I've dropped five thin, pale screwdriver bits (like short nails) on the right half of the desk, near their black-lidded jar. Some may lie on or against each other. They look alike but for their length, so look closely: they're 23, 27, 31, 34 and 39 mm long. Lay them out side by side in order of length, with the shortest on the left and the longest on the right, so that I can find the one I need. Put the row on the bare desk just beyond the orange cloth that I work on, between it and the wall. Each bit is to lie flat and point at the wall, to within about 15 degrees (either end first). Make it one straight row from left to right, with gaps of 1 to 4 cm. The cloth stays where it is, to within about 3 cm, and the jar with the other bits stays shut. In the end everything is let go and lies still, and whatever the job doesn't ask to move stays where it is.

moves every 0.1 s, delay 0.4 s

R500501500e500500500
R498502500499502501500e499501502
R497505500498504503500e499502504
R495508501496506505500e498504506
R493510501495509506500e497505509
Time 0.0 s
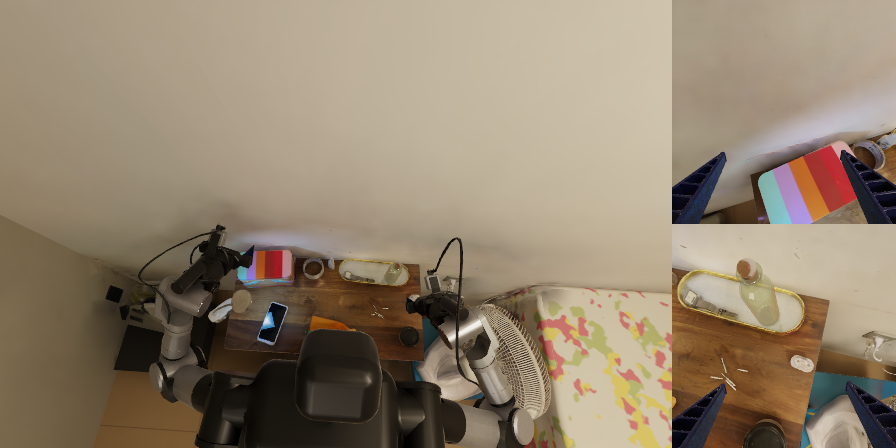C565 R576786314486583553598504520104e609744224 L421752352526556579595502468104e388755255

R490512500494510507500e497506510
R489514500493511507500e496506511
R488516500492513508500e496507513
R486517500492514508500e495507515
R485518499490515508500e494508516
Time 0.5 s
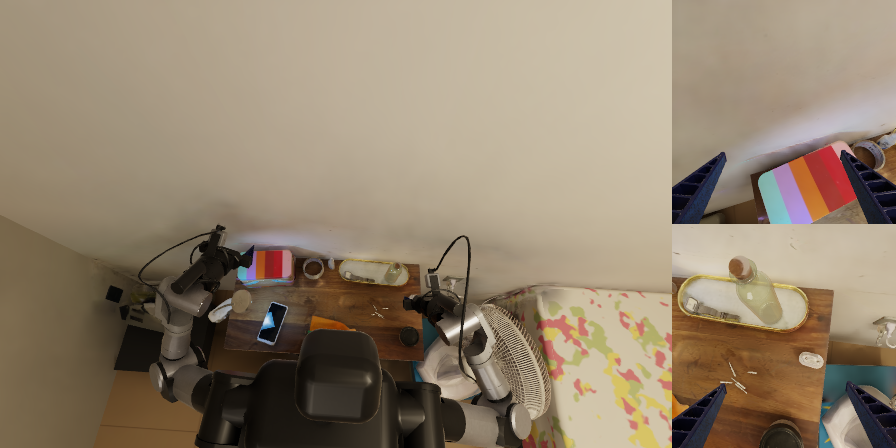C565 R574790315485585550599512509104e608746227 L421752352526556579595502468104e388755255

R483519499489516507500e493507519
R483519499489517506500e493507520
R482520497489517506500e492507519
R482520497489518505500e492506520
R482520497488519503500e491505522
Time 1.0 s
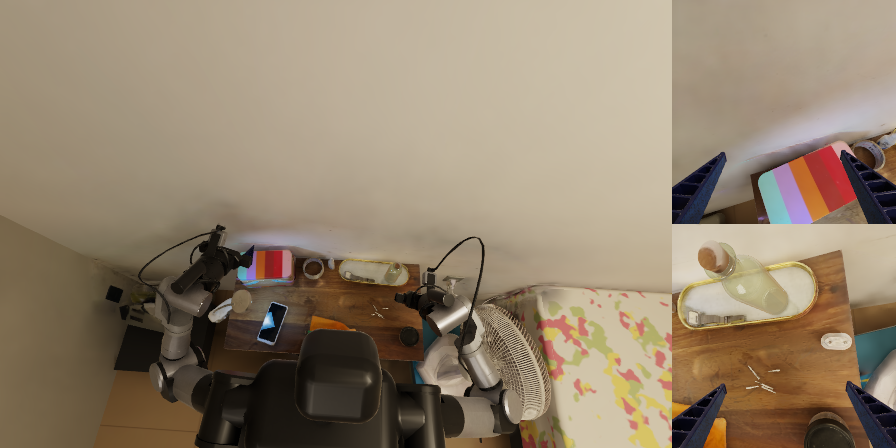C565 R567798315484590541595526480104e606749234 L421752352526556579595502468104e388755255

R482519496488518502500e490504523
R484518496489518501500e490503522
R486518496490519499500e489503522
R487517496490519497500e489502523
R488516495491518496500e488500523
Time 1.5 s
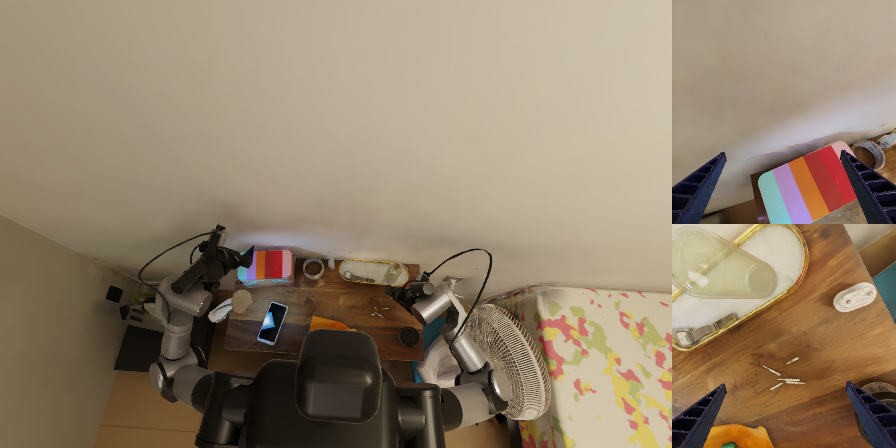C565 R558808314487595527578527444104e602752244 L421752352526556579595502468104e388755255

R491514496492518495500e489499522
R493513496493518494500e488499521
R496512498495517493500e488498520
R497511498496516492500e489497519
R500509499497516491500e489497518
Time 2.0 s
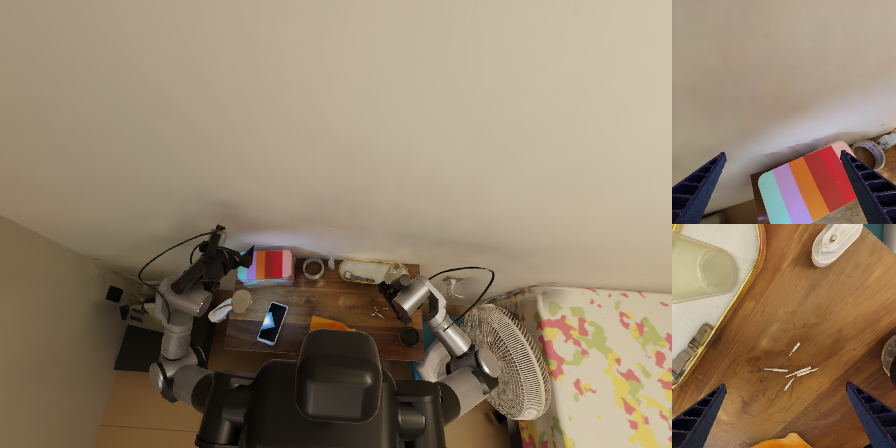C565 R552816312497599513553513416104e597753255 L421752352526556579595502468104e388755255

R501507500498514491500e489497517
R502506500499513492500e490496515
R503505501500512492500e491496513
R504504502501511492500e492496512
R504503502502510493500e493496511
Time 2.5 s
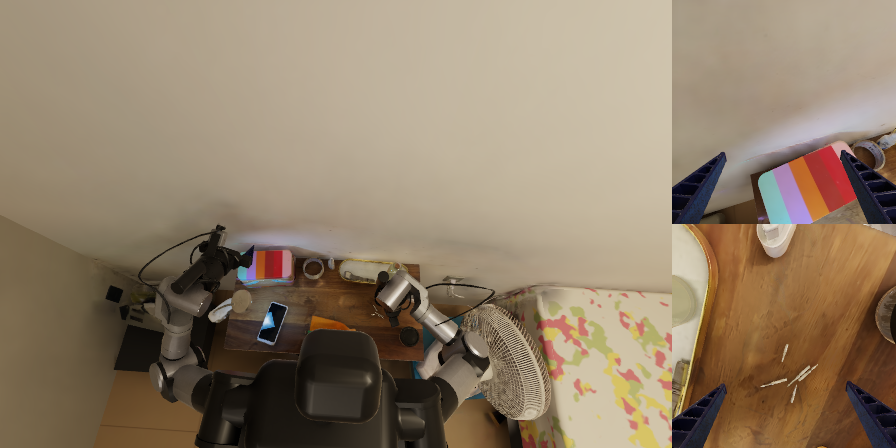C565 R550822311512599503525500403104e592752265 L421752352526556579595502468104e388755255

R504502502502508494500e494497508
R504501502501506495500e495498507
R502500502501504496500e496498506
R502500501501502498500e498498503
Re499500501
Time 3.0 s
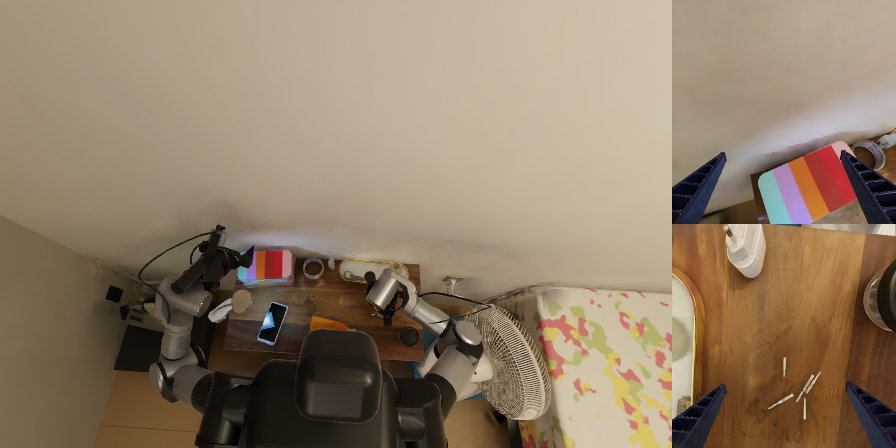C565 R552824311525597500504499400104e588750271 L421752352526556579595502468104e388755255

hold
hold
hold
hold
R499504500500501500460
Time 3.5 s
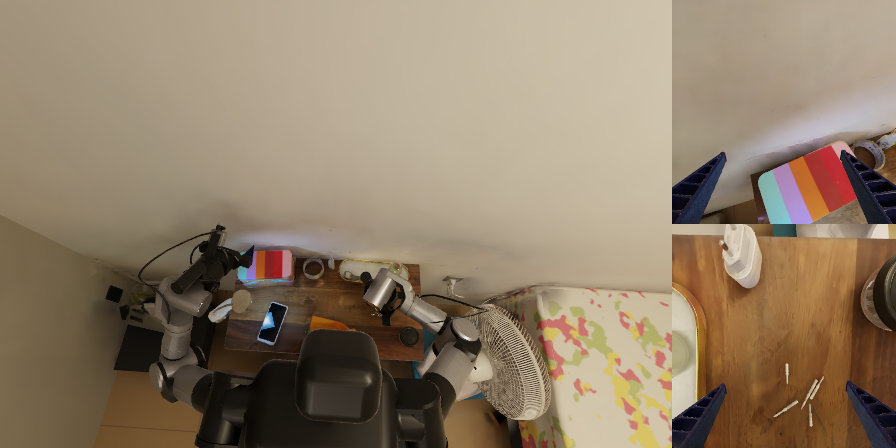C565 R553824312529596500499500400104e587749273 L421752352526556579595502468104e388755255

R499507500500501500460
R499510499499501500460e500493506
R499510499499500500460e501490507
R502508501500500499460
R500509499500501499469
R499509499500501500485
R498510498500500500495e500495505
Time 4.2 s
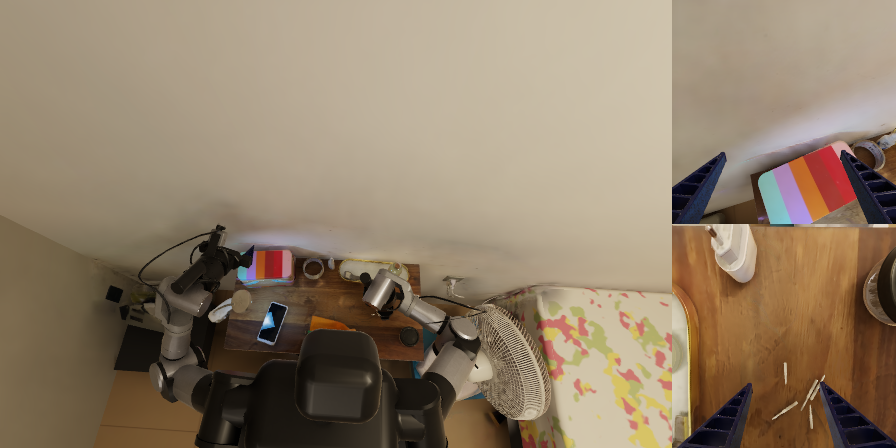C565 R553827311529596499497500400051e587749274 L421752352526556579595502468104e388755255

R500510499e500493506
R501509500
R501508500
R500507500
R500506499
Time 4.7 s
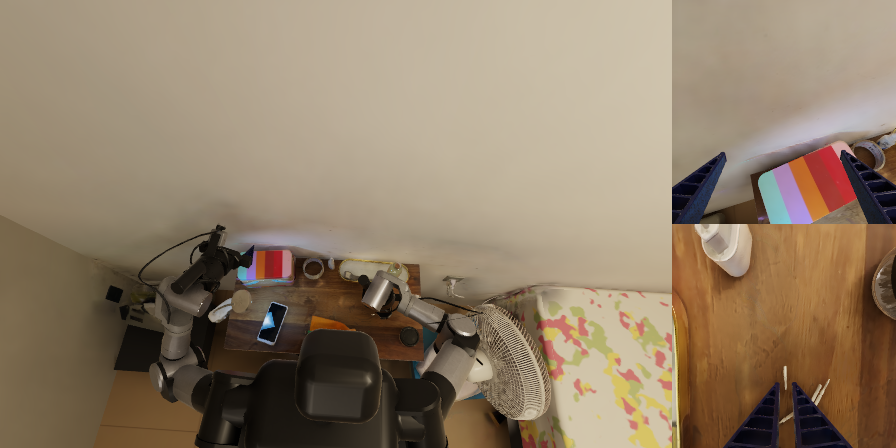C565 R552832311529596499497500400013e586748275 L421752352526556579595502468104e388755255

R500505499
R500503499499500500487e500495504
R500502499499500500488e500495504
hold
hold
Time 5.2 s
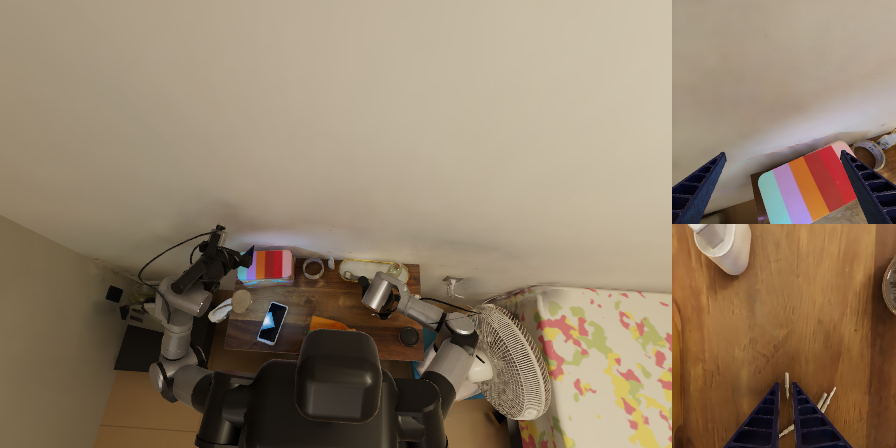C565 R552835311530595499497501400013e586747276 L421752352526556579595502468104e388755255

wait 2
R501495500
R501489500
R500484501
R498483502
R499489501
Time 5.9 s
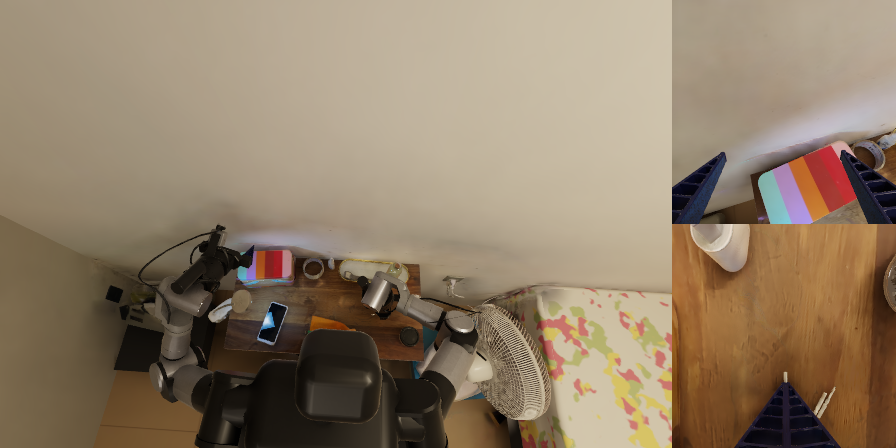C565 R552835311530596499497500400001e586746277 L421752352526556579595502468104e388755255

R499495501e502490505
R500498500e502492504
R500498501
hold
hold
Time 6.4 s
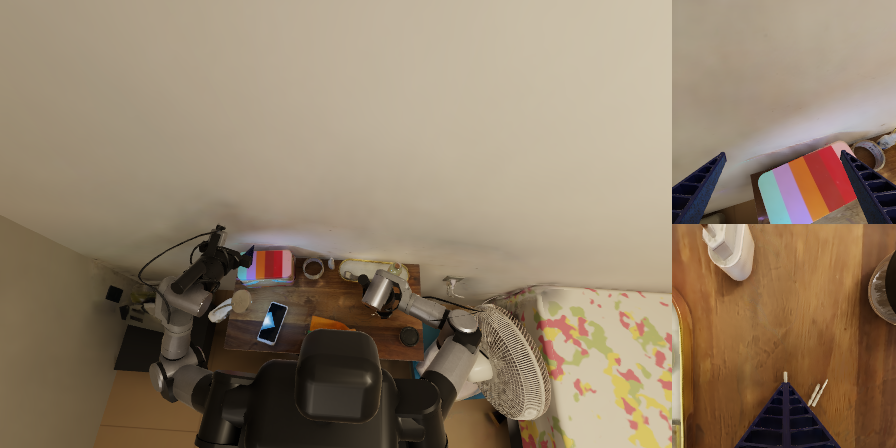C565 R552830311530595498497499400001e587744277 L421752352526556579595502468104e388755255

hold
R493500502500497501499e498499502
R477501505500489503499e490499508
R454502507499478505499e478497516
R437502508499469506499e467494522
R426501508500461506499e459490525
R422499505501456505499e453486525
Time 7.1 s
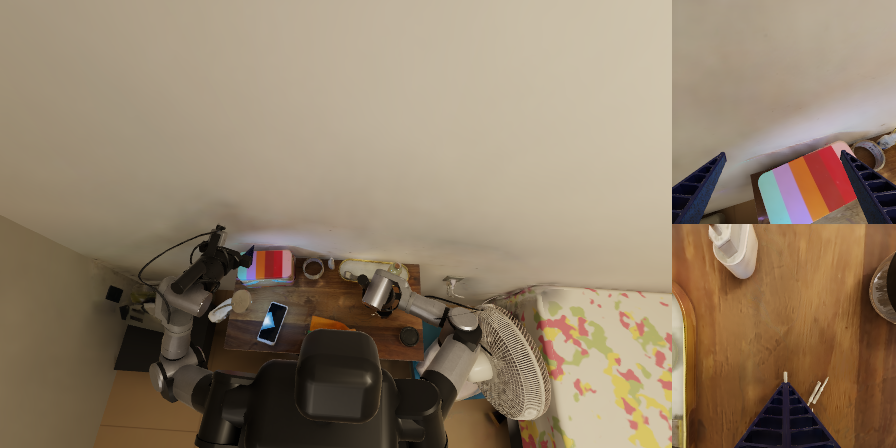C565 R550829312529596500501500400002e586742280 L421752352526556579595502468104e388755255

R423498501502453503499e448482523
R430498498504452500499e446479519
R440499497505454498499e447478514
R451499497505458496499e452478509
R464500498505465495499e459481505
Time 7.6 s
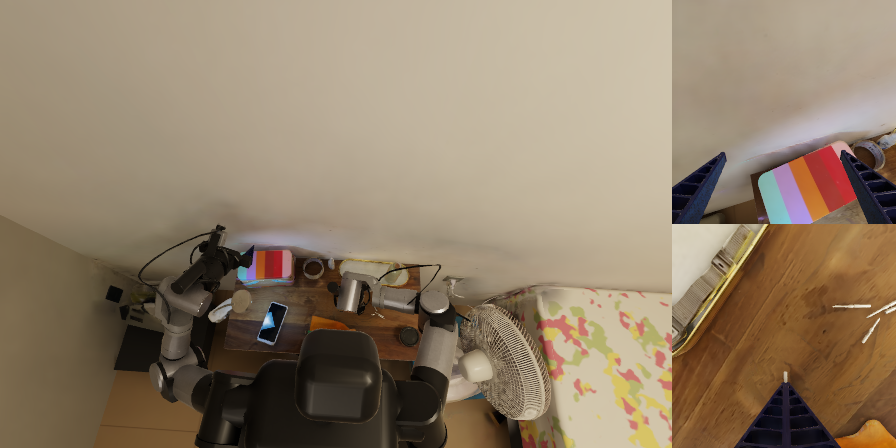C565 R516830316514598514562502422002e568738291 L421752352526556579595502468104e388755255

R475500499505474495499e469485502
R487500501503485497499e481491500
R495500501501494499499e493496500
hold
hold
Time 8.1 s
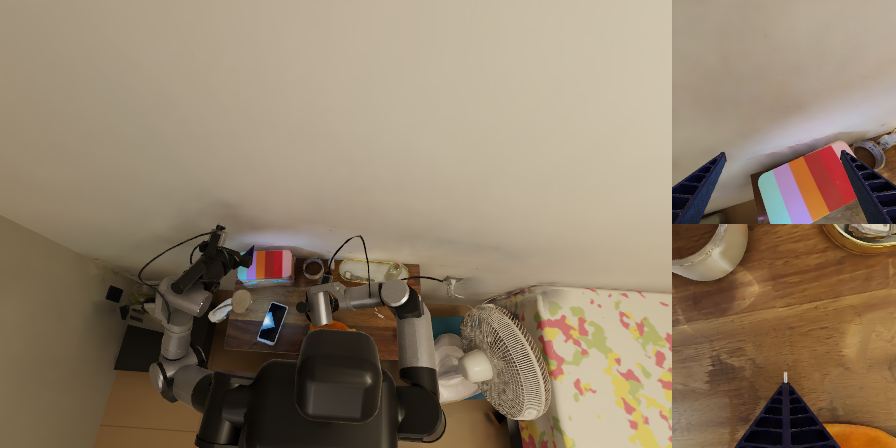C565 R489829315503596527599502485002e545728297 L421752352526556579595502468104e388755255

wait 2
R500505500
R500509500
R501511499
R501510499
R500509499e502514496
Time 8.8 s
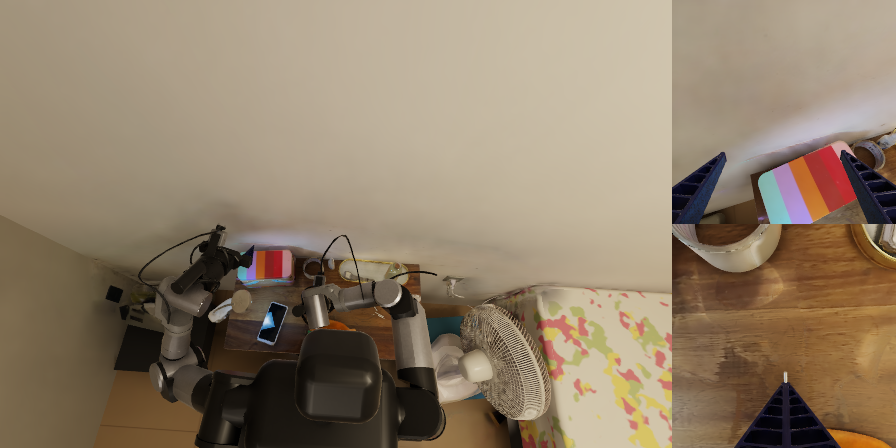C565 R487829315502596529600500494002e541726297 L421752352526556579595502468104e388755255

R500506499e503513497
R500505498
R500504500
R500503500500500500514
R500501499500500500511
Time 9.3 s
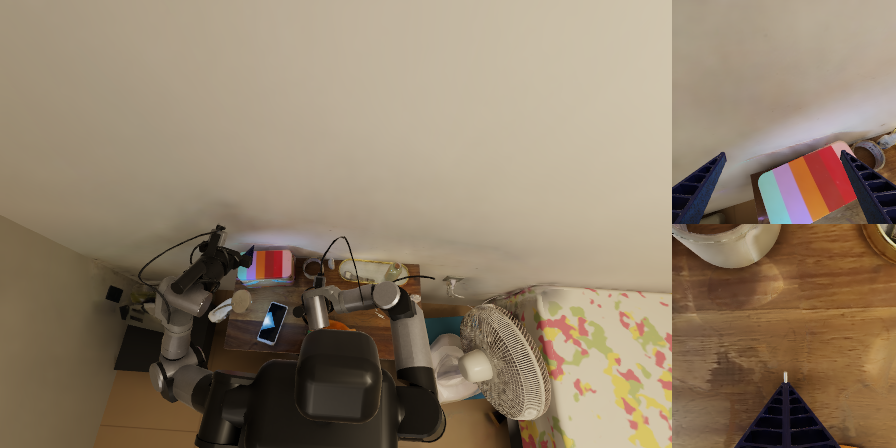C565 R487833315502595530600500494002e541730296 L421752352526556579595502468104e388755255

R500501499500500500507
hold
hold
hold
R500494499
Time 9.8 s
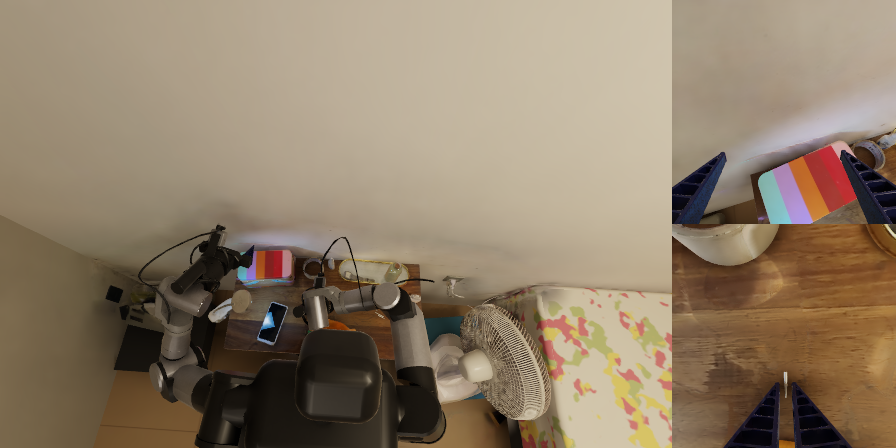C565 R487835316502595530600500494012e541731296 L421752352526556579595502468104e388755255

R500488499
R500484502
R499484502
R499490502
R499496501e503502500
Re503504499
hold
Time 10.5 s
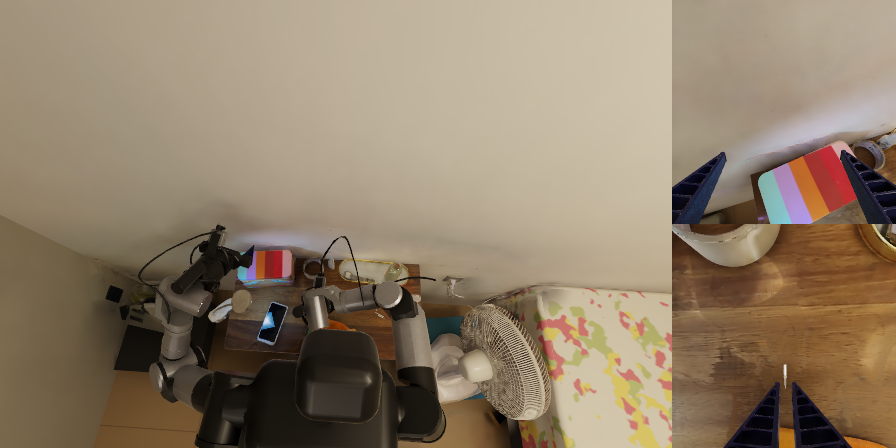C565 R487831315502596529600500494012e542730297 L421752352526556579595502468104e388755255

hold
hold
hold
hold
R503500499499504501500e505502500
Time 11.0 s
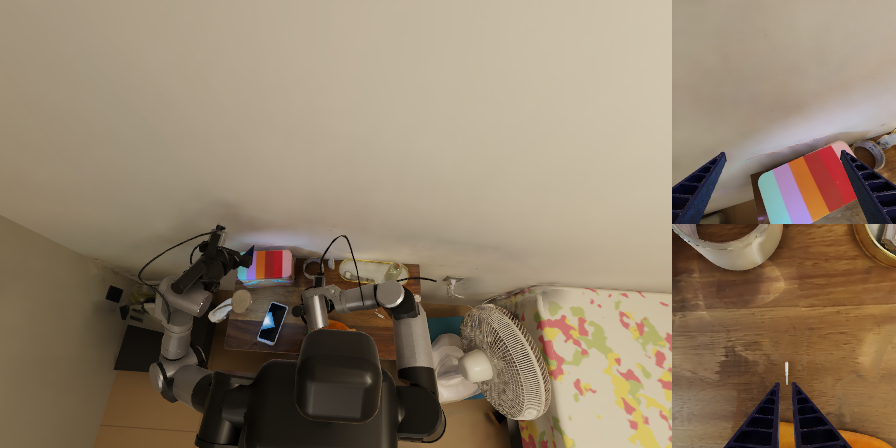C565 R486829315502596530600500494012e544730296 L421752352526556579595502468104e388755255

R508501495495513504500e517508499
R517502490491524508500e533516497
R527502487488535511500e548522492
R537502488487542511500e559526484
R548501491487547510500e564526476
R559501492489549507500e566523468
R567501493490548504500e563517462
R568500491492544502500e556511460
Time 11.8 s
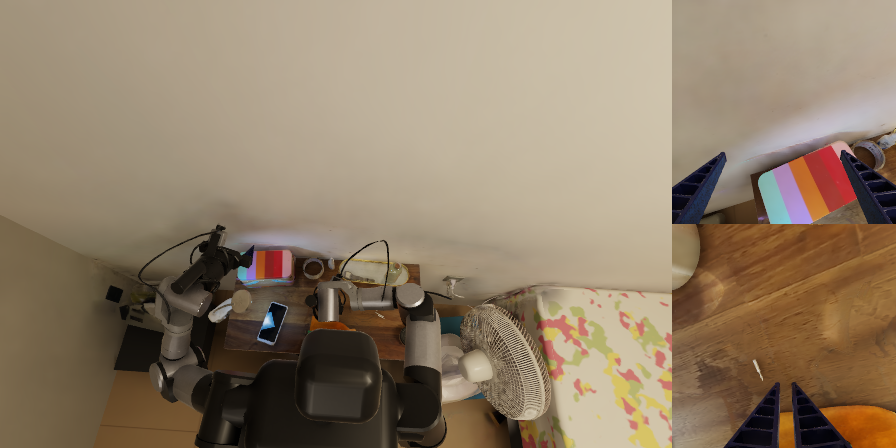C565 R495829311499599517588509454012e558736293 L421752352526556579595502468104e388755255

R564499491495537499500e546505462
R551499491497527498500e533501470
R531499494498516498500e519500481
R513500497499507499500e507500493
hold
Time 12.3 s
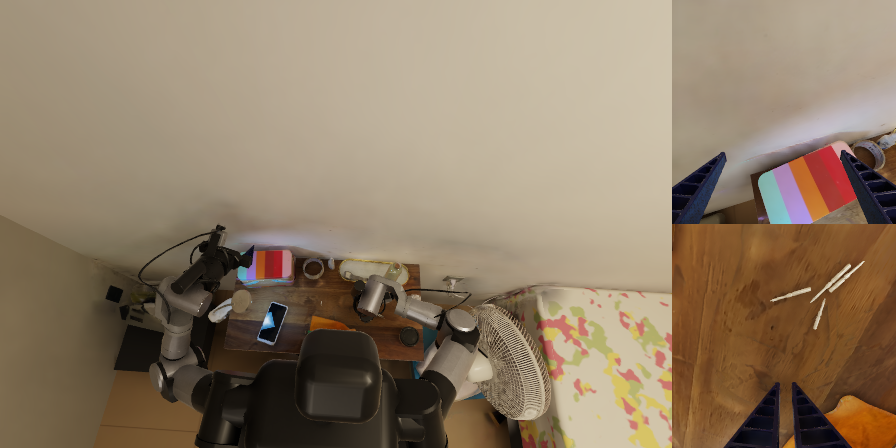C565 R527829307498600502524503403012e587744277 L421752352526556579595502468104e388755255

hold
hold
hold
R499505500
R499510500
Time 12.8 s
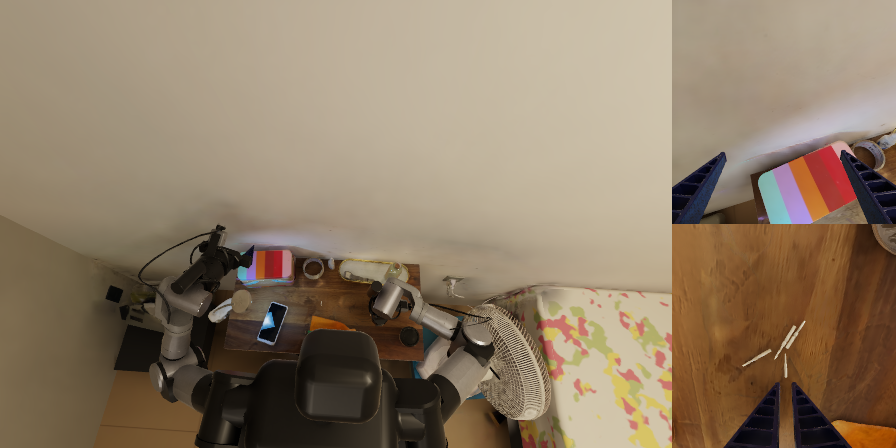C565 R539829305500600500503500400012e595745269 L421752352526556579595502468104e388755255

R500512499
R500511499
R500507500
R500505500
R500505500
R500506499
R500505499
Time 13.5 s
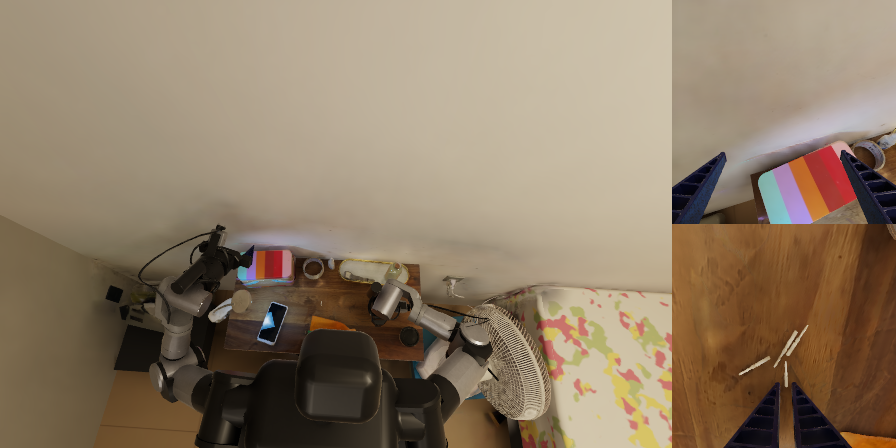C565 R538833305500600500503500400012e594746269 L421752352526556579595502468104e388755255

R500503499500500500488
R499502500500500500488
hold
hold
hold
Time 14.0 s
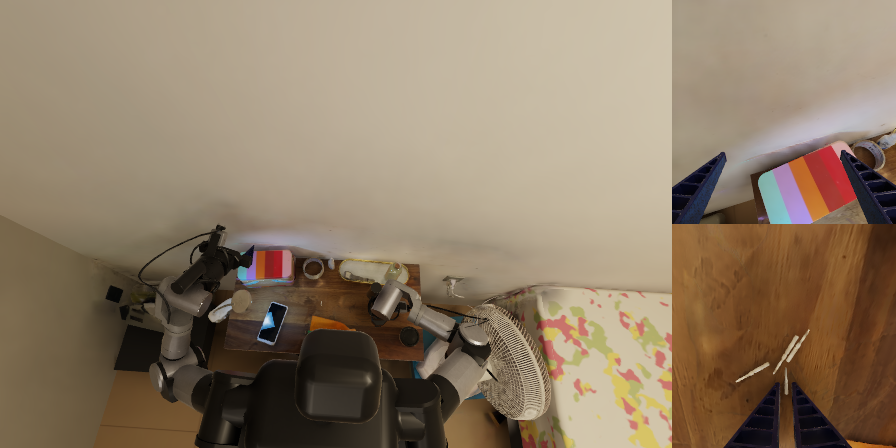C565 R539835305500600500503500400008e594747268 L421752352526556579595502468104e388755255

hold
R500495499
R500489499
R500484501
R499484503
R500489502
R500495501
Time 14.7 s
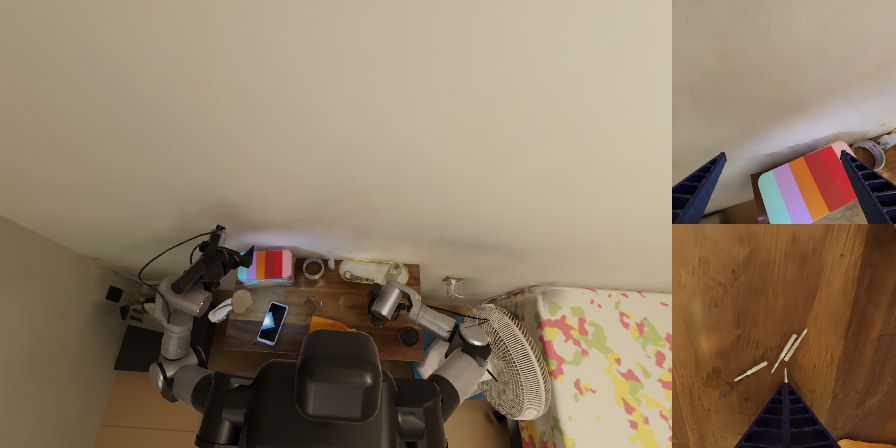C565 R538834304500600500503500400002e594747268 L421752352526556579595502468104e388755255

R500498501
hold
hold
R498499501500499500499e499500502
R492500501499495501499e495500505
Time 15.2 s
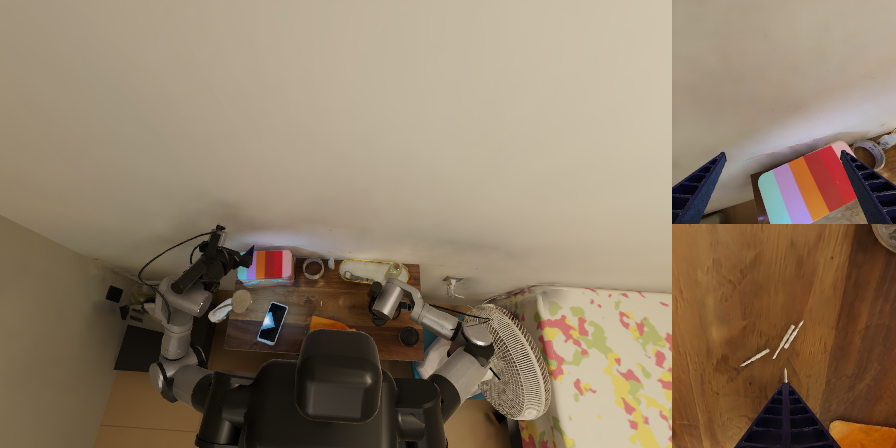C565 R538829305500600500503500400002e595745269 L421752352526556579595502468104e388755255

R483502501499489502499e490501510
R475503502498484503499e484501515
R469503502498480503499e479500519
R466503503499477503499e475498522
R463503502499473503499e471496523
R462502502500471503499e468494524
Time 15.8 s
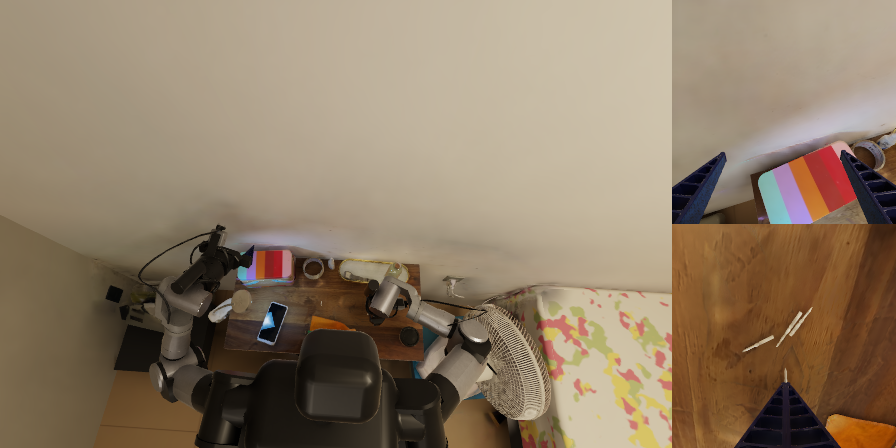C565 R534830305498600499514499401002e592745272 L421752352526556579595502468104e388755255

R463501503500470502499e465491524
R465500504501469501499e462489523
R467500506502469500499e461487521
R471500507503469500499e461486518
R474499508503471499499e463485515
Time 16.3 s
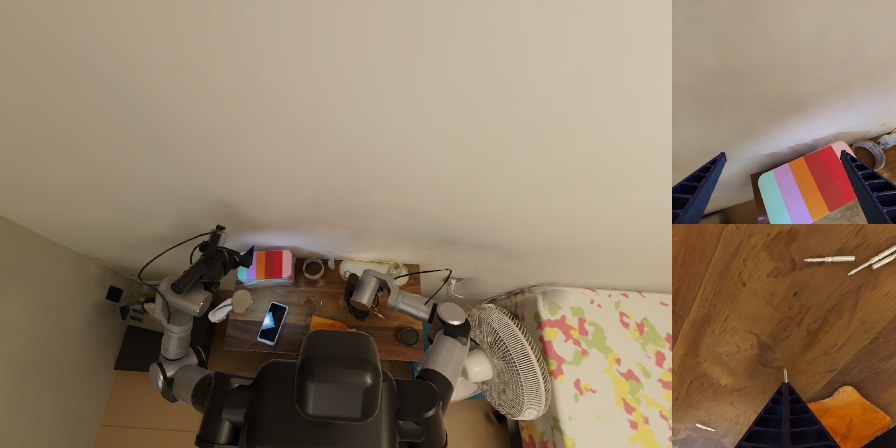C565 R515831306494600495558499419001e578743283 L421752352526556579595502468104e388755255

R478498509504473498499e465484512
R481498510504476498499e468485509
R486498511504479498499e472486506
R489498510504483498499e477488504
R492498508503488498499e483491503
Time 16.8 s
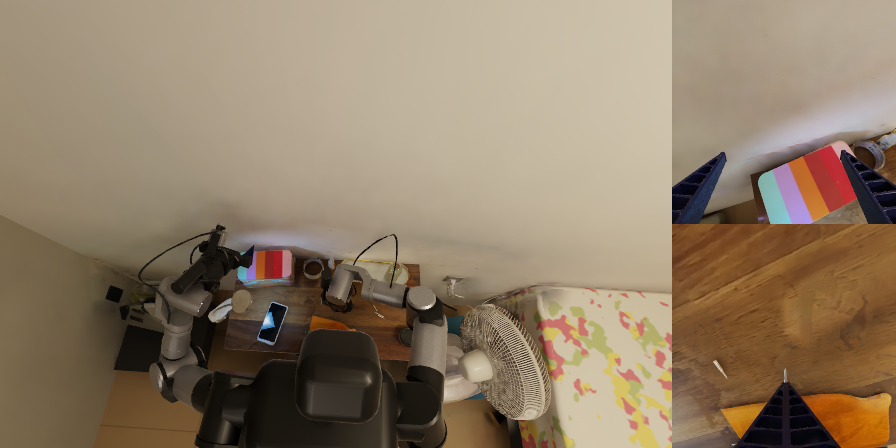C565 R499830309496600495593502462001e560737293 L421752352526556579595502468104e388755255

R495499505501493499499e489495501
R498500503e496498500
hold
hold
hold
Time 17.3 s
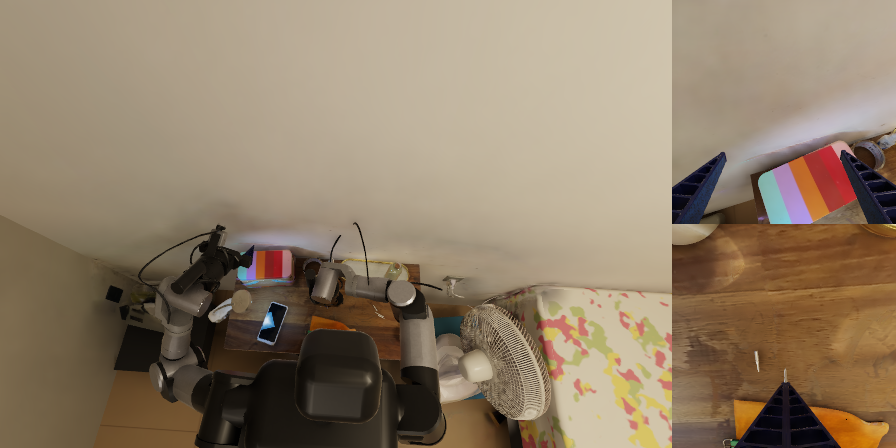C565 R493829313500600499600500492002e549731296 L421752352526556579595502468104e388755255

hold
R500504501
R500508500
R500511499
R501511499
R501509500
R501506500
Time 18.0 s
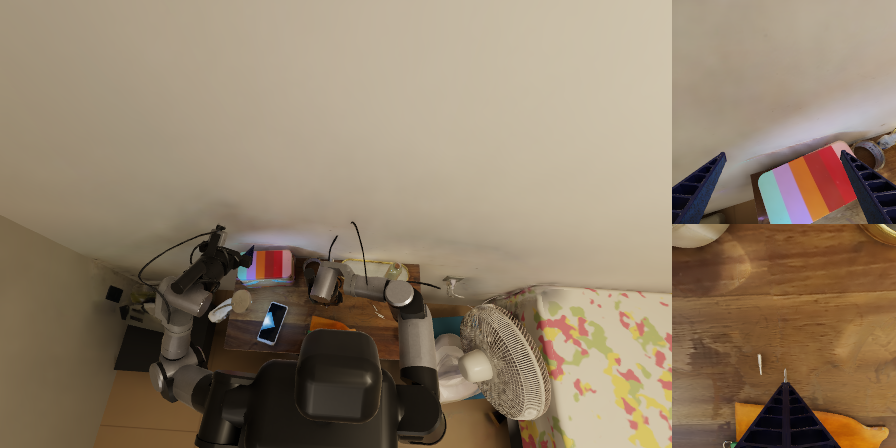C565 R493830313500600500600500494002e547731296 L421752352526556579595502468104e388755255

R500505499
R500505499
R501504499500500500514
R501502500500500500511
R501501500500500500508
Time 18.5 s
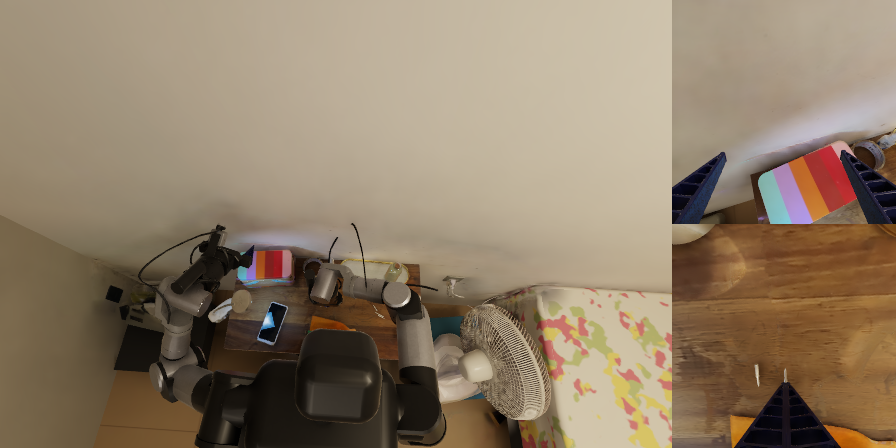C565 R493834313500600500600500494002e546733296 L421752352526556579595502468104e388755255

hold
hold
hold
R500494500
R500488500
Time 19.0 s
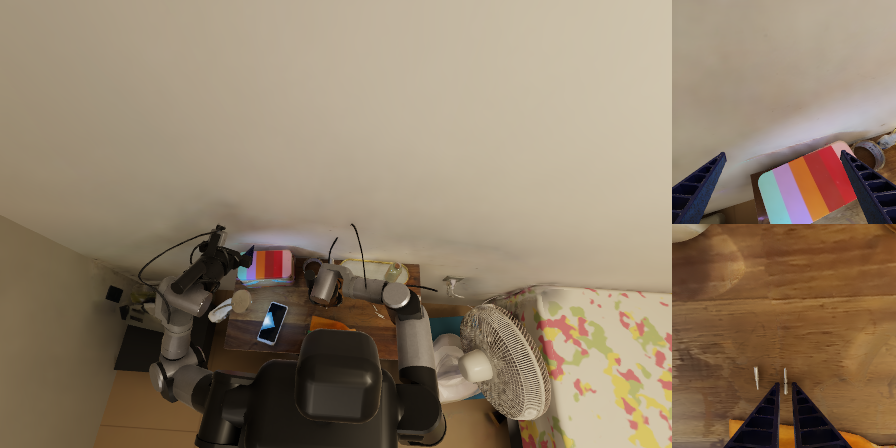C565 R493835313500600500600500494012e546734296 L421752352526556579595502468104e388755255

R499484500
R499484500
R499490500
R499496501
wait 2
R504499501500499500500e503499500
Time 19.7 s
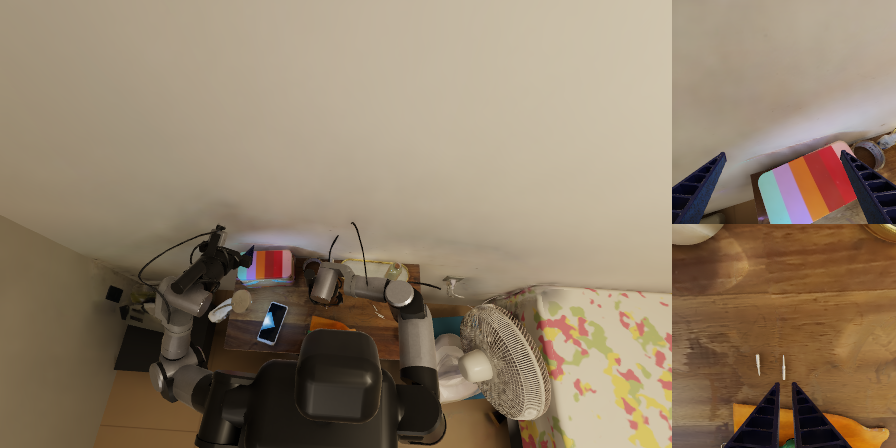C565 R493830313500600500600500494012e548731296 L421752352526556579595502468104e388755255

R514500504500495500500e512498501
R529501507501490500500e524497501
R542502508501485500500e535497500
R551503505500482500500e542495497
R556502502500480500500e546494494
R560501498500479499500e548492490
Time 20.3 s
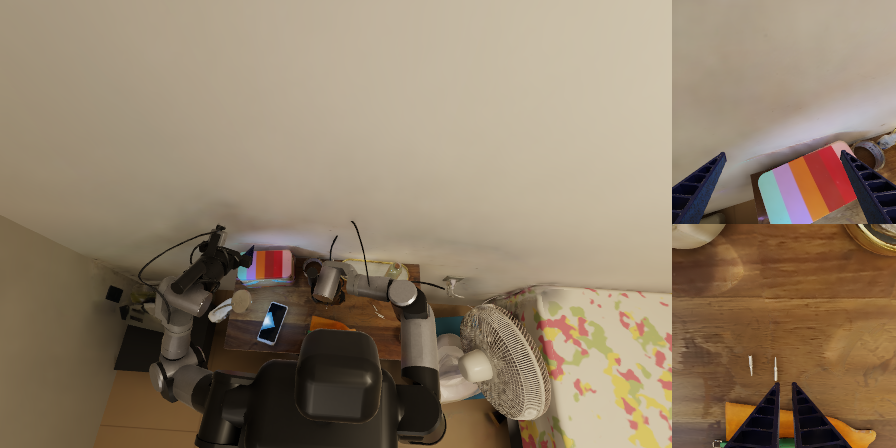C565 R497829314500600500600500500012e552730296 L421752352526556579595502468104e388755255

R557500494499480500500e546492487
R552500490499481500500e541491486
R544499489499484500500e535491486
R533499489499487500500e526493488
R520499493500493500500e515496492
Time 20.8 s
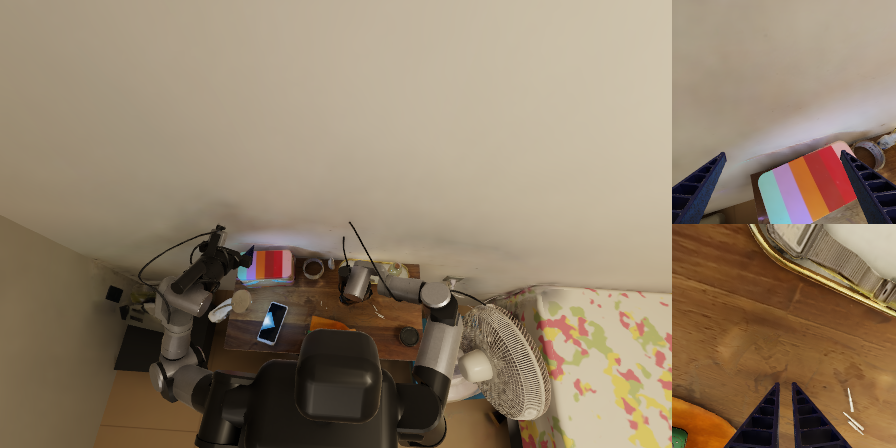C565 R524830316500600501594500534012e572727293 L421752352526556579595502468104e388755255

R507500496e506499497
hold
hold
hold
hold
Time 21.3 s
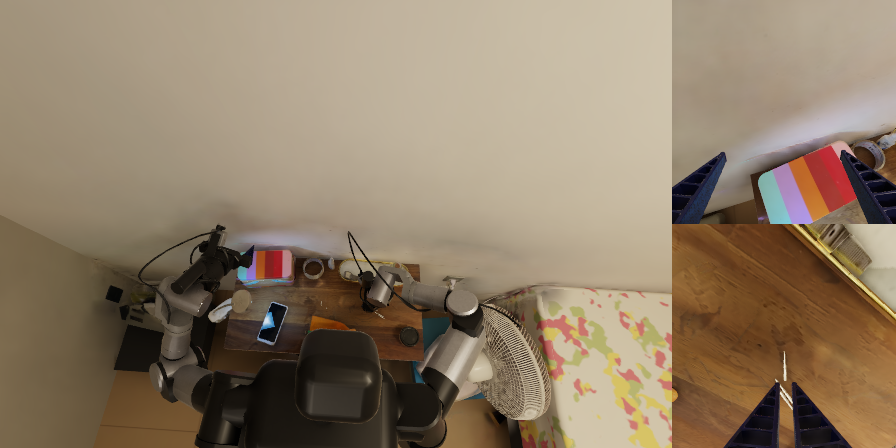C565 R542829312500600500584500554012e586723287 L421752352526556579595502468104e388755255

R500505499
R500510499
R500512499
R501511499499499499500
R501507499
R501505500
R501505500
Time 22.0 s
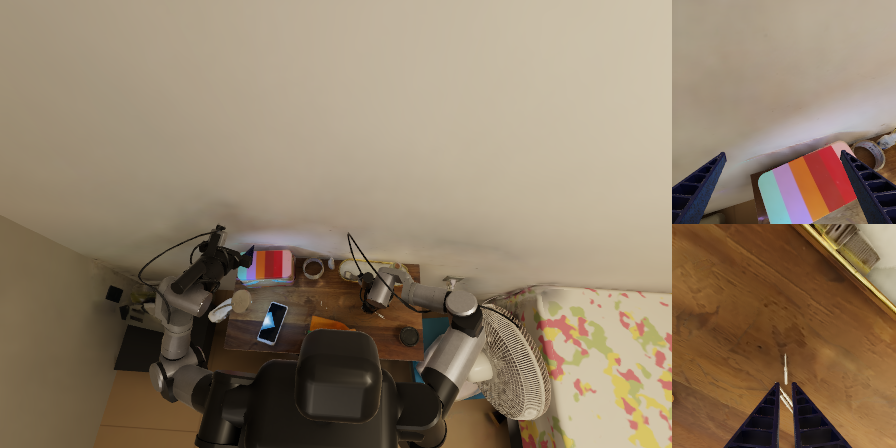C565 R542831311500600501584500554012e586725287 L421752352526556579595502468104e388755255

R500505500
R500505500
R500503500500500500488
R501502499500500500488
hold
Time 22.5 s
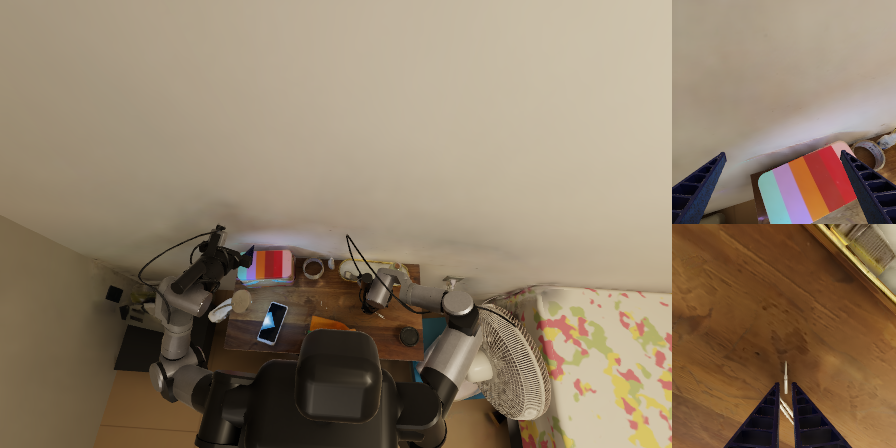C565 R542834311500600500584500555012e585727287 L421752352526556579595502468104e388755255

hold
hold
hold
R501495500
R501489500
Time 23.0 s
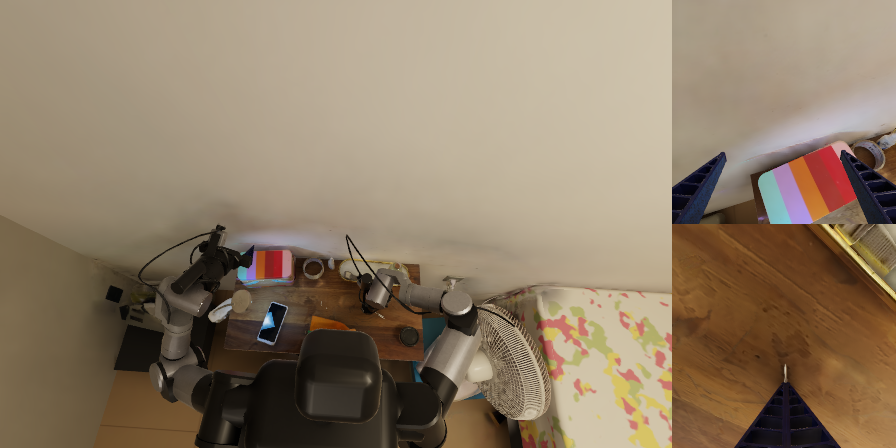C565 R541835311500600500583500555001e585727287 L421752352526556579595502468104e388755255

R501484501
R499483502
R499488502
R499494502
R500497501
R500497501
R500498502
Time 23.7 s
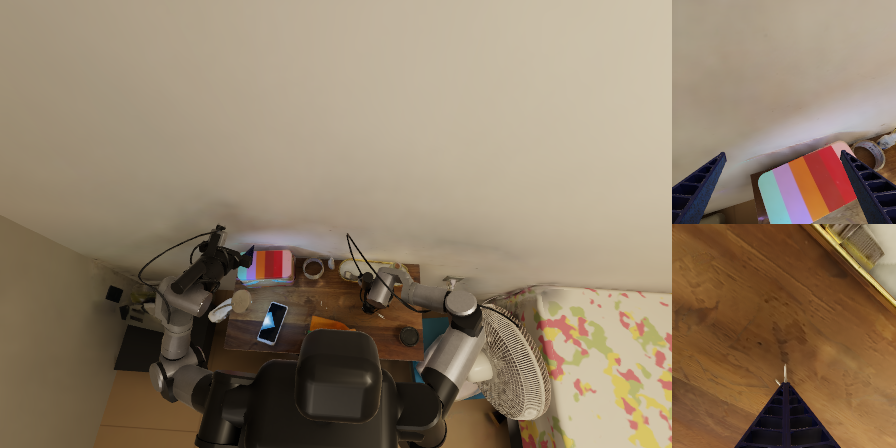C565 R542830311500600499583500555001e586724287 L421752352526556579595502468104e388755255

R499498502
R499498502
hold
hold
hold
R495500502501501500499e498503501
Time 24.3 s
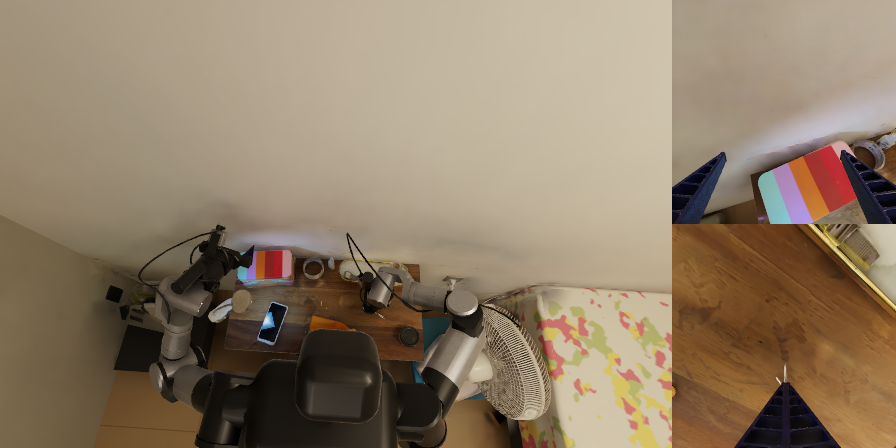C565 R542829311500600500583500555002e586724287 L421752352526556579595502468104e388755255

R482502505502505500499e490513502
R465503507503509500499e480526504
R451503507503515501499e471537503
R444502506502520502499e465543499
R445500501501525502499e462544494
R450499495499528502499e463542490
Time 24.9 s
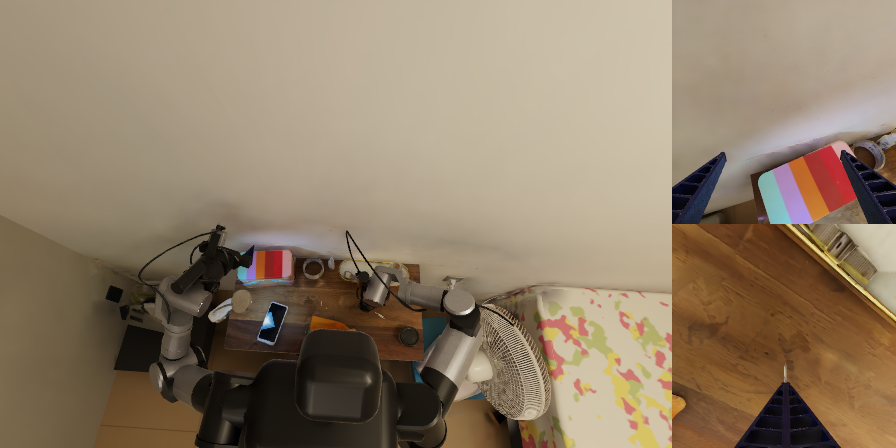C565 R537829313501600502586498551002e583727287 L421752352526556579595502468104e388755255

R459499490496527502499e466536487
R472500489495523502499e474527487
R485500492496515501499e485516491
R495501496498506500499e494507496
hold
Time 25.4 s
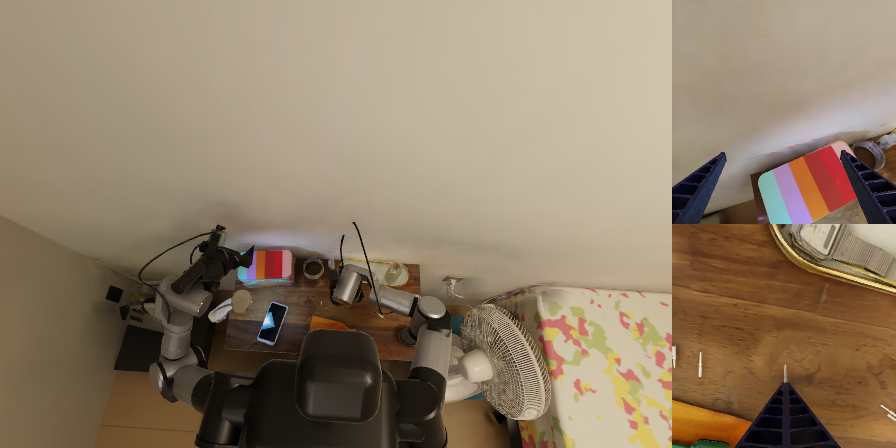C565 R511829315501600504599498512002e566746287 L421752352526556579595502468104e388755255

hold
hold
hold
hold
hold
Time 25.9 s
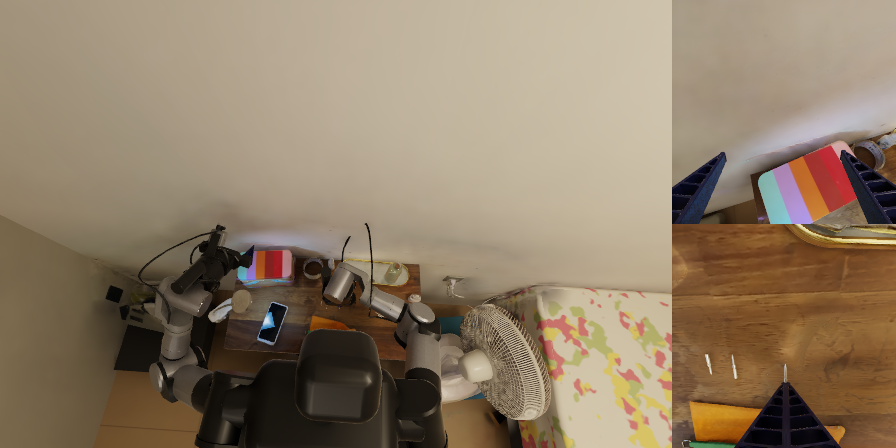C565 R505829313500600500600500494002e559753284 L421752352526556579595502468104e388755255

R500505500
R500509500
R500511499
R500510499
R500509499e501496503
R500506500e502495504
R502504502
R501503501
R500502501501500500514
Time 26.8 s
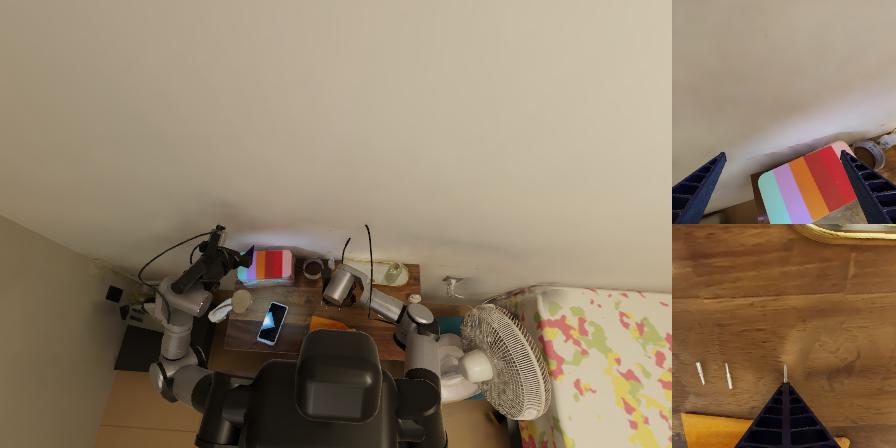C565 R505833312500600499600500494002e559754283 L421752352526556579595502468104e388755255

R500501500501500500511
R500501499500500500508
hold
hold
hold
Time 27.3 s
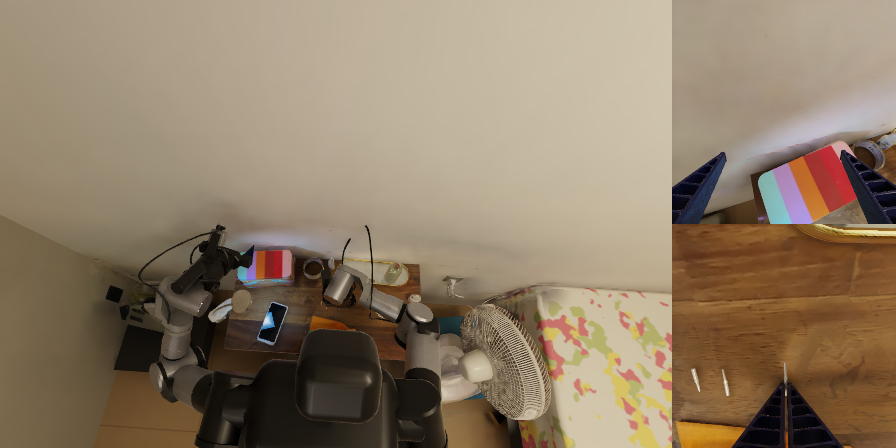C565 R505835313500600500600500493008e559753284 L421752352526556579595502468104e388755255

R499494500
R499488500
R500484502
R500484502
R500490502e504491506
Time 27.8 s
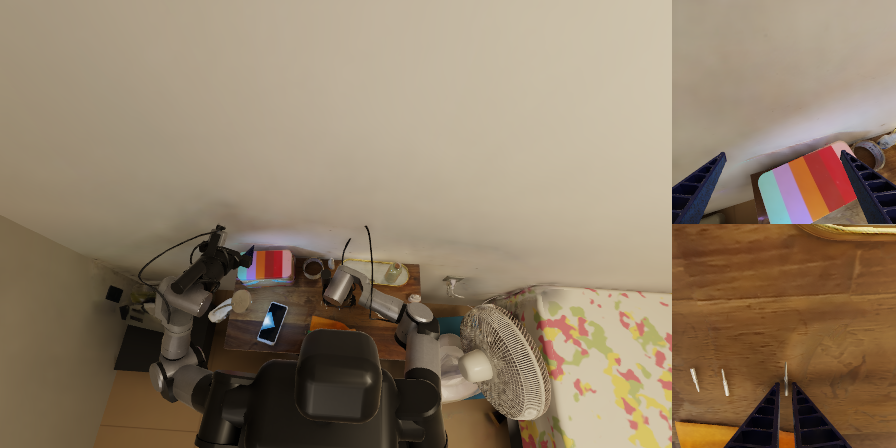C565 R505835312500600500600500493012e559753284 L421752352526556579595502468104e388755255

R500496501e503493505
R501500502
hold
hold
hold
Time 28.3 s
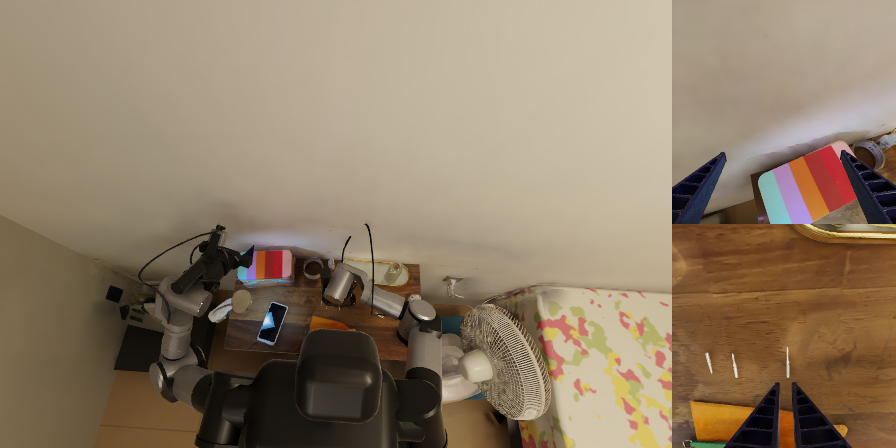C565 R505829312500600500600500493012e560751286 L421752352526556579595502468104e388755255

R502499501501498500500e503498501
R508500504502492500500e508495502
R516500507504485500500e515490503
R524501508505480499500e522485505
R531501507505474498500e526480505
R537501504504471497500e529476504
R542501499502470496500e532473502
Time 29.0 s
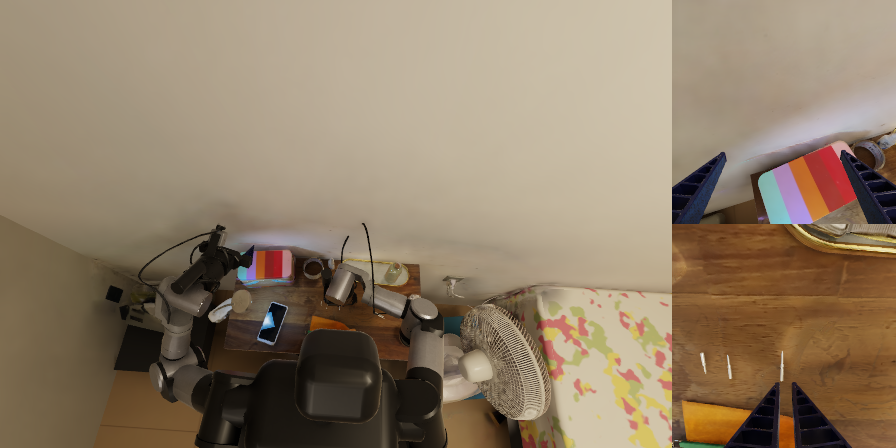C565 R507829313500600502600500502012e563748286 L421752352526556579595502468104e388755255

R546501493500469496500e533470499
R548501488499470497500e534469496
R547500482497472498500e533469493
R543499478496475498500e529471491
R537498477496480499500e524474490
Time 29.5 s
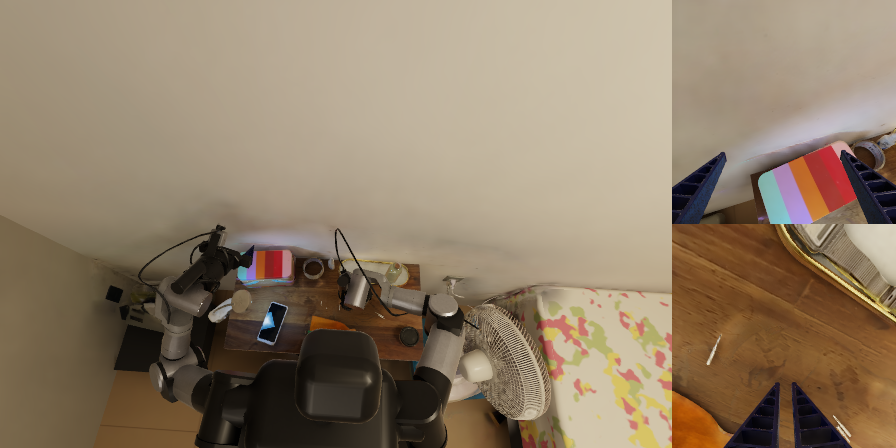C565 R525830314501600508587495549012e577737287 L421752352526556579595502468104e388755255

R530497478496484500500e520478490
R522497482496488500500e515484492
R513498489497494500500e509490495
R505499496e504496498
hold
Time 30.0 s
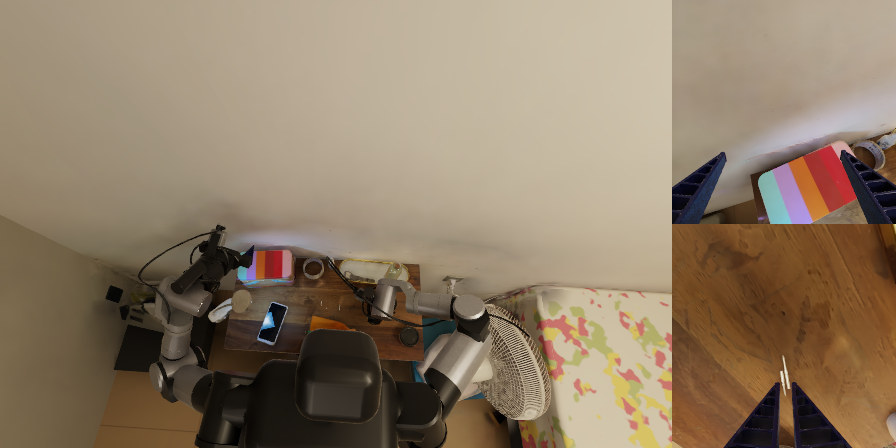C565 R546830304501600503556497582012e591723283 L421752352526556579595502468104e388755255

hold
hold
hold
R500506500
R500512499501501500500
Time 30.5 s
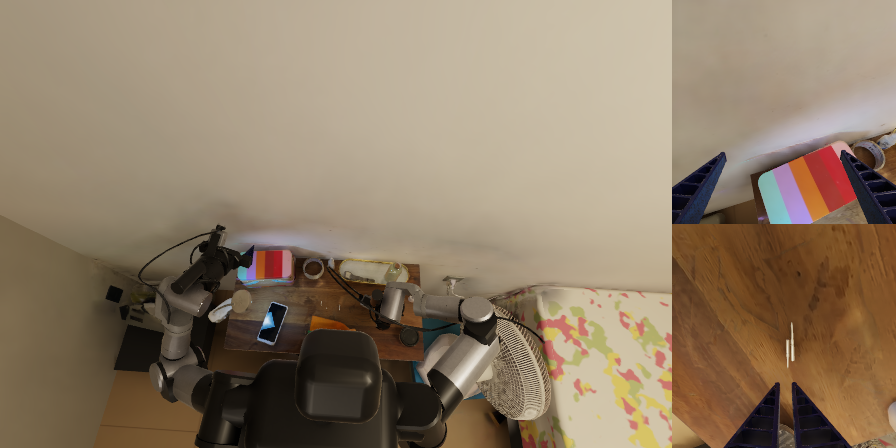C565 R551829300500600500550500587012e595720281 L421752352526556579595502468104e388755255

R500516498
R500510498
R500506500
R500505500
R500505499
R500503499
R497502501
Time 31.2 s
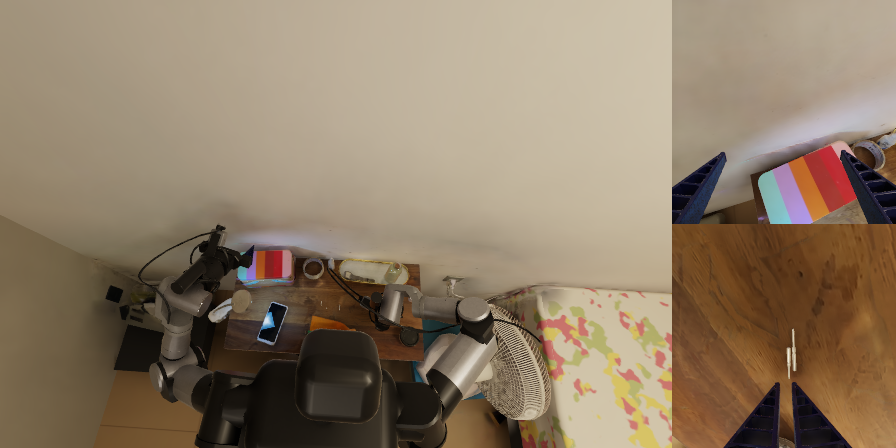C565 R550833300500600501550499586012e594722281 L421752352526556579595502468104e388755255

R494502503
R493501504
R493500505
R492499505
R492499505
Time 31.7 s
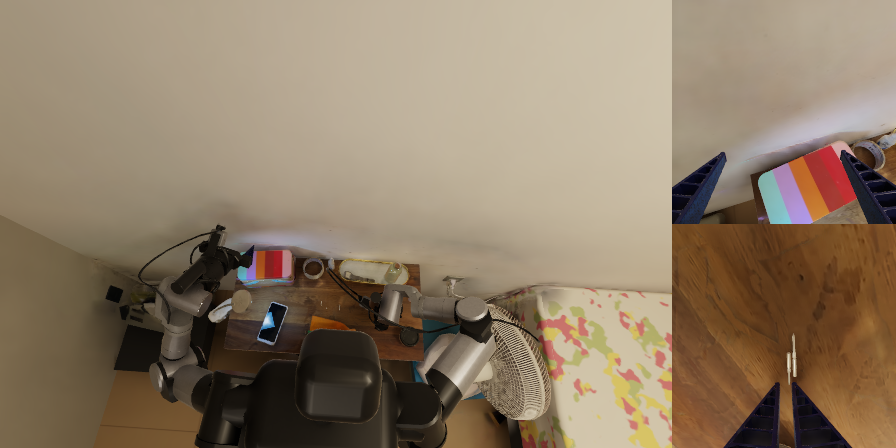C565 R550835300500600500550500586012e593723282 L421752352526556579595502468104e388755255

R495500504
R499500502
R502500500
R502501500
R501502500
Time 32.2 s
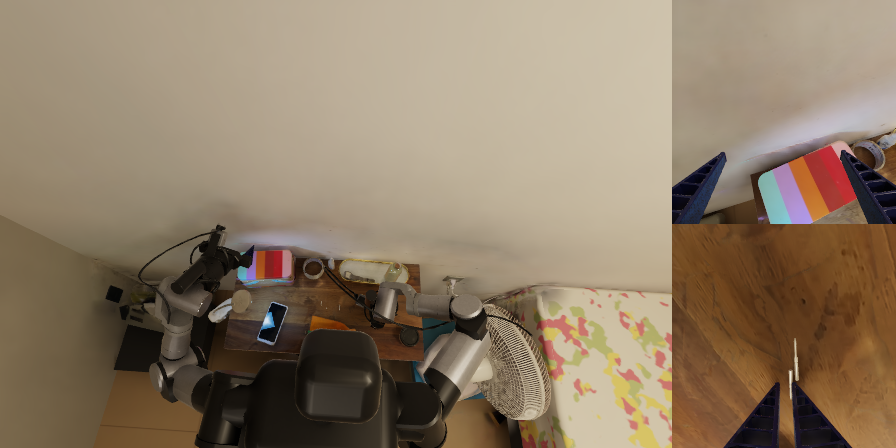C565 R546835302500600500550500586012e590724284 L421752352526556579595502468104e388755255

R500502500500500500488
R500502500499500500488
hold
hold
hold
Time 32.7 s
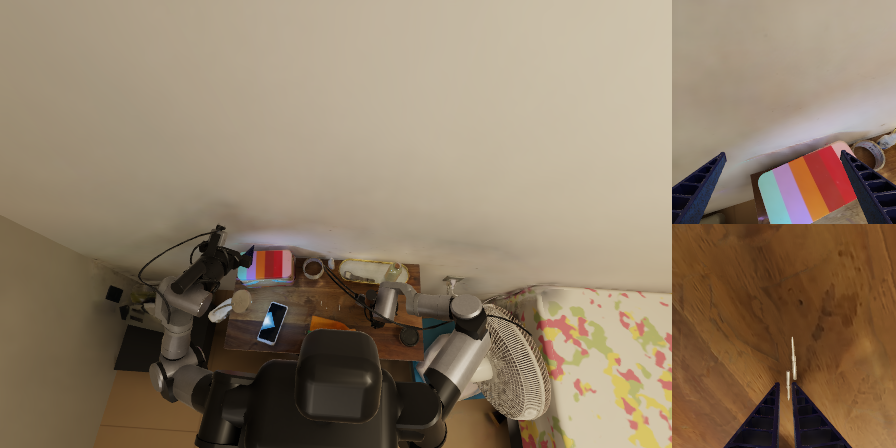C565 R547835302500600501550499586008e590724284 L421752352526556579595502468104e388755255

hold
R500495499
R500489499
R500485500
R499485501
R500489501
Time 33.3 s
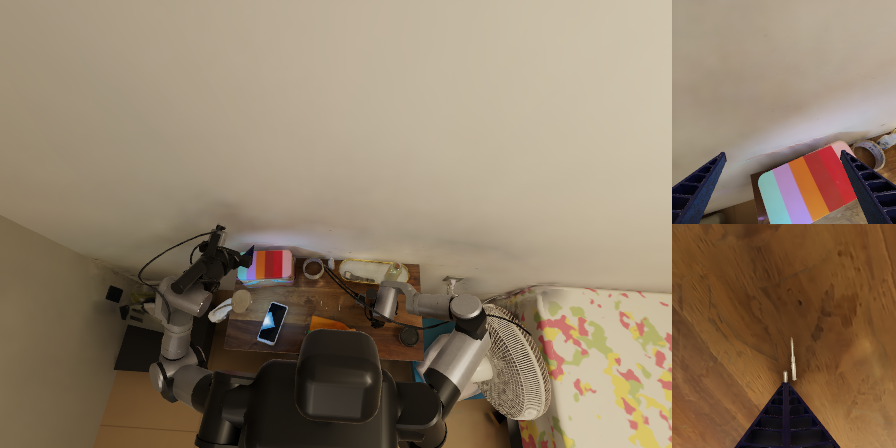C565 R547835302500600500550500586001e590724284 L421752352526556579595502468104e388755255

R500495502
hold
hold
hold
R497500503501502500499e499501500
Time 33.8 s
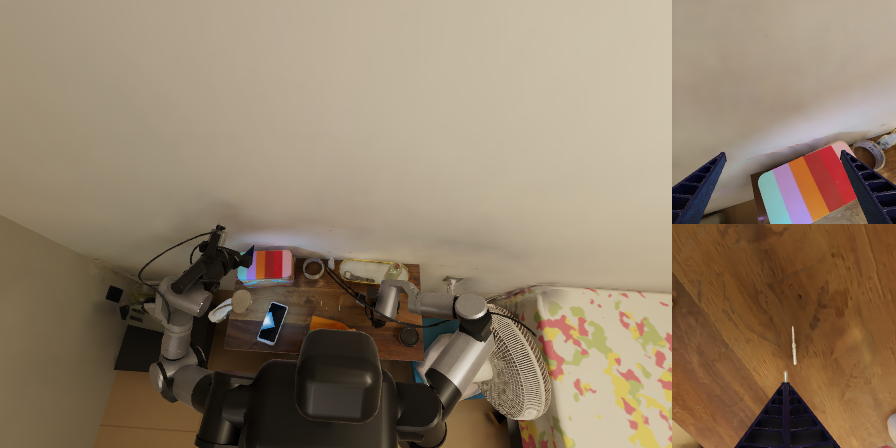C565 R547829302500600499550500586001e591721284 L421752352526556579595502468104e388755255

R491501509502505500499e494506503
R481502515504509500499e487513506
R472502521505514500499e481519508
R463502523505518501499e474524509
R457501524504523502499e469527509
R453501520503526502499e466529507
R451500516502529503499e463530504
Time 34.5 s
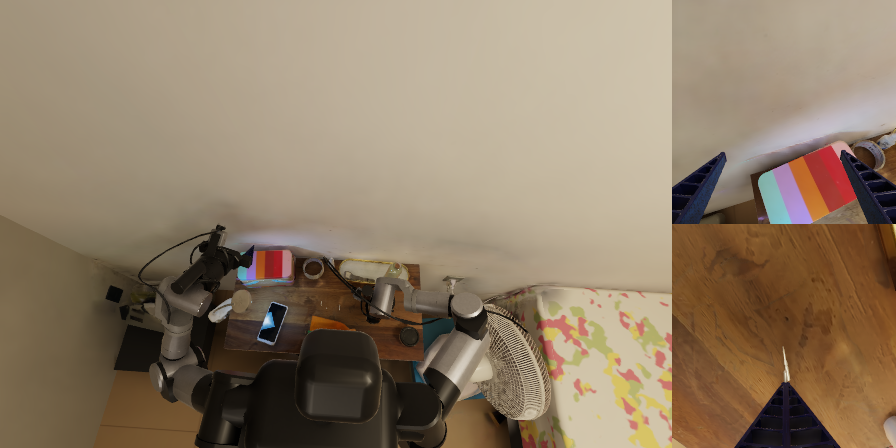C565 R542829307501600504559497581001e588724285 L421752352526556579595502468104e388755255

R451500508500531504499e463529501
R455499502498531503499e464527498
R460500496496530503499e465525495
R465500492495527502499e470521494
R473501489495523501499e474516494
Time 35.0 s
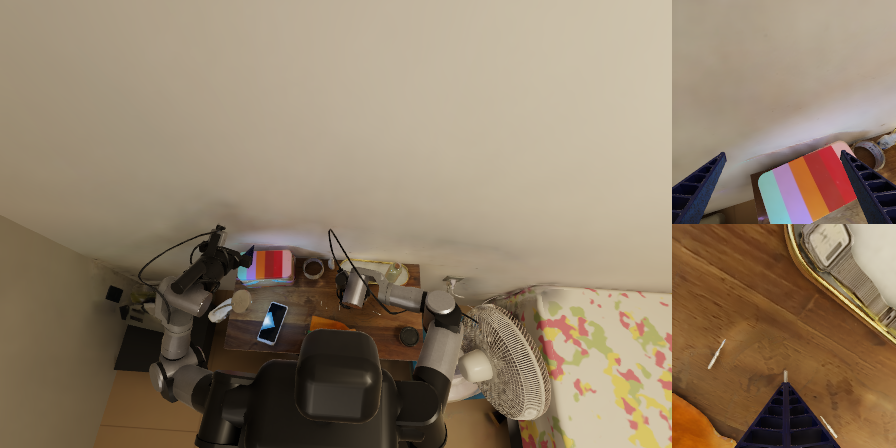C565 R519829318501600509589495546001e572738289 L421752352526556579595502468104e388755255

R479501489495517501499e481512494
R489501493496510500499e489508496
R496501497499505500499e495503498
hold
hold
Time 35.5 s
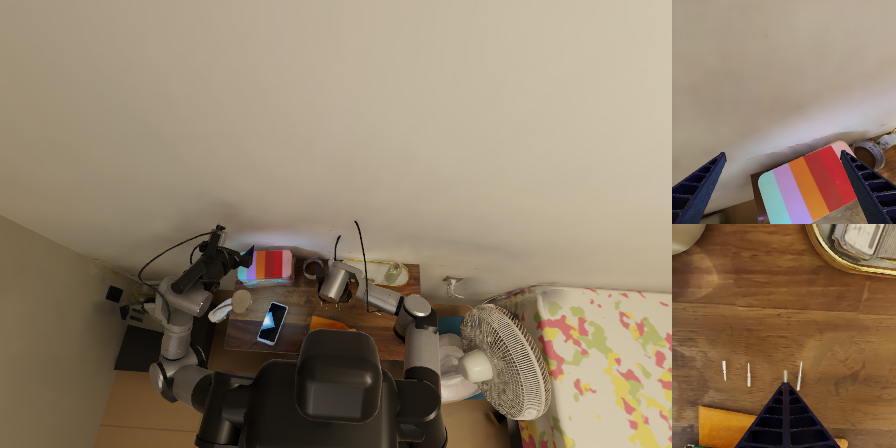C565 R501829315500600502600500500001e557748288 L421752352526556579595502468104e388755255

hold
hold
hold
hold
hold
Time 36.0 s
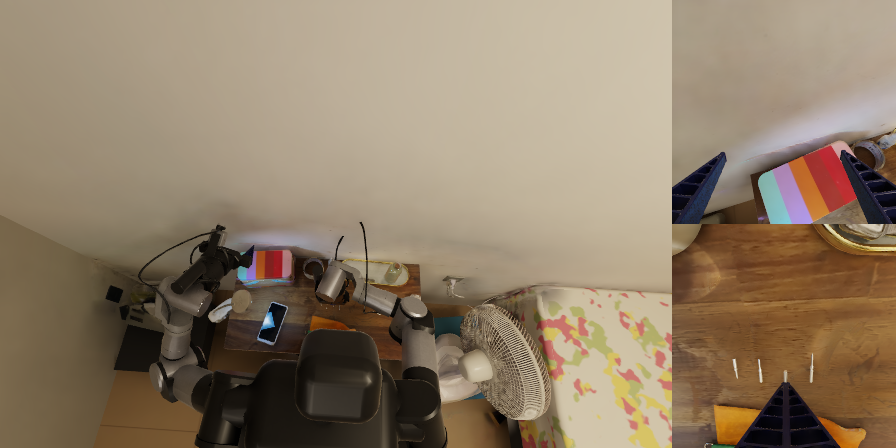C565 R499829314500600500600500493001e554749287 L421752352526556579595502468104e388755255

R500505500
R500509500
R500510499
R499509499
R499509500
R499506499
R499504499e499496503
R499504499e499495503
R502502502500499500514
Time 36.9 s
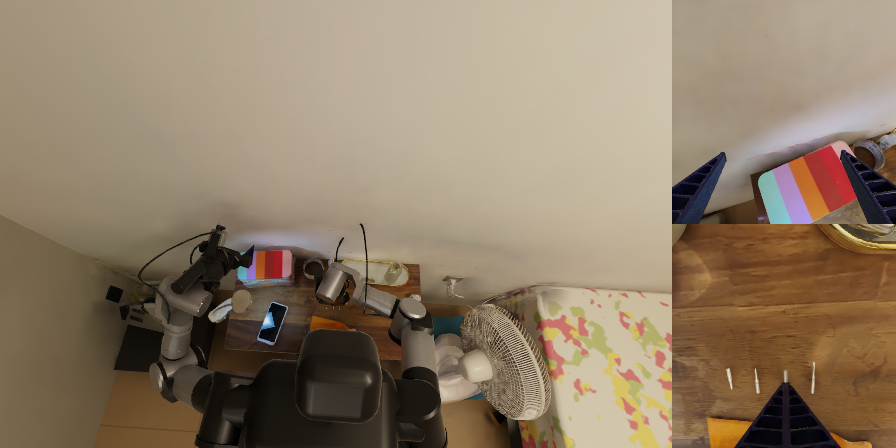C565 R499833314500600501600500493001e554751287 L421752352526556579595502468104e388755255

R501500501500500500511
R501500501500500500508
hold
hold
hold
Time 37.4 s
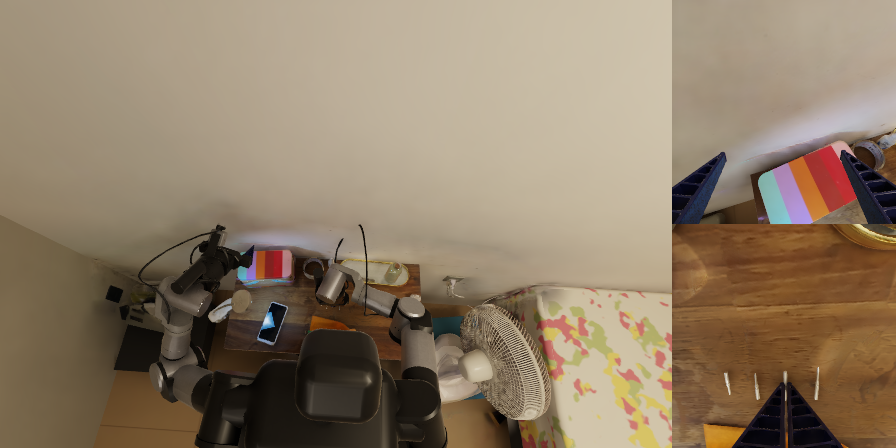C565 R499835314500600500600500494008e553750287 L421752352526556579595502468104e388755255

R500494500
R500488500
R499484501
R499484501
R499490501
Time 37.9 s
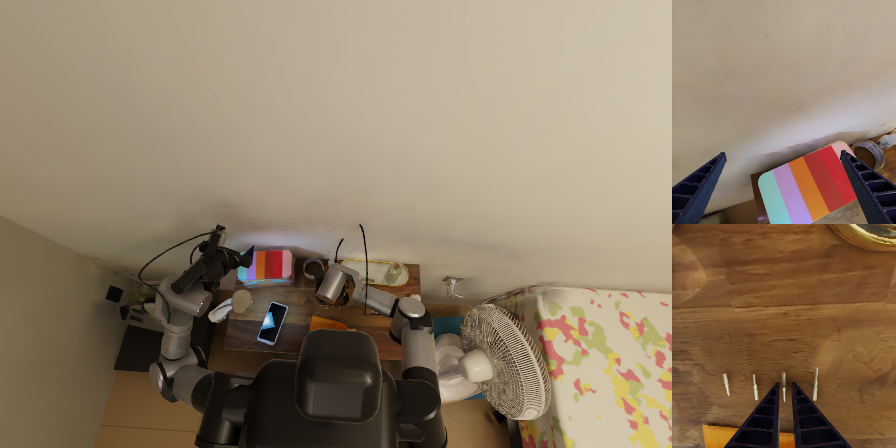C565 R499835314500600500600500494012e554750287 L421752352526556579595502468104e388755255

R499496500
hold
hold
hold
hold
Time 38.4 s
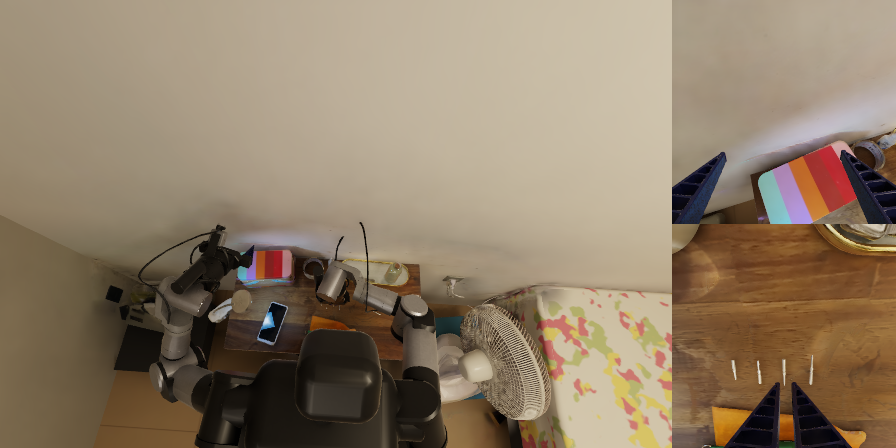C565 R499829314500600500600500494012e555748288 L421752352526556579595502468104e388755255

R501499501500499500500e500499501
R506500504501494500500e505496502
R513500508503487499500e512492504
R520501509504481499500e518488505
R526501508505476499500e523484506
R532501507504473498500e527481505
R536501503503470498500e528478504
R539501500502470497500e530475503
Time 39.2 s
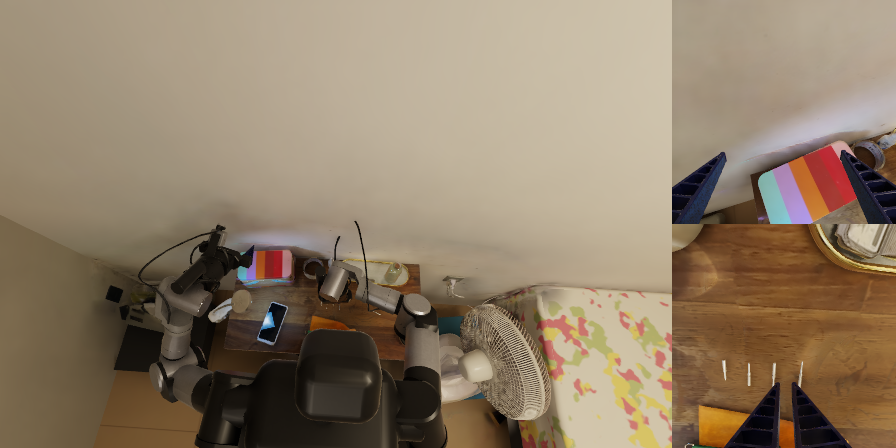C565 R503829316500600503600500507012e558745289 L421752352526556579595502468104e388755255

R543501494500470497500e530474500
R542501490498471497500e529474498
R542500486497474497500e528475496
R538500483496477499500e526477494
R534499482496480499500e523479493
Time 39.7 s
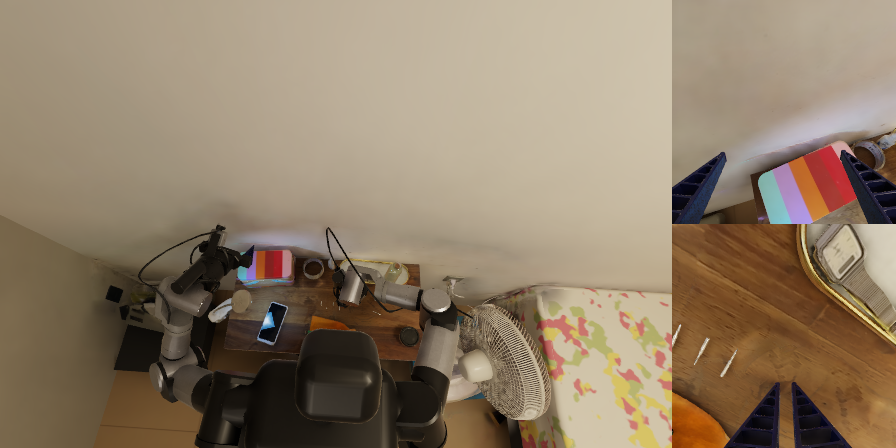C565 R520830317500600508583496555012e572735290 L421752352526556579595502468104e388755255

R528499483497484499500e518482494
R519499486497489500500e513486495
R512499491498494500500e508492496
R505500497e504496498
hold
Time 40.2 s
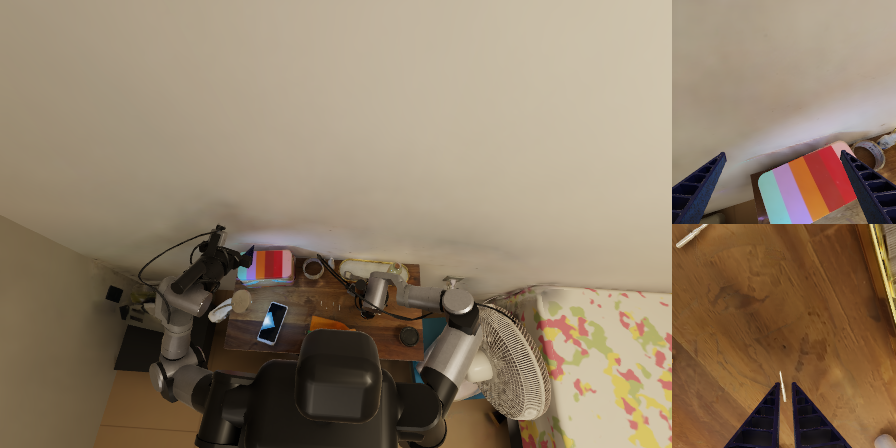C565 R539829309501600502553498585012e585724288 L421752352526556579595502468104e388755255

hold
hold
hold
R500505500
R500509500
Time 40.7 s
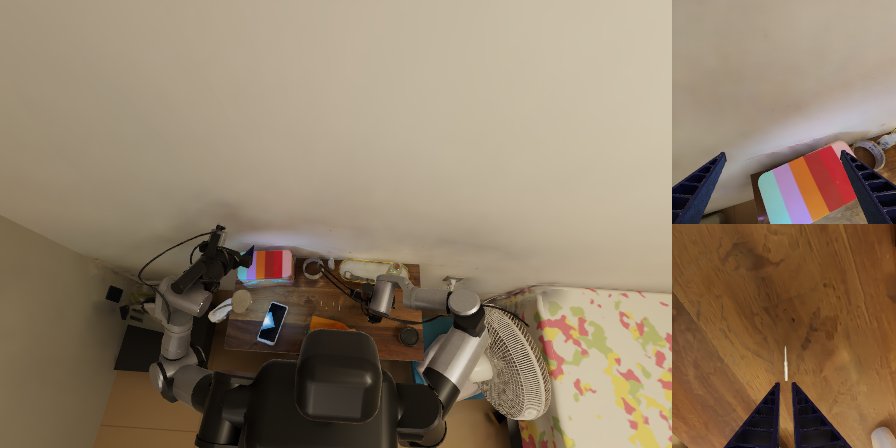C565 R543829306500600500546500589012e588721287 L421752352526556579595502468104e388755255

R500512499
R501511499
R501508499
R500506498
R499506499
R499506499
R500505499
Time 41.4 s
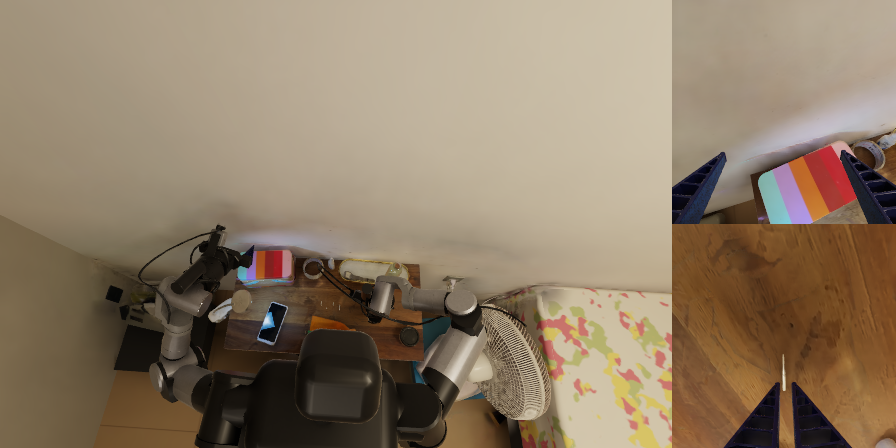C565 R544833307500600500546499589012e587723287 L421752352526556579595502468104e388755255

R500503498500500500488
R500502498500500500488e502505497
R499501498
R499501498
R500501498
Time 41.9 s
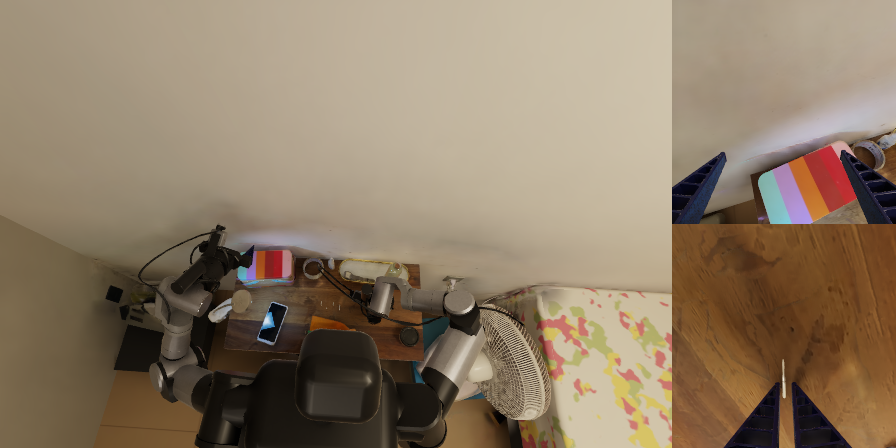C565 R544835307500600500546499589008e586724287 L421752352526556579595502468104e388755255

R500501498
R500495498
R500489498
R500484501
R499483503
R499488503
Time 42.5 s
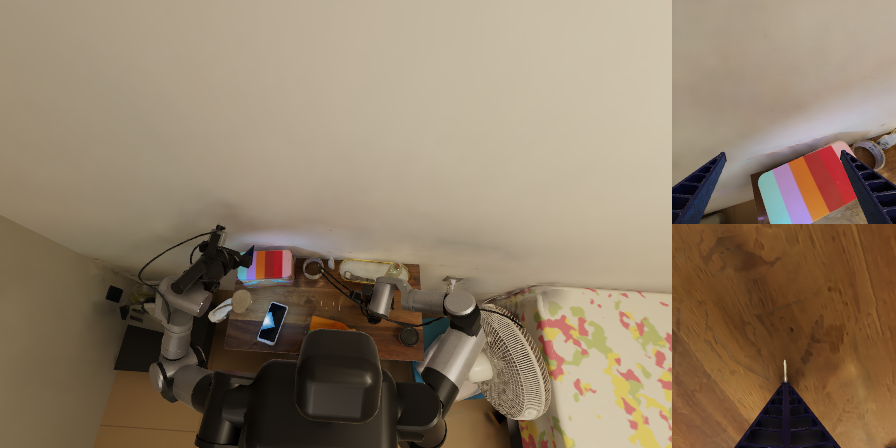C565 R543835306500600500546499589001e587725286 L421752352526556579595502468104e388755255

R500494503
R500498502
R500498502
R500498502
R500499502
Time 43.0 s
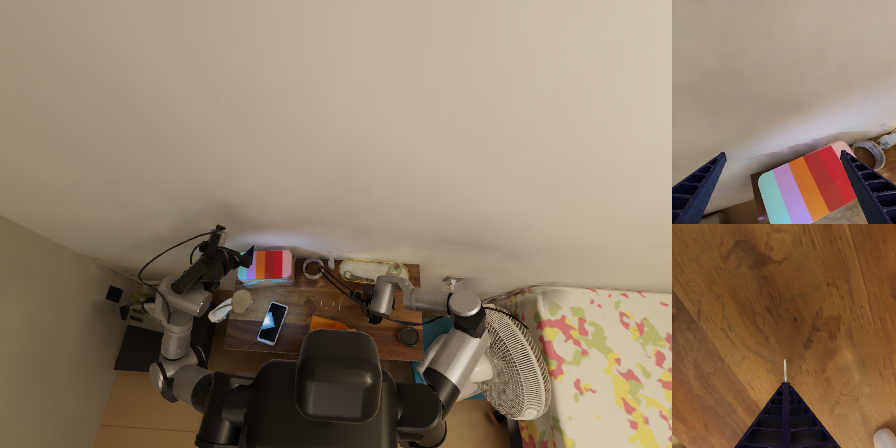C565 R543830306500600500546500589001e588722286 L421752352526556579595502468104e388755255

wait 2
R498499502500501500499e499501500
R492500505501504500499e496507501
R482502508502509501499e491515502
R474503510503513501499e487522503
R468502511504518501499e483527502
R464501510504523502499e480531500
R463500509503526503499e479534498
R464500507501529503499e477535495
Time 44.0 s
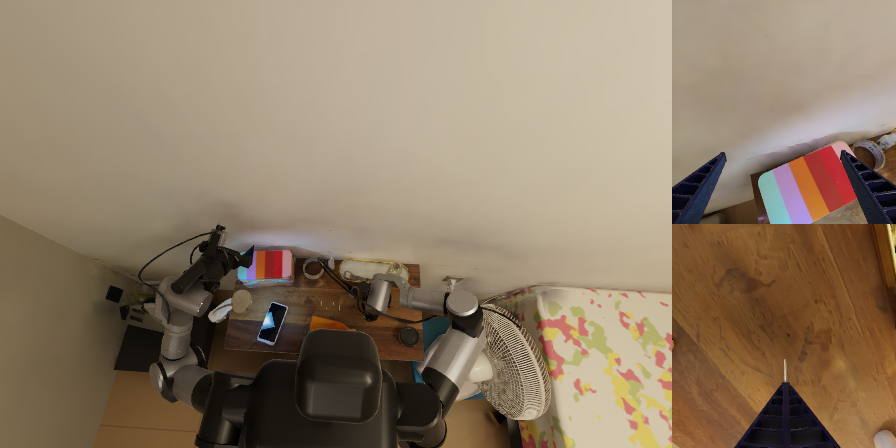C565 R539829309500600503554498584001e586726287 L421752352526556579595502468104e388755255

R467500503499532503499e476535492
R472500500498533503499e478533490
R478500496497533503499e480530488
R483501493495530502499e482526488
R488502492495525501499e484521489
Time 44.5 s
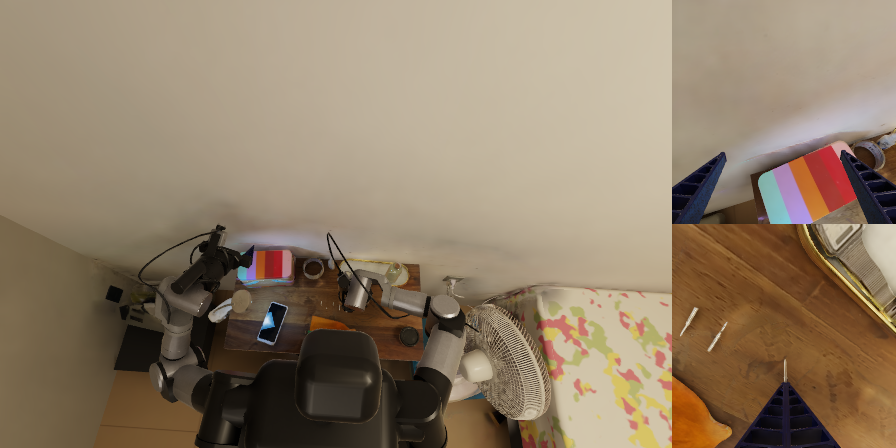C565 R522829315500600508586495551001e575741286 L421752352526556579595502468104e388755255

R492503492496519501499e488515491
R496502494497512501499e493509494
R499502497498505500499e496504497
hold
hold
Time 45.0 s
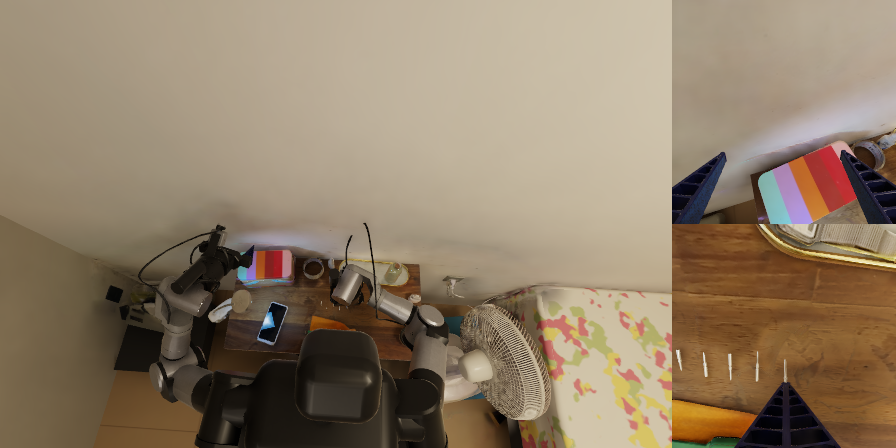C565 R512829313500600502600500501001e566753282 L421752352526556579595502468104e388755255

hold
hold
R499505499
R500509499
R500511499
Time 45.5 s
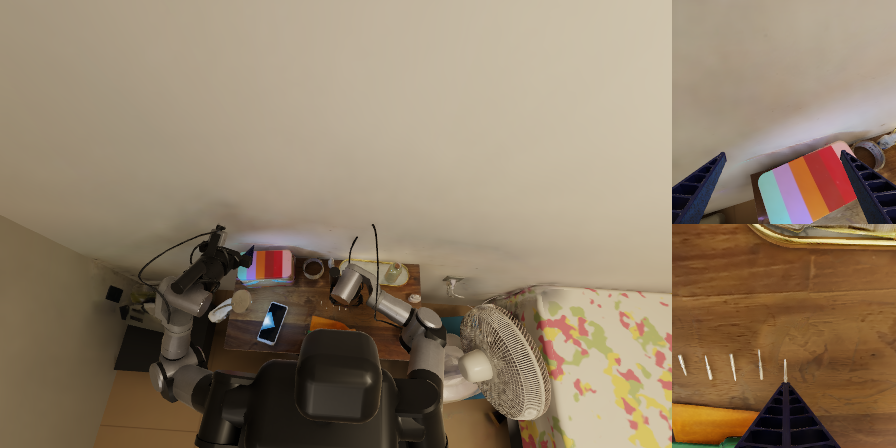C565 R512829312500600500600500493001e564756281 L421752352526556579595502468104e388755255

R500510499e501496503
R499509499e501495504
R502506502
R501504501
R500504501
R500503500500500500514
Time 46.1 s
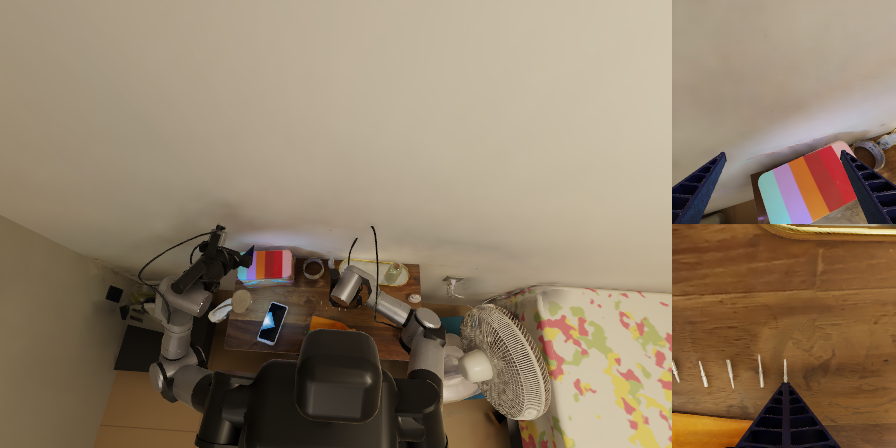C565 R511833312500600500600500494001e564756280 L421752352526556579595502468104e388755255

R500501500500500500513
R500500499500500500510
hold
hold
hold
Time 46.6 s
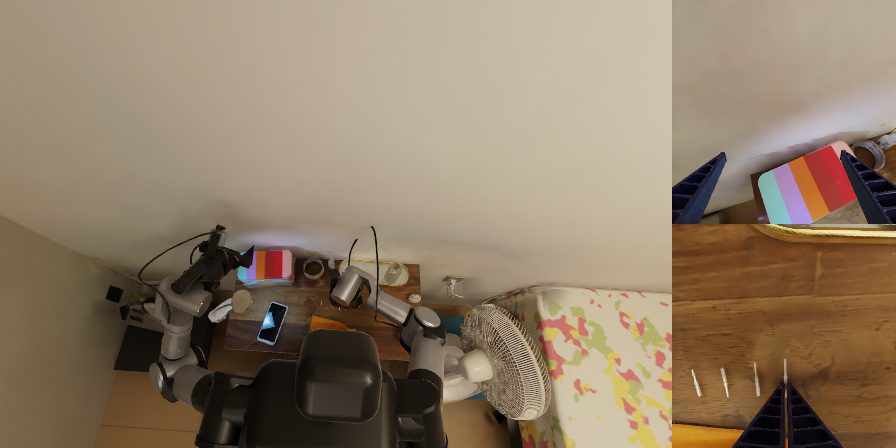C565 R512835312500600500600500493008e564755281 L421752352526556579595502468104e388755255

R500494500
R500488500
R500484502e505488508
R499485502e506487509
R500491503
R500497501
hold
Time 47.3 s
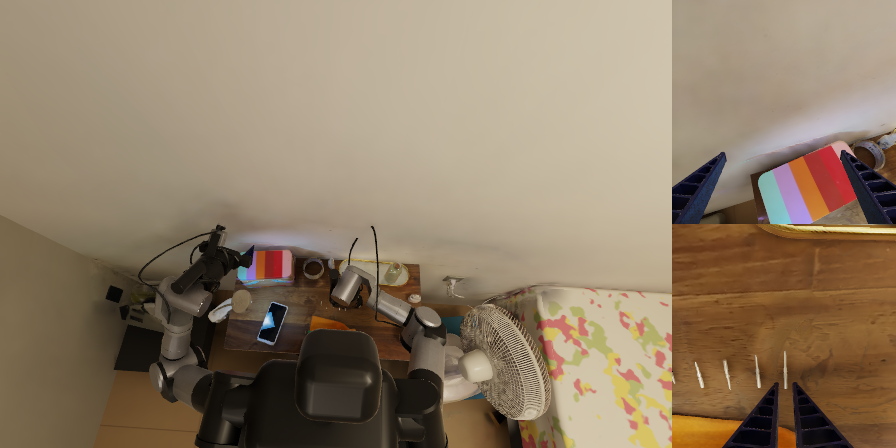C565 R512832311500600499600500493014e564755281 L421752352526556579595502468104e388755255

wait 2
R498487499501499501500e504491506
R495462492e512472516
R497444484e516456522
R502454483501498499500e513461517
R504479492e506481507
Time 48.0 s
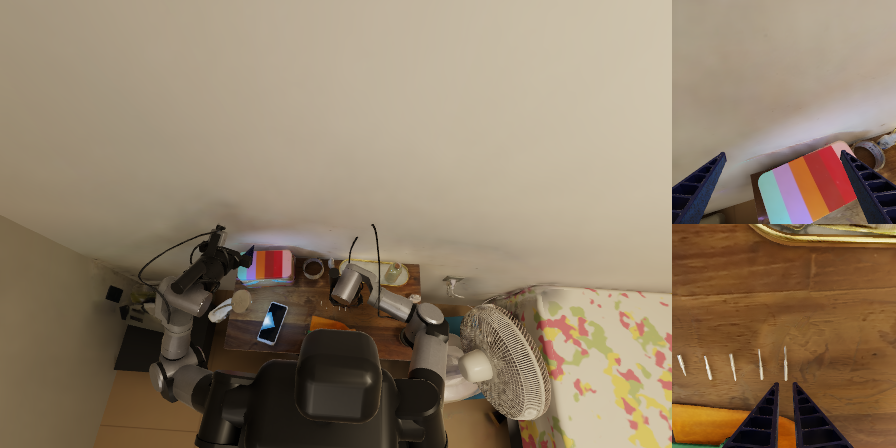C565 R512829311500600500600500493014e566750284 L421752352526556579595502468104e388755255

R502496498
hold
hold
hold
hold
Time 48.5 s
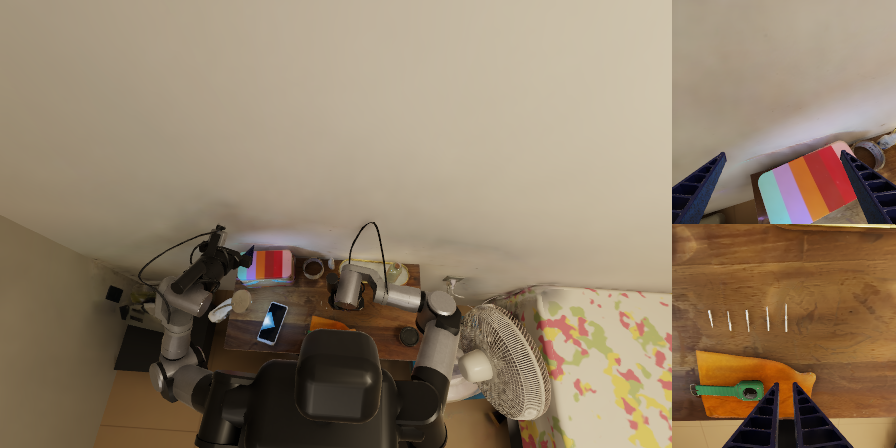C565 R511811306500600500600500494014e572737290 L421752352526556579595502468104e388755255

hold
hold
hold
hold
hold
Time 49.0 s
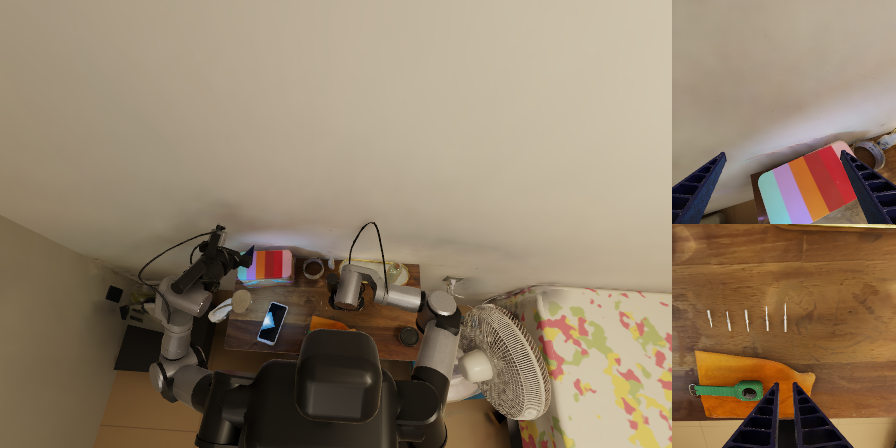C565 R511811306500600500600500494014e572737290 L421752352526556579595502468104e388755255

hold
hold
hold
hold
hold
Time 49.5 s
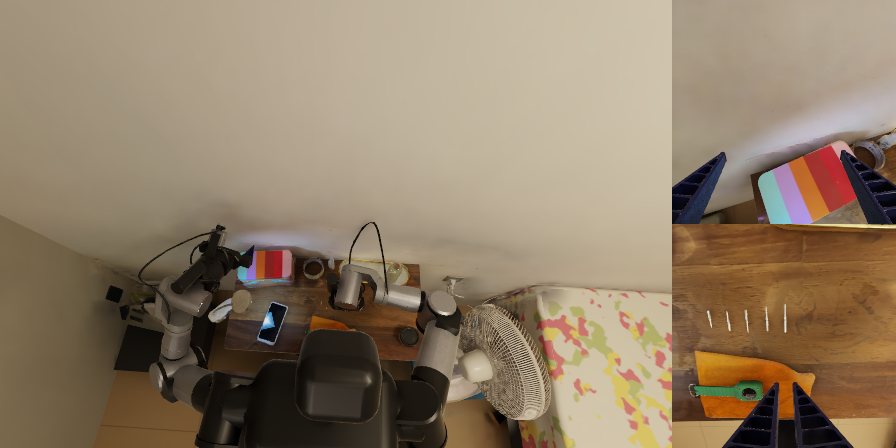C565 R511811306500600500600500494014e572737290 L421752352526556579595502468104e388755255

done
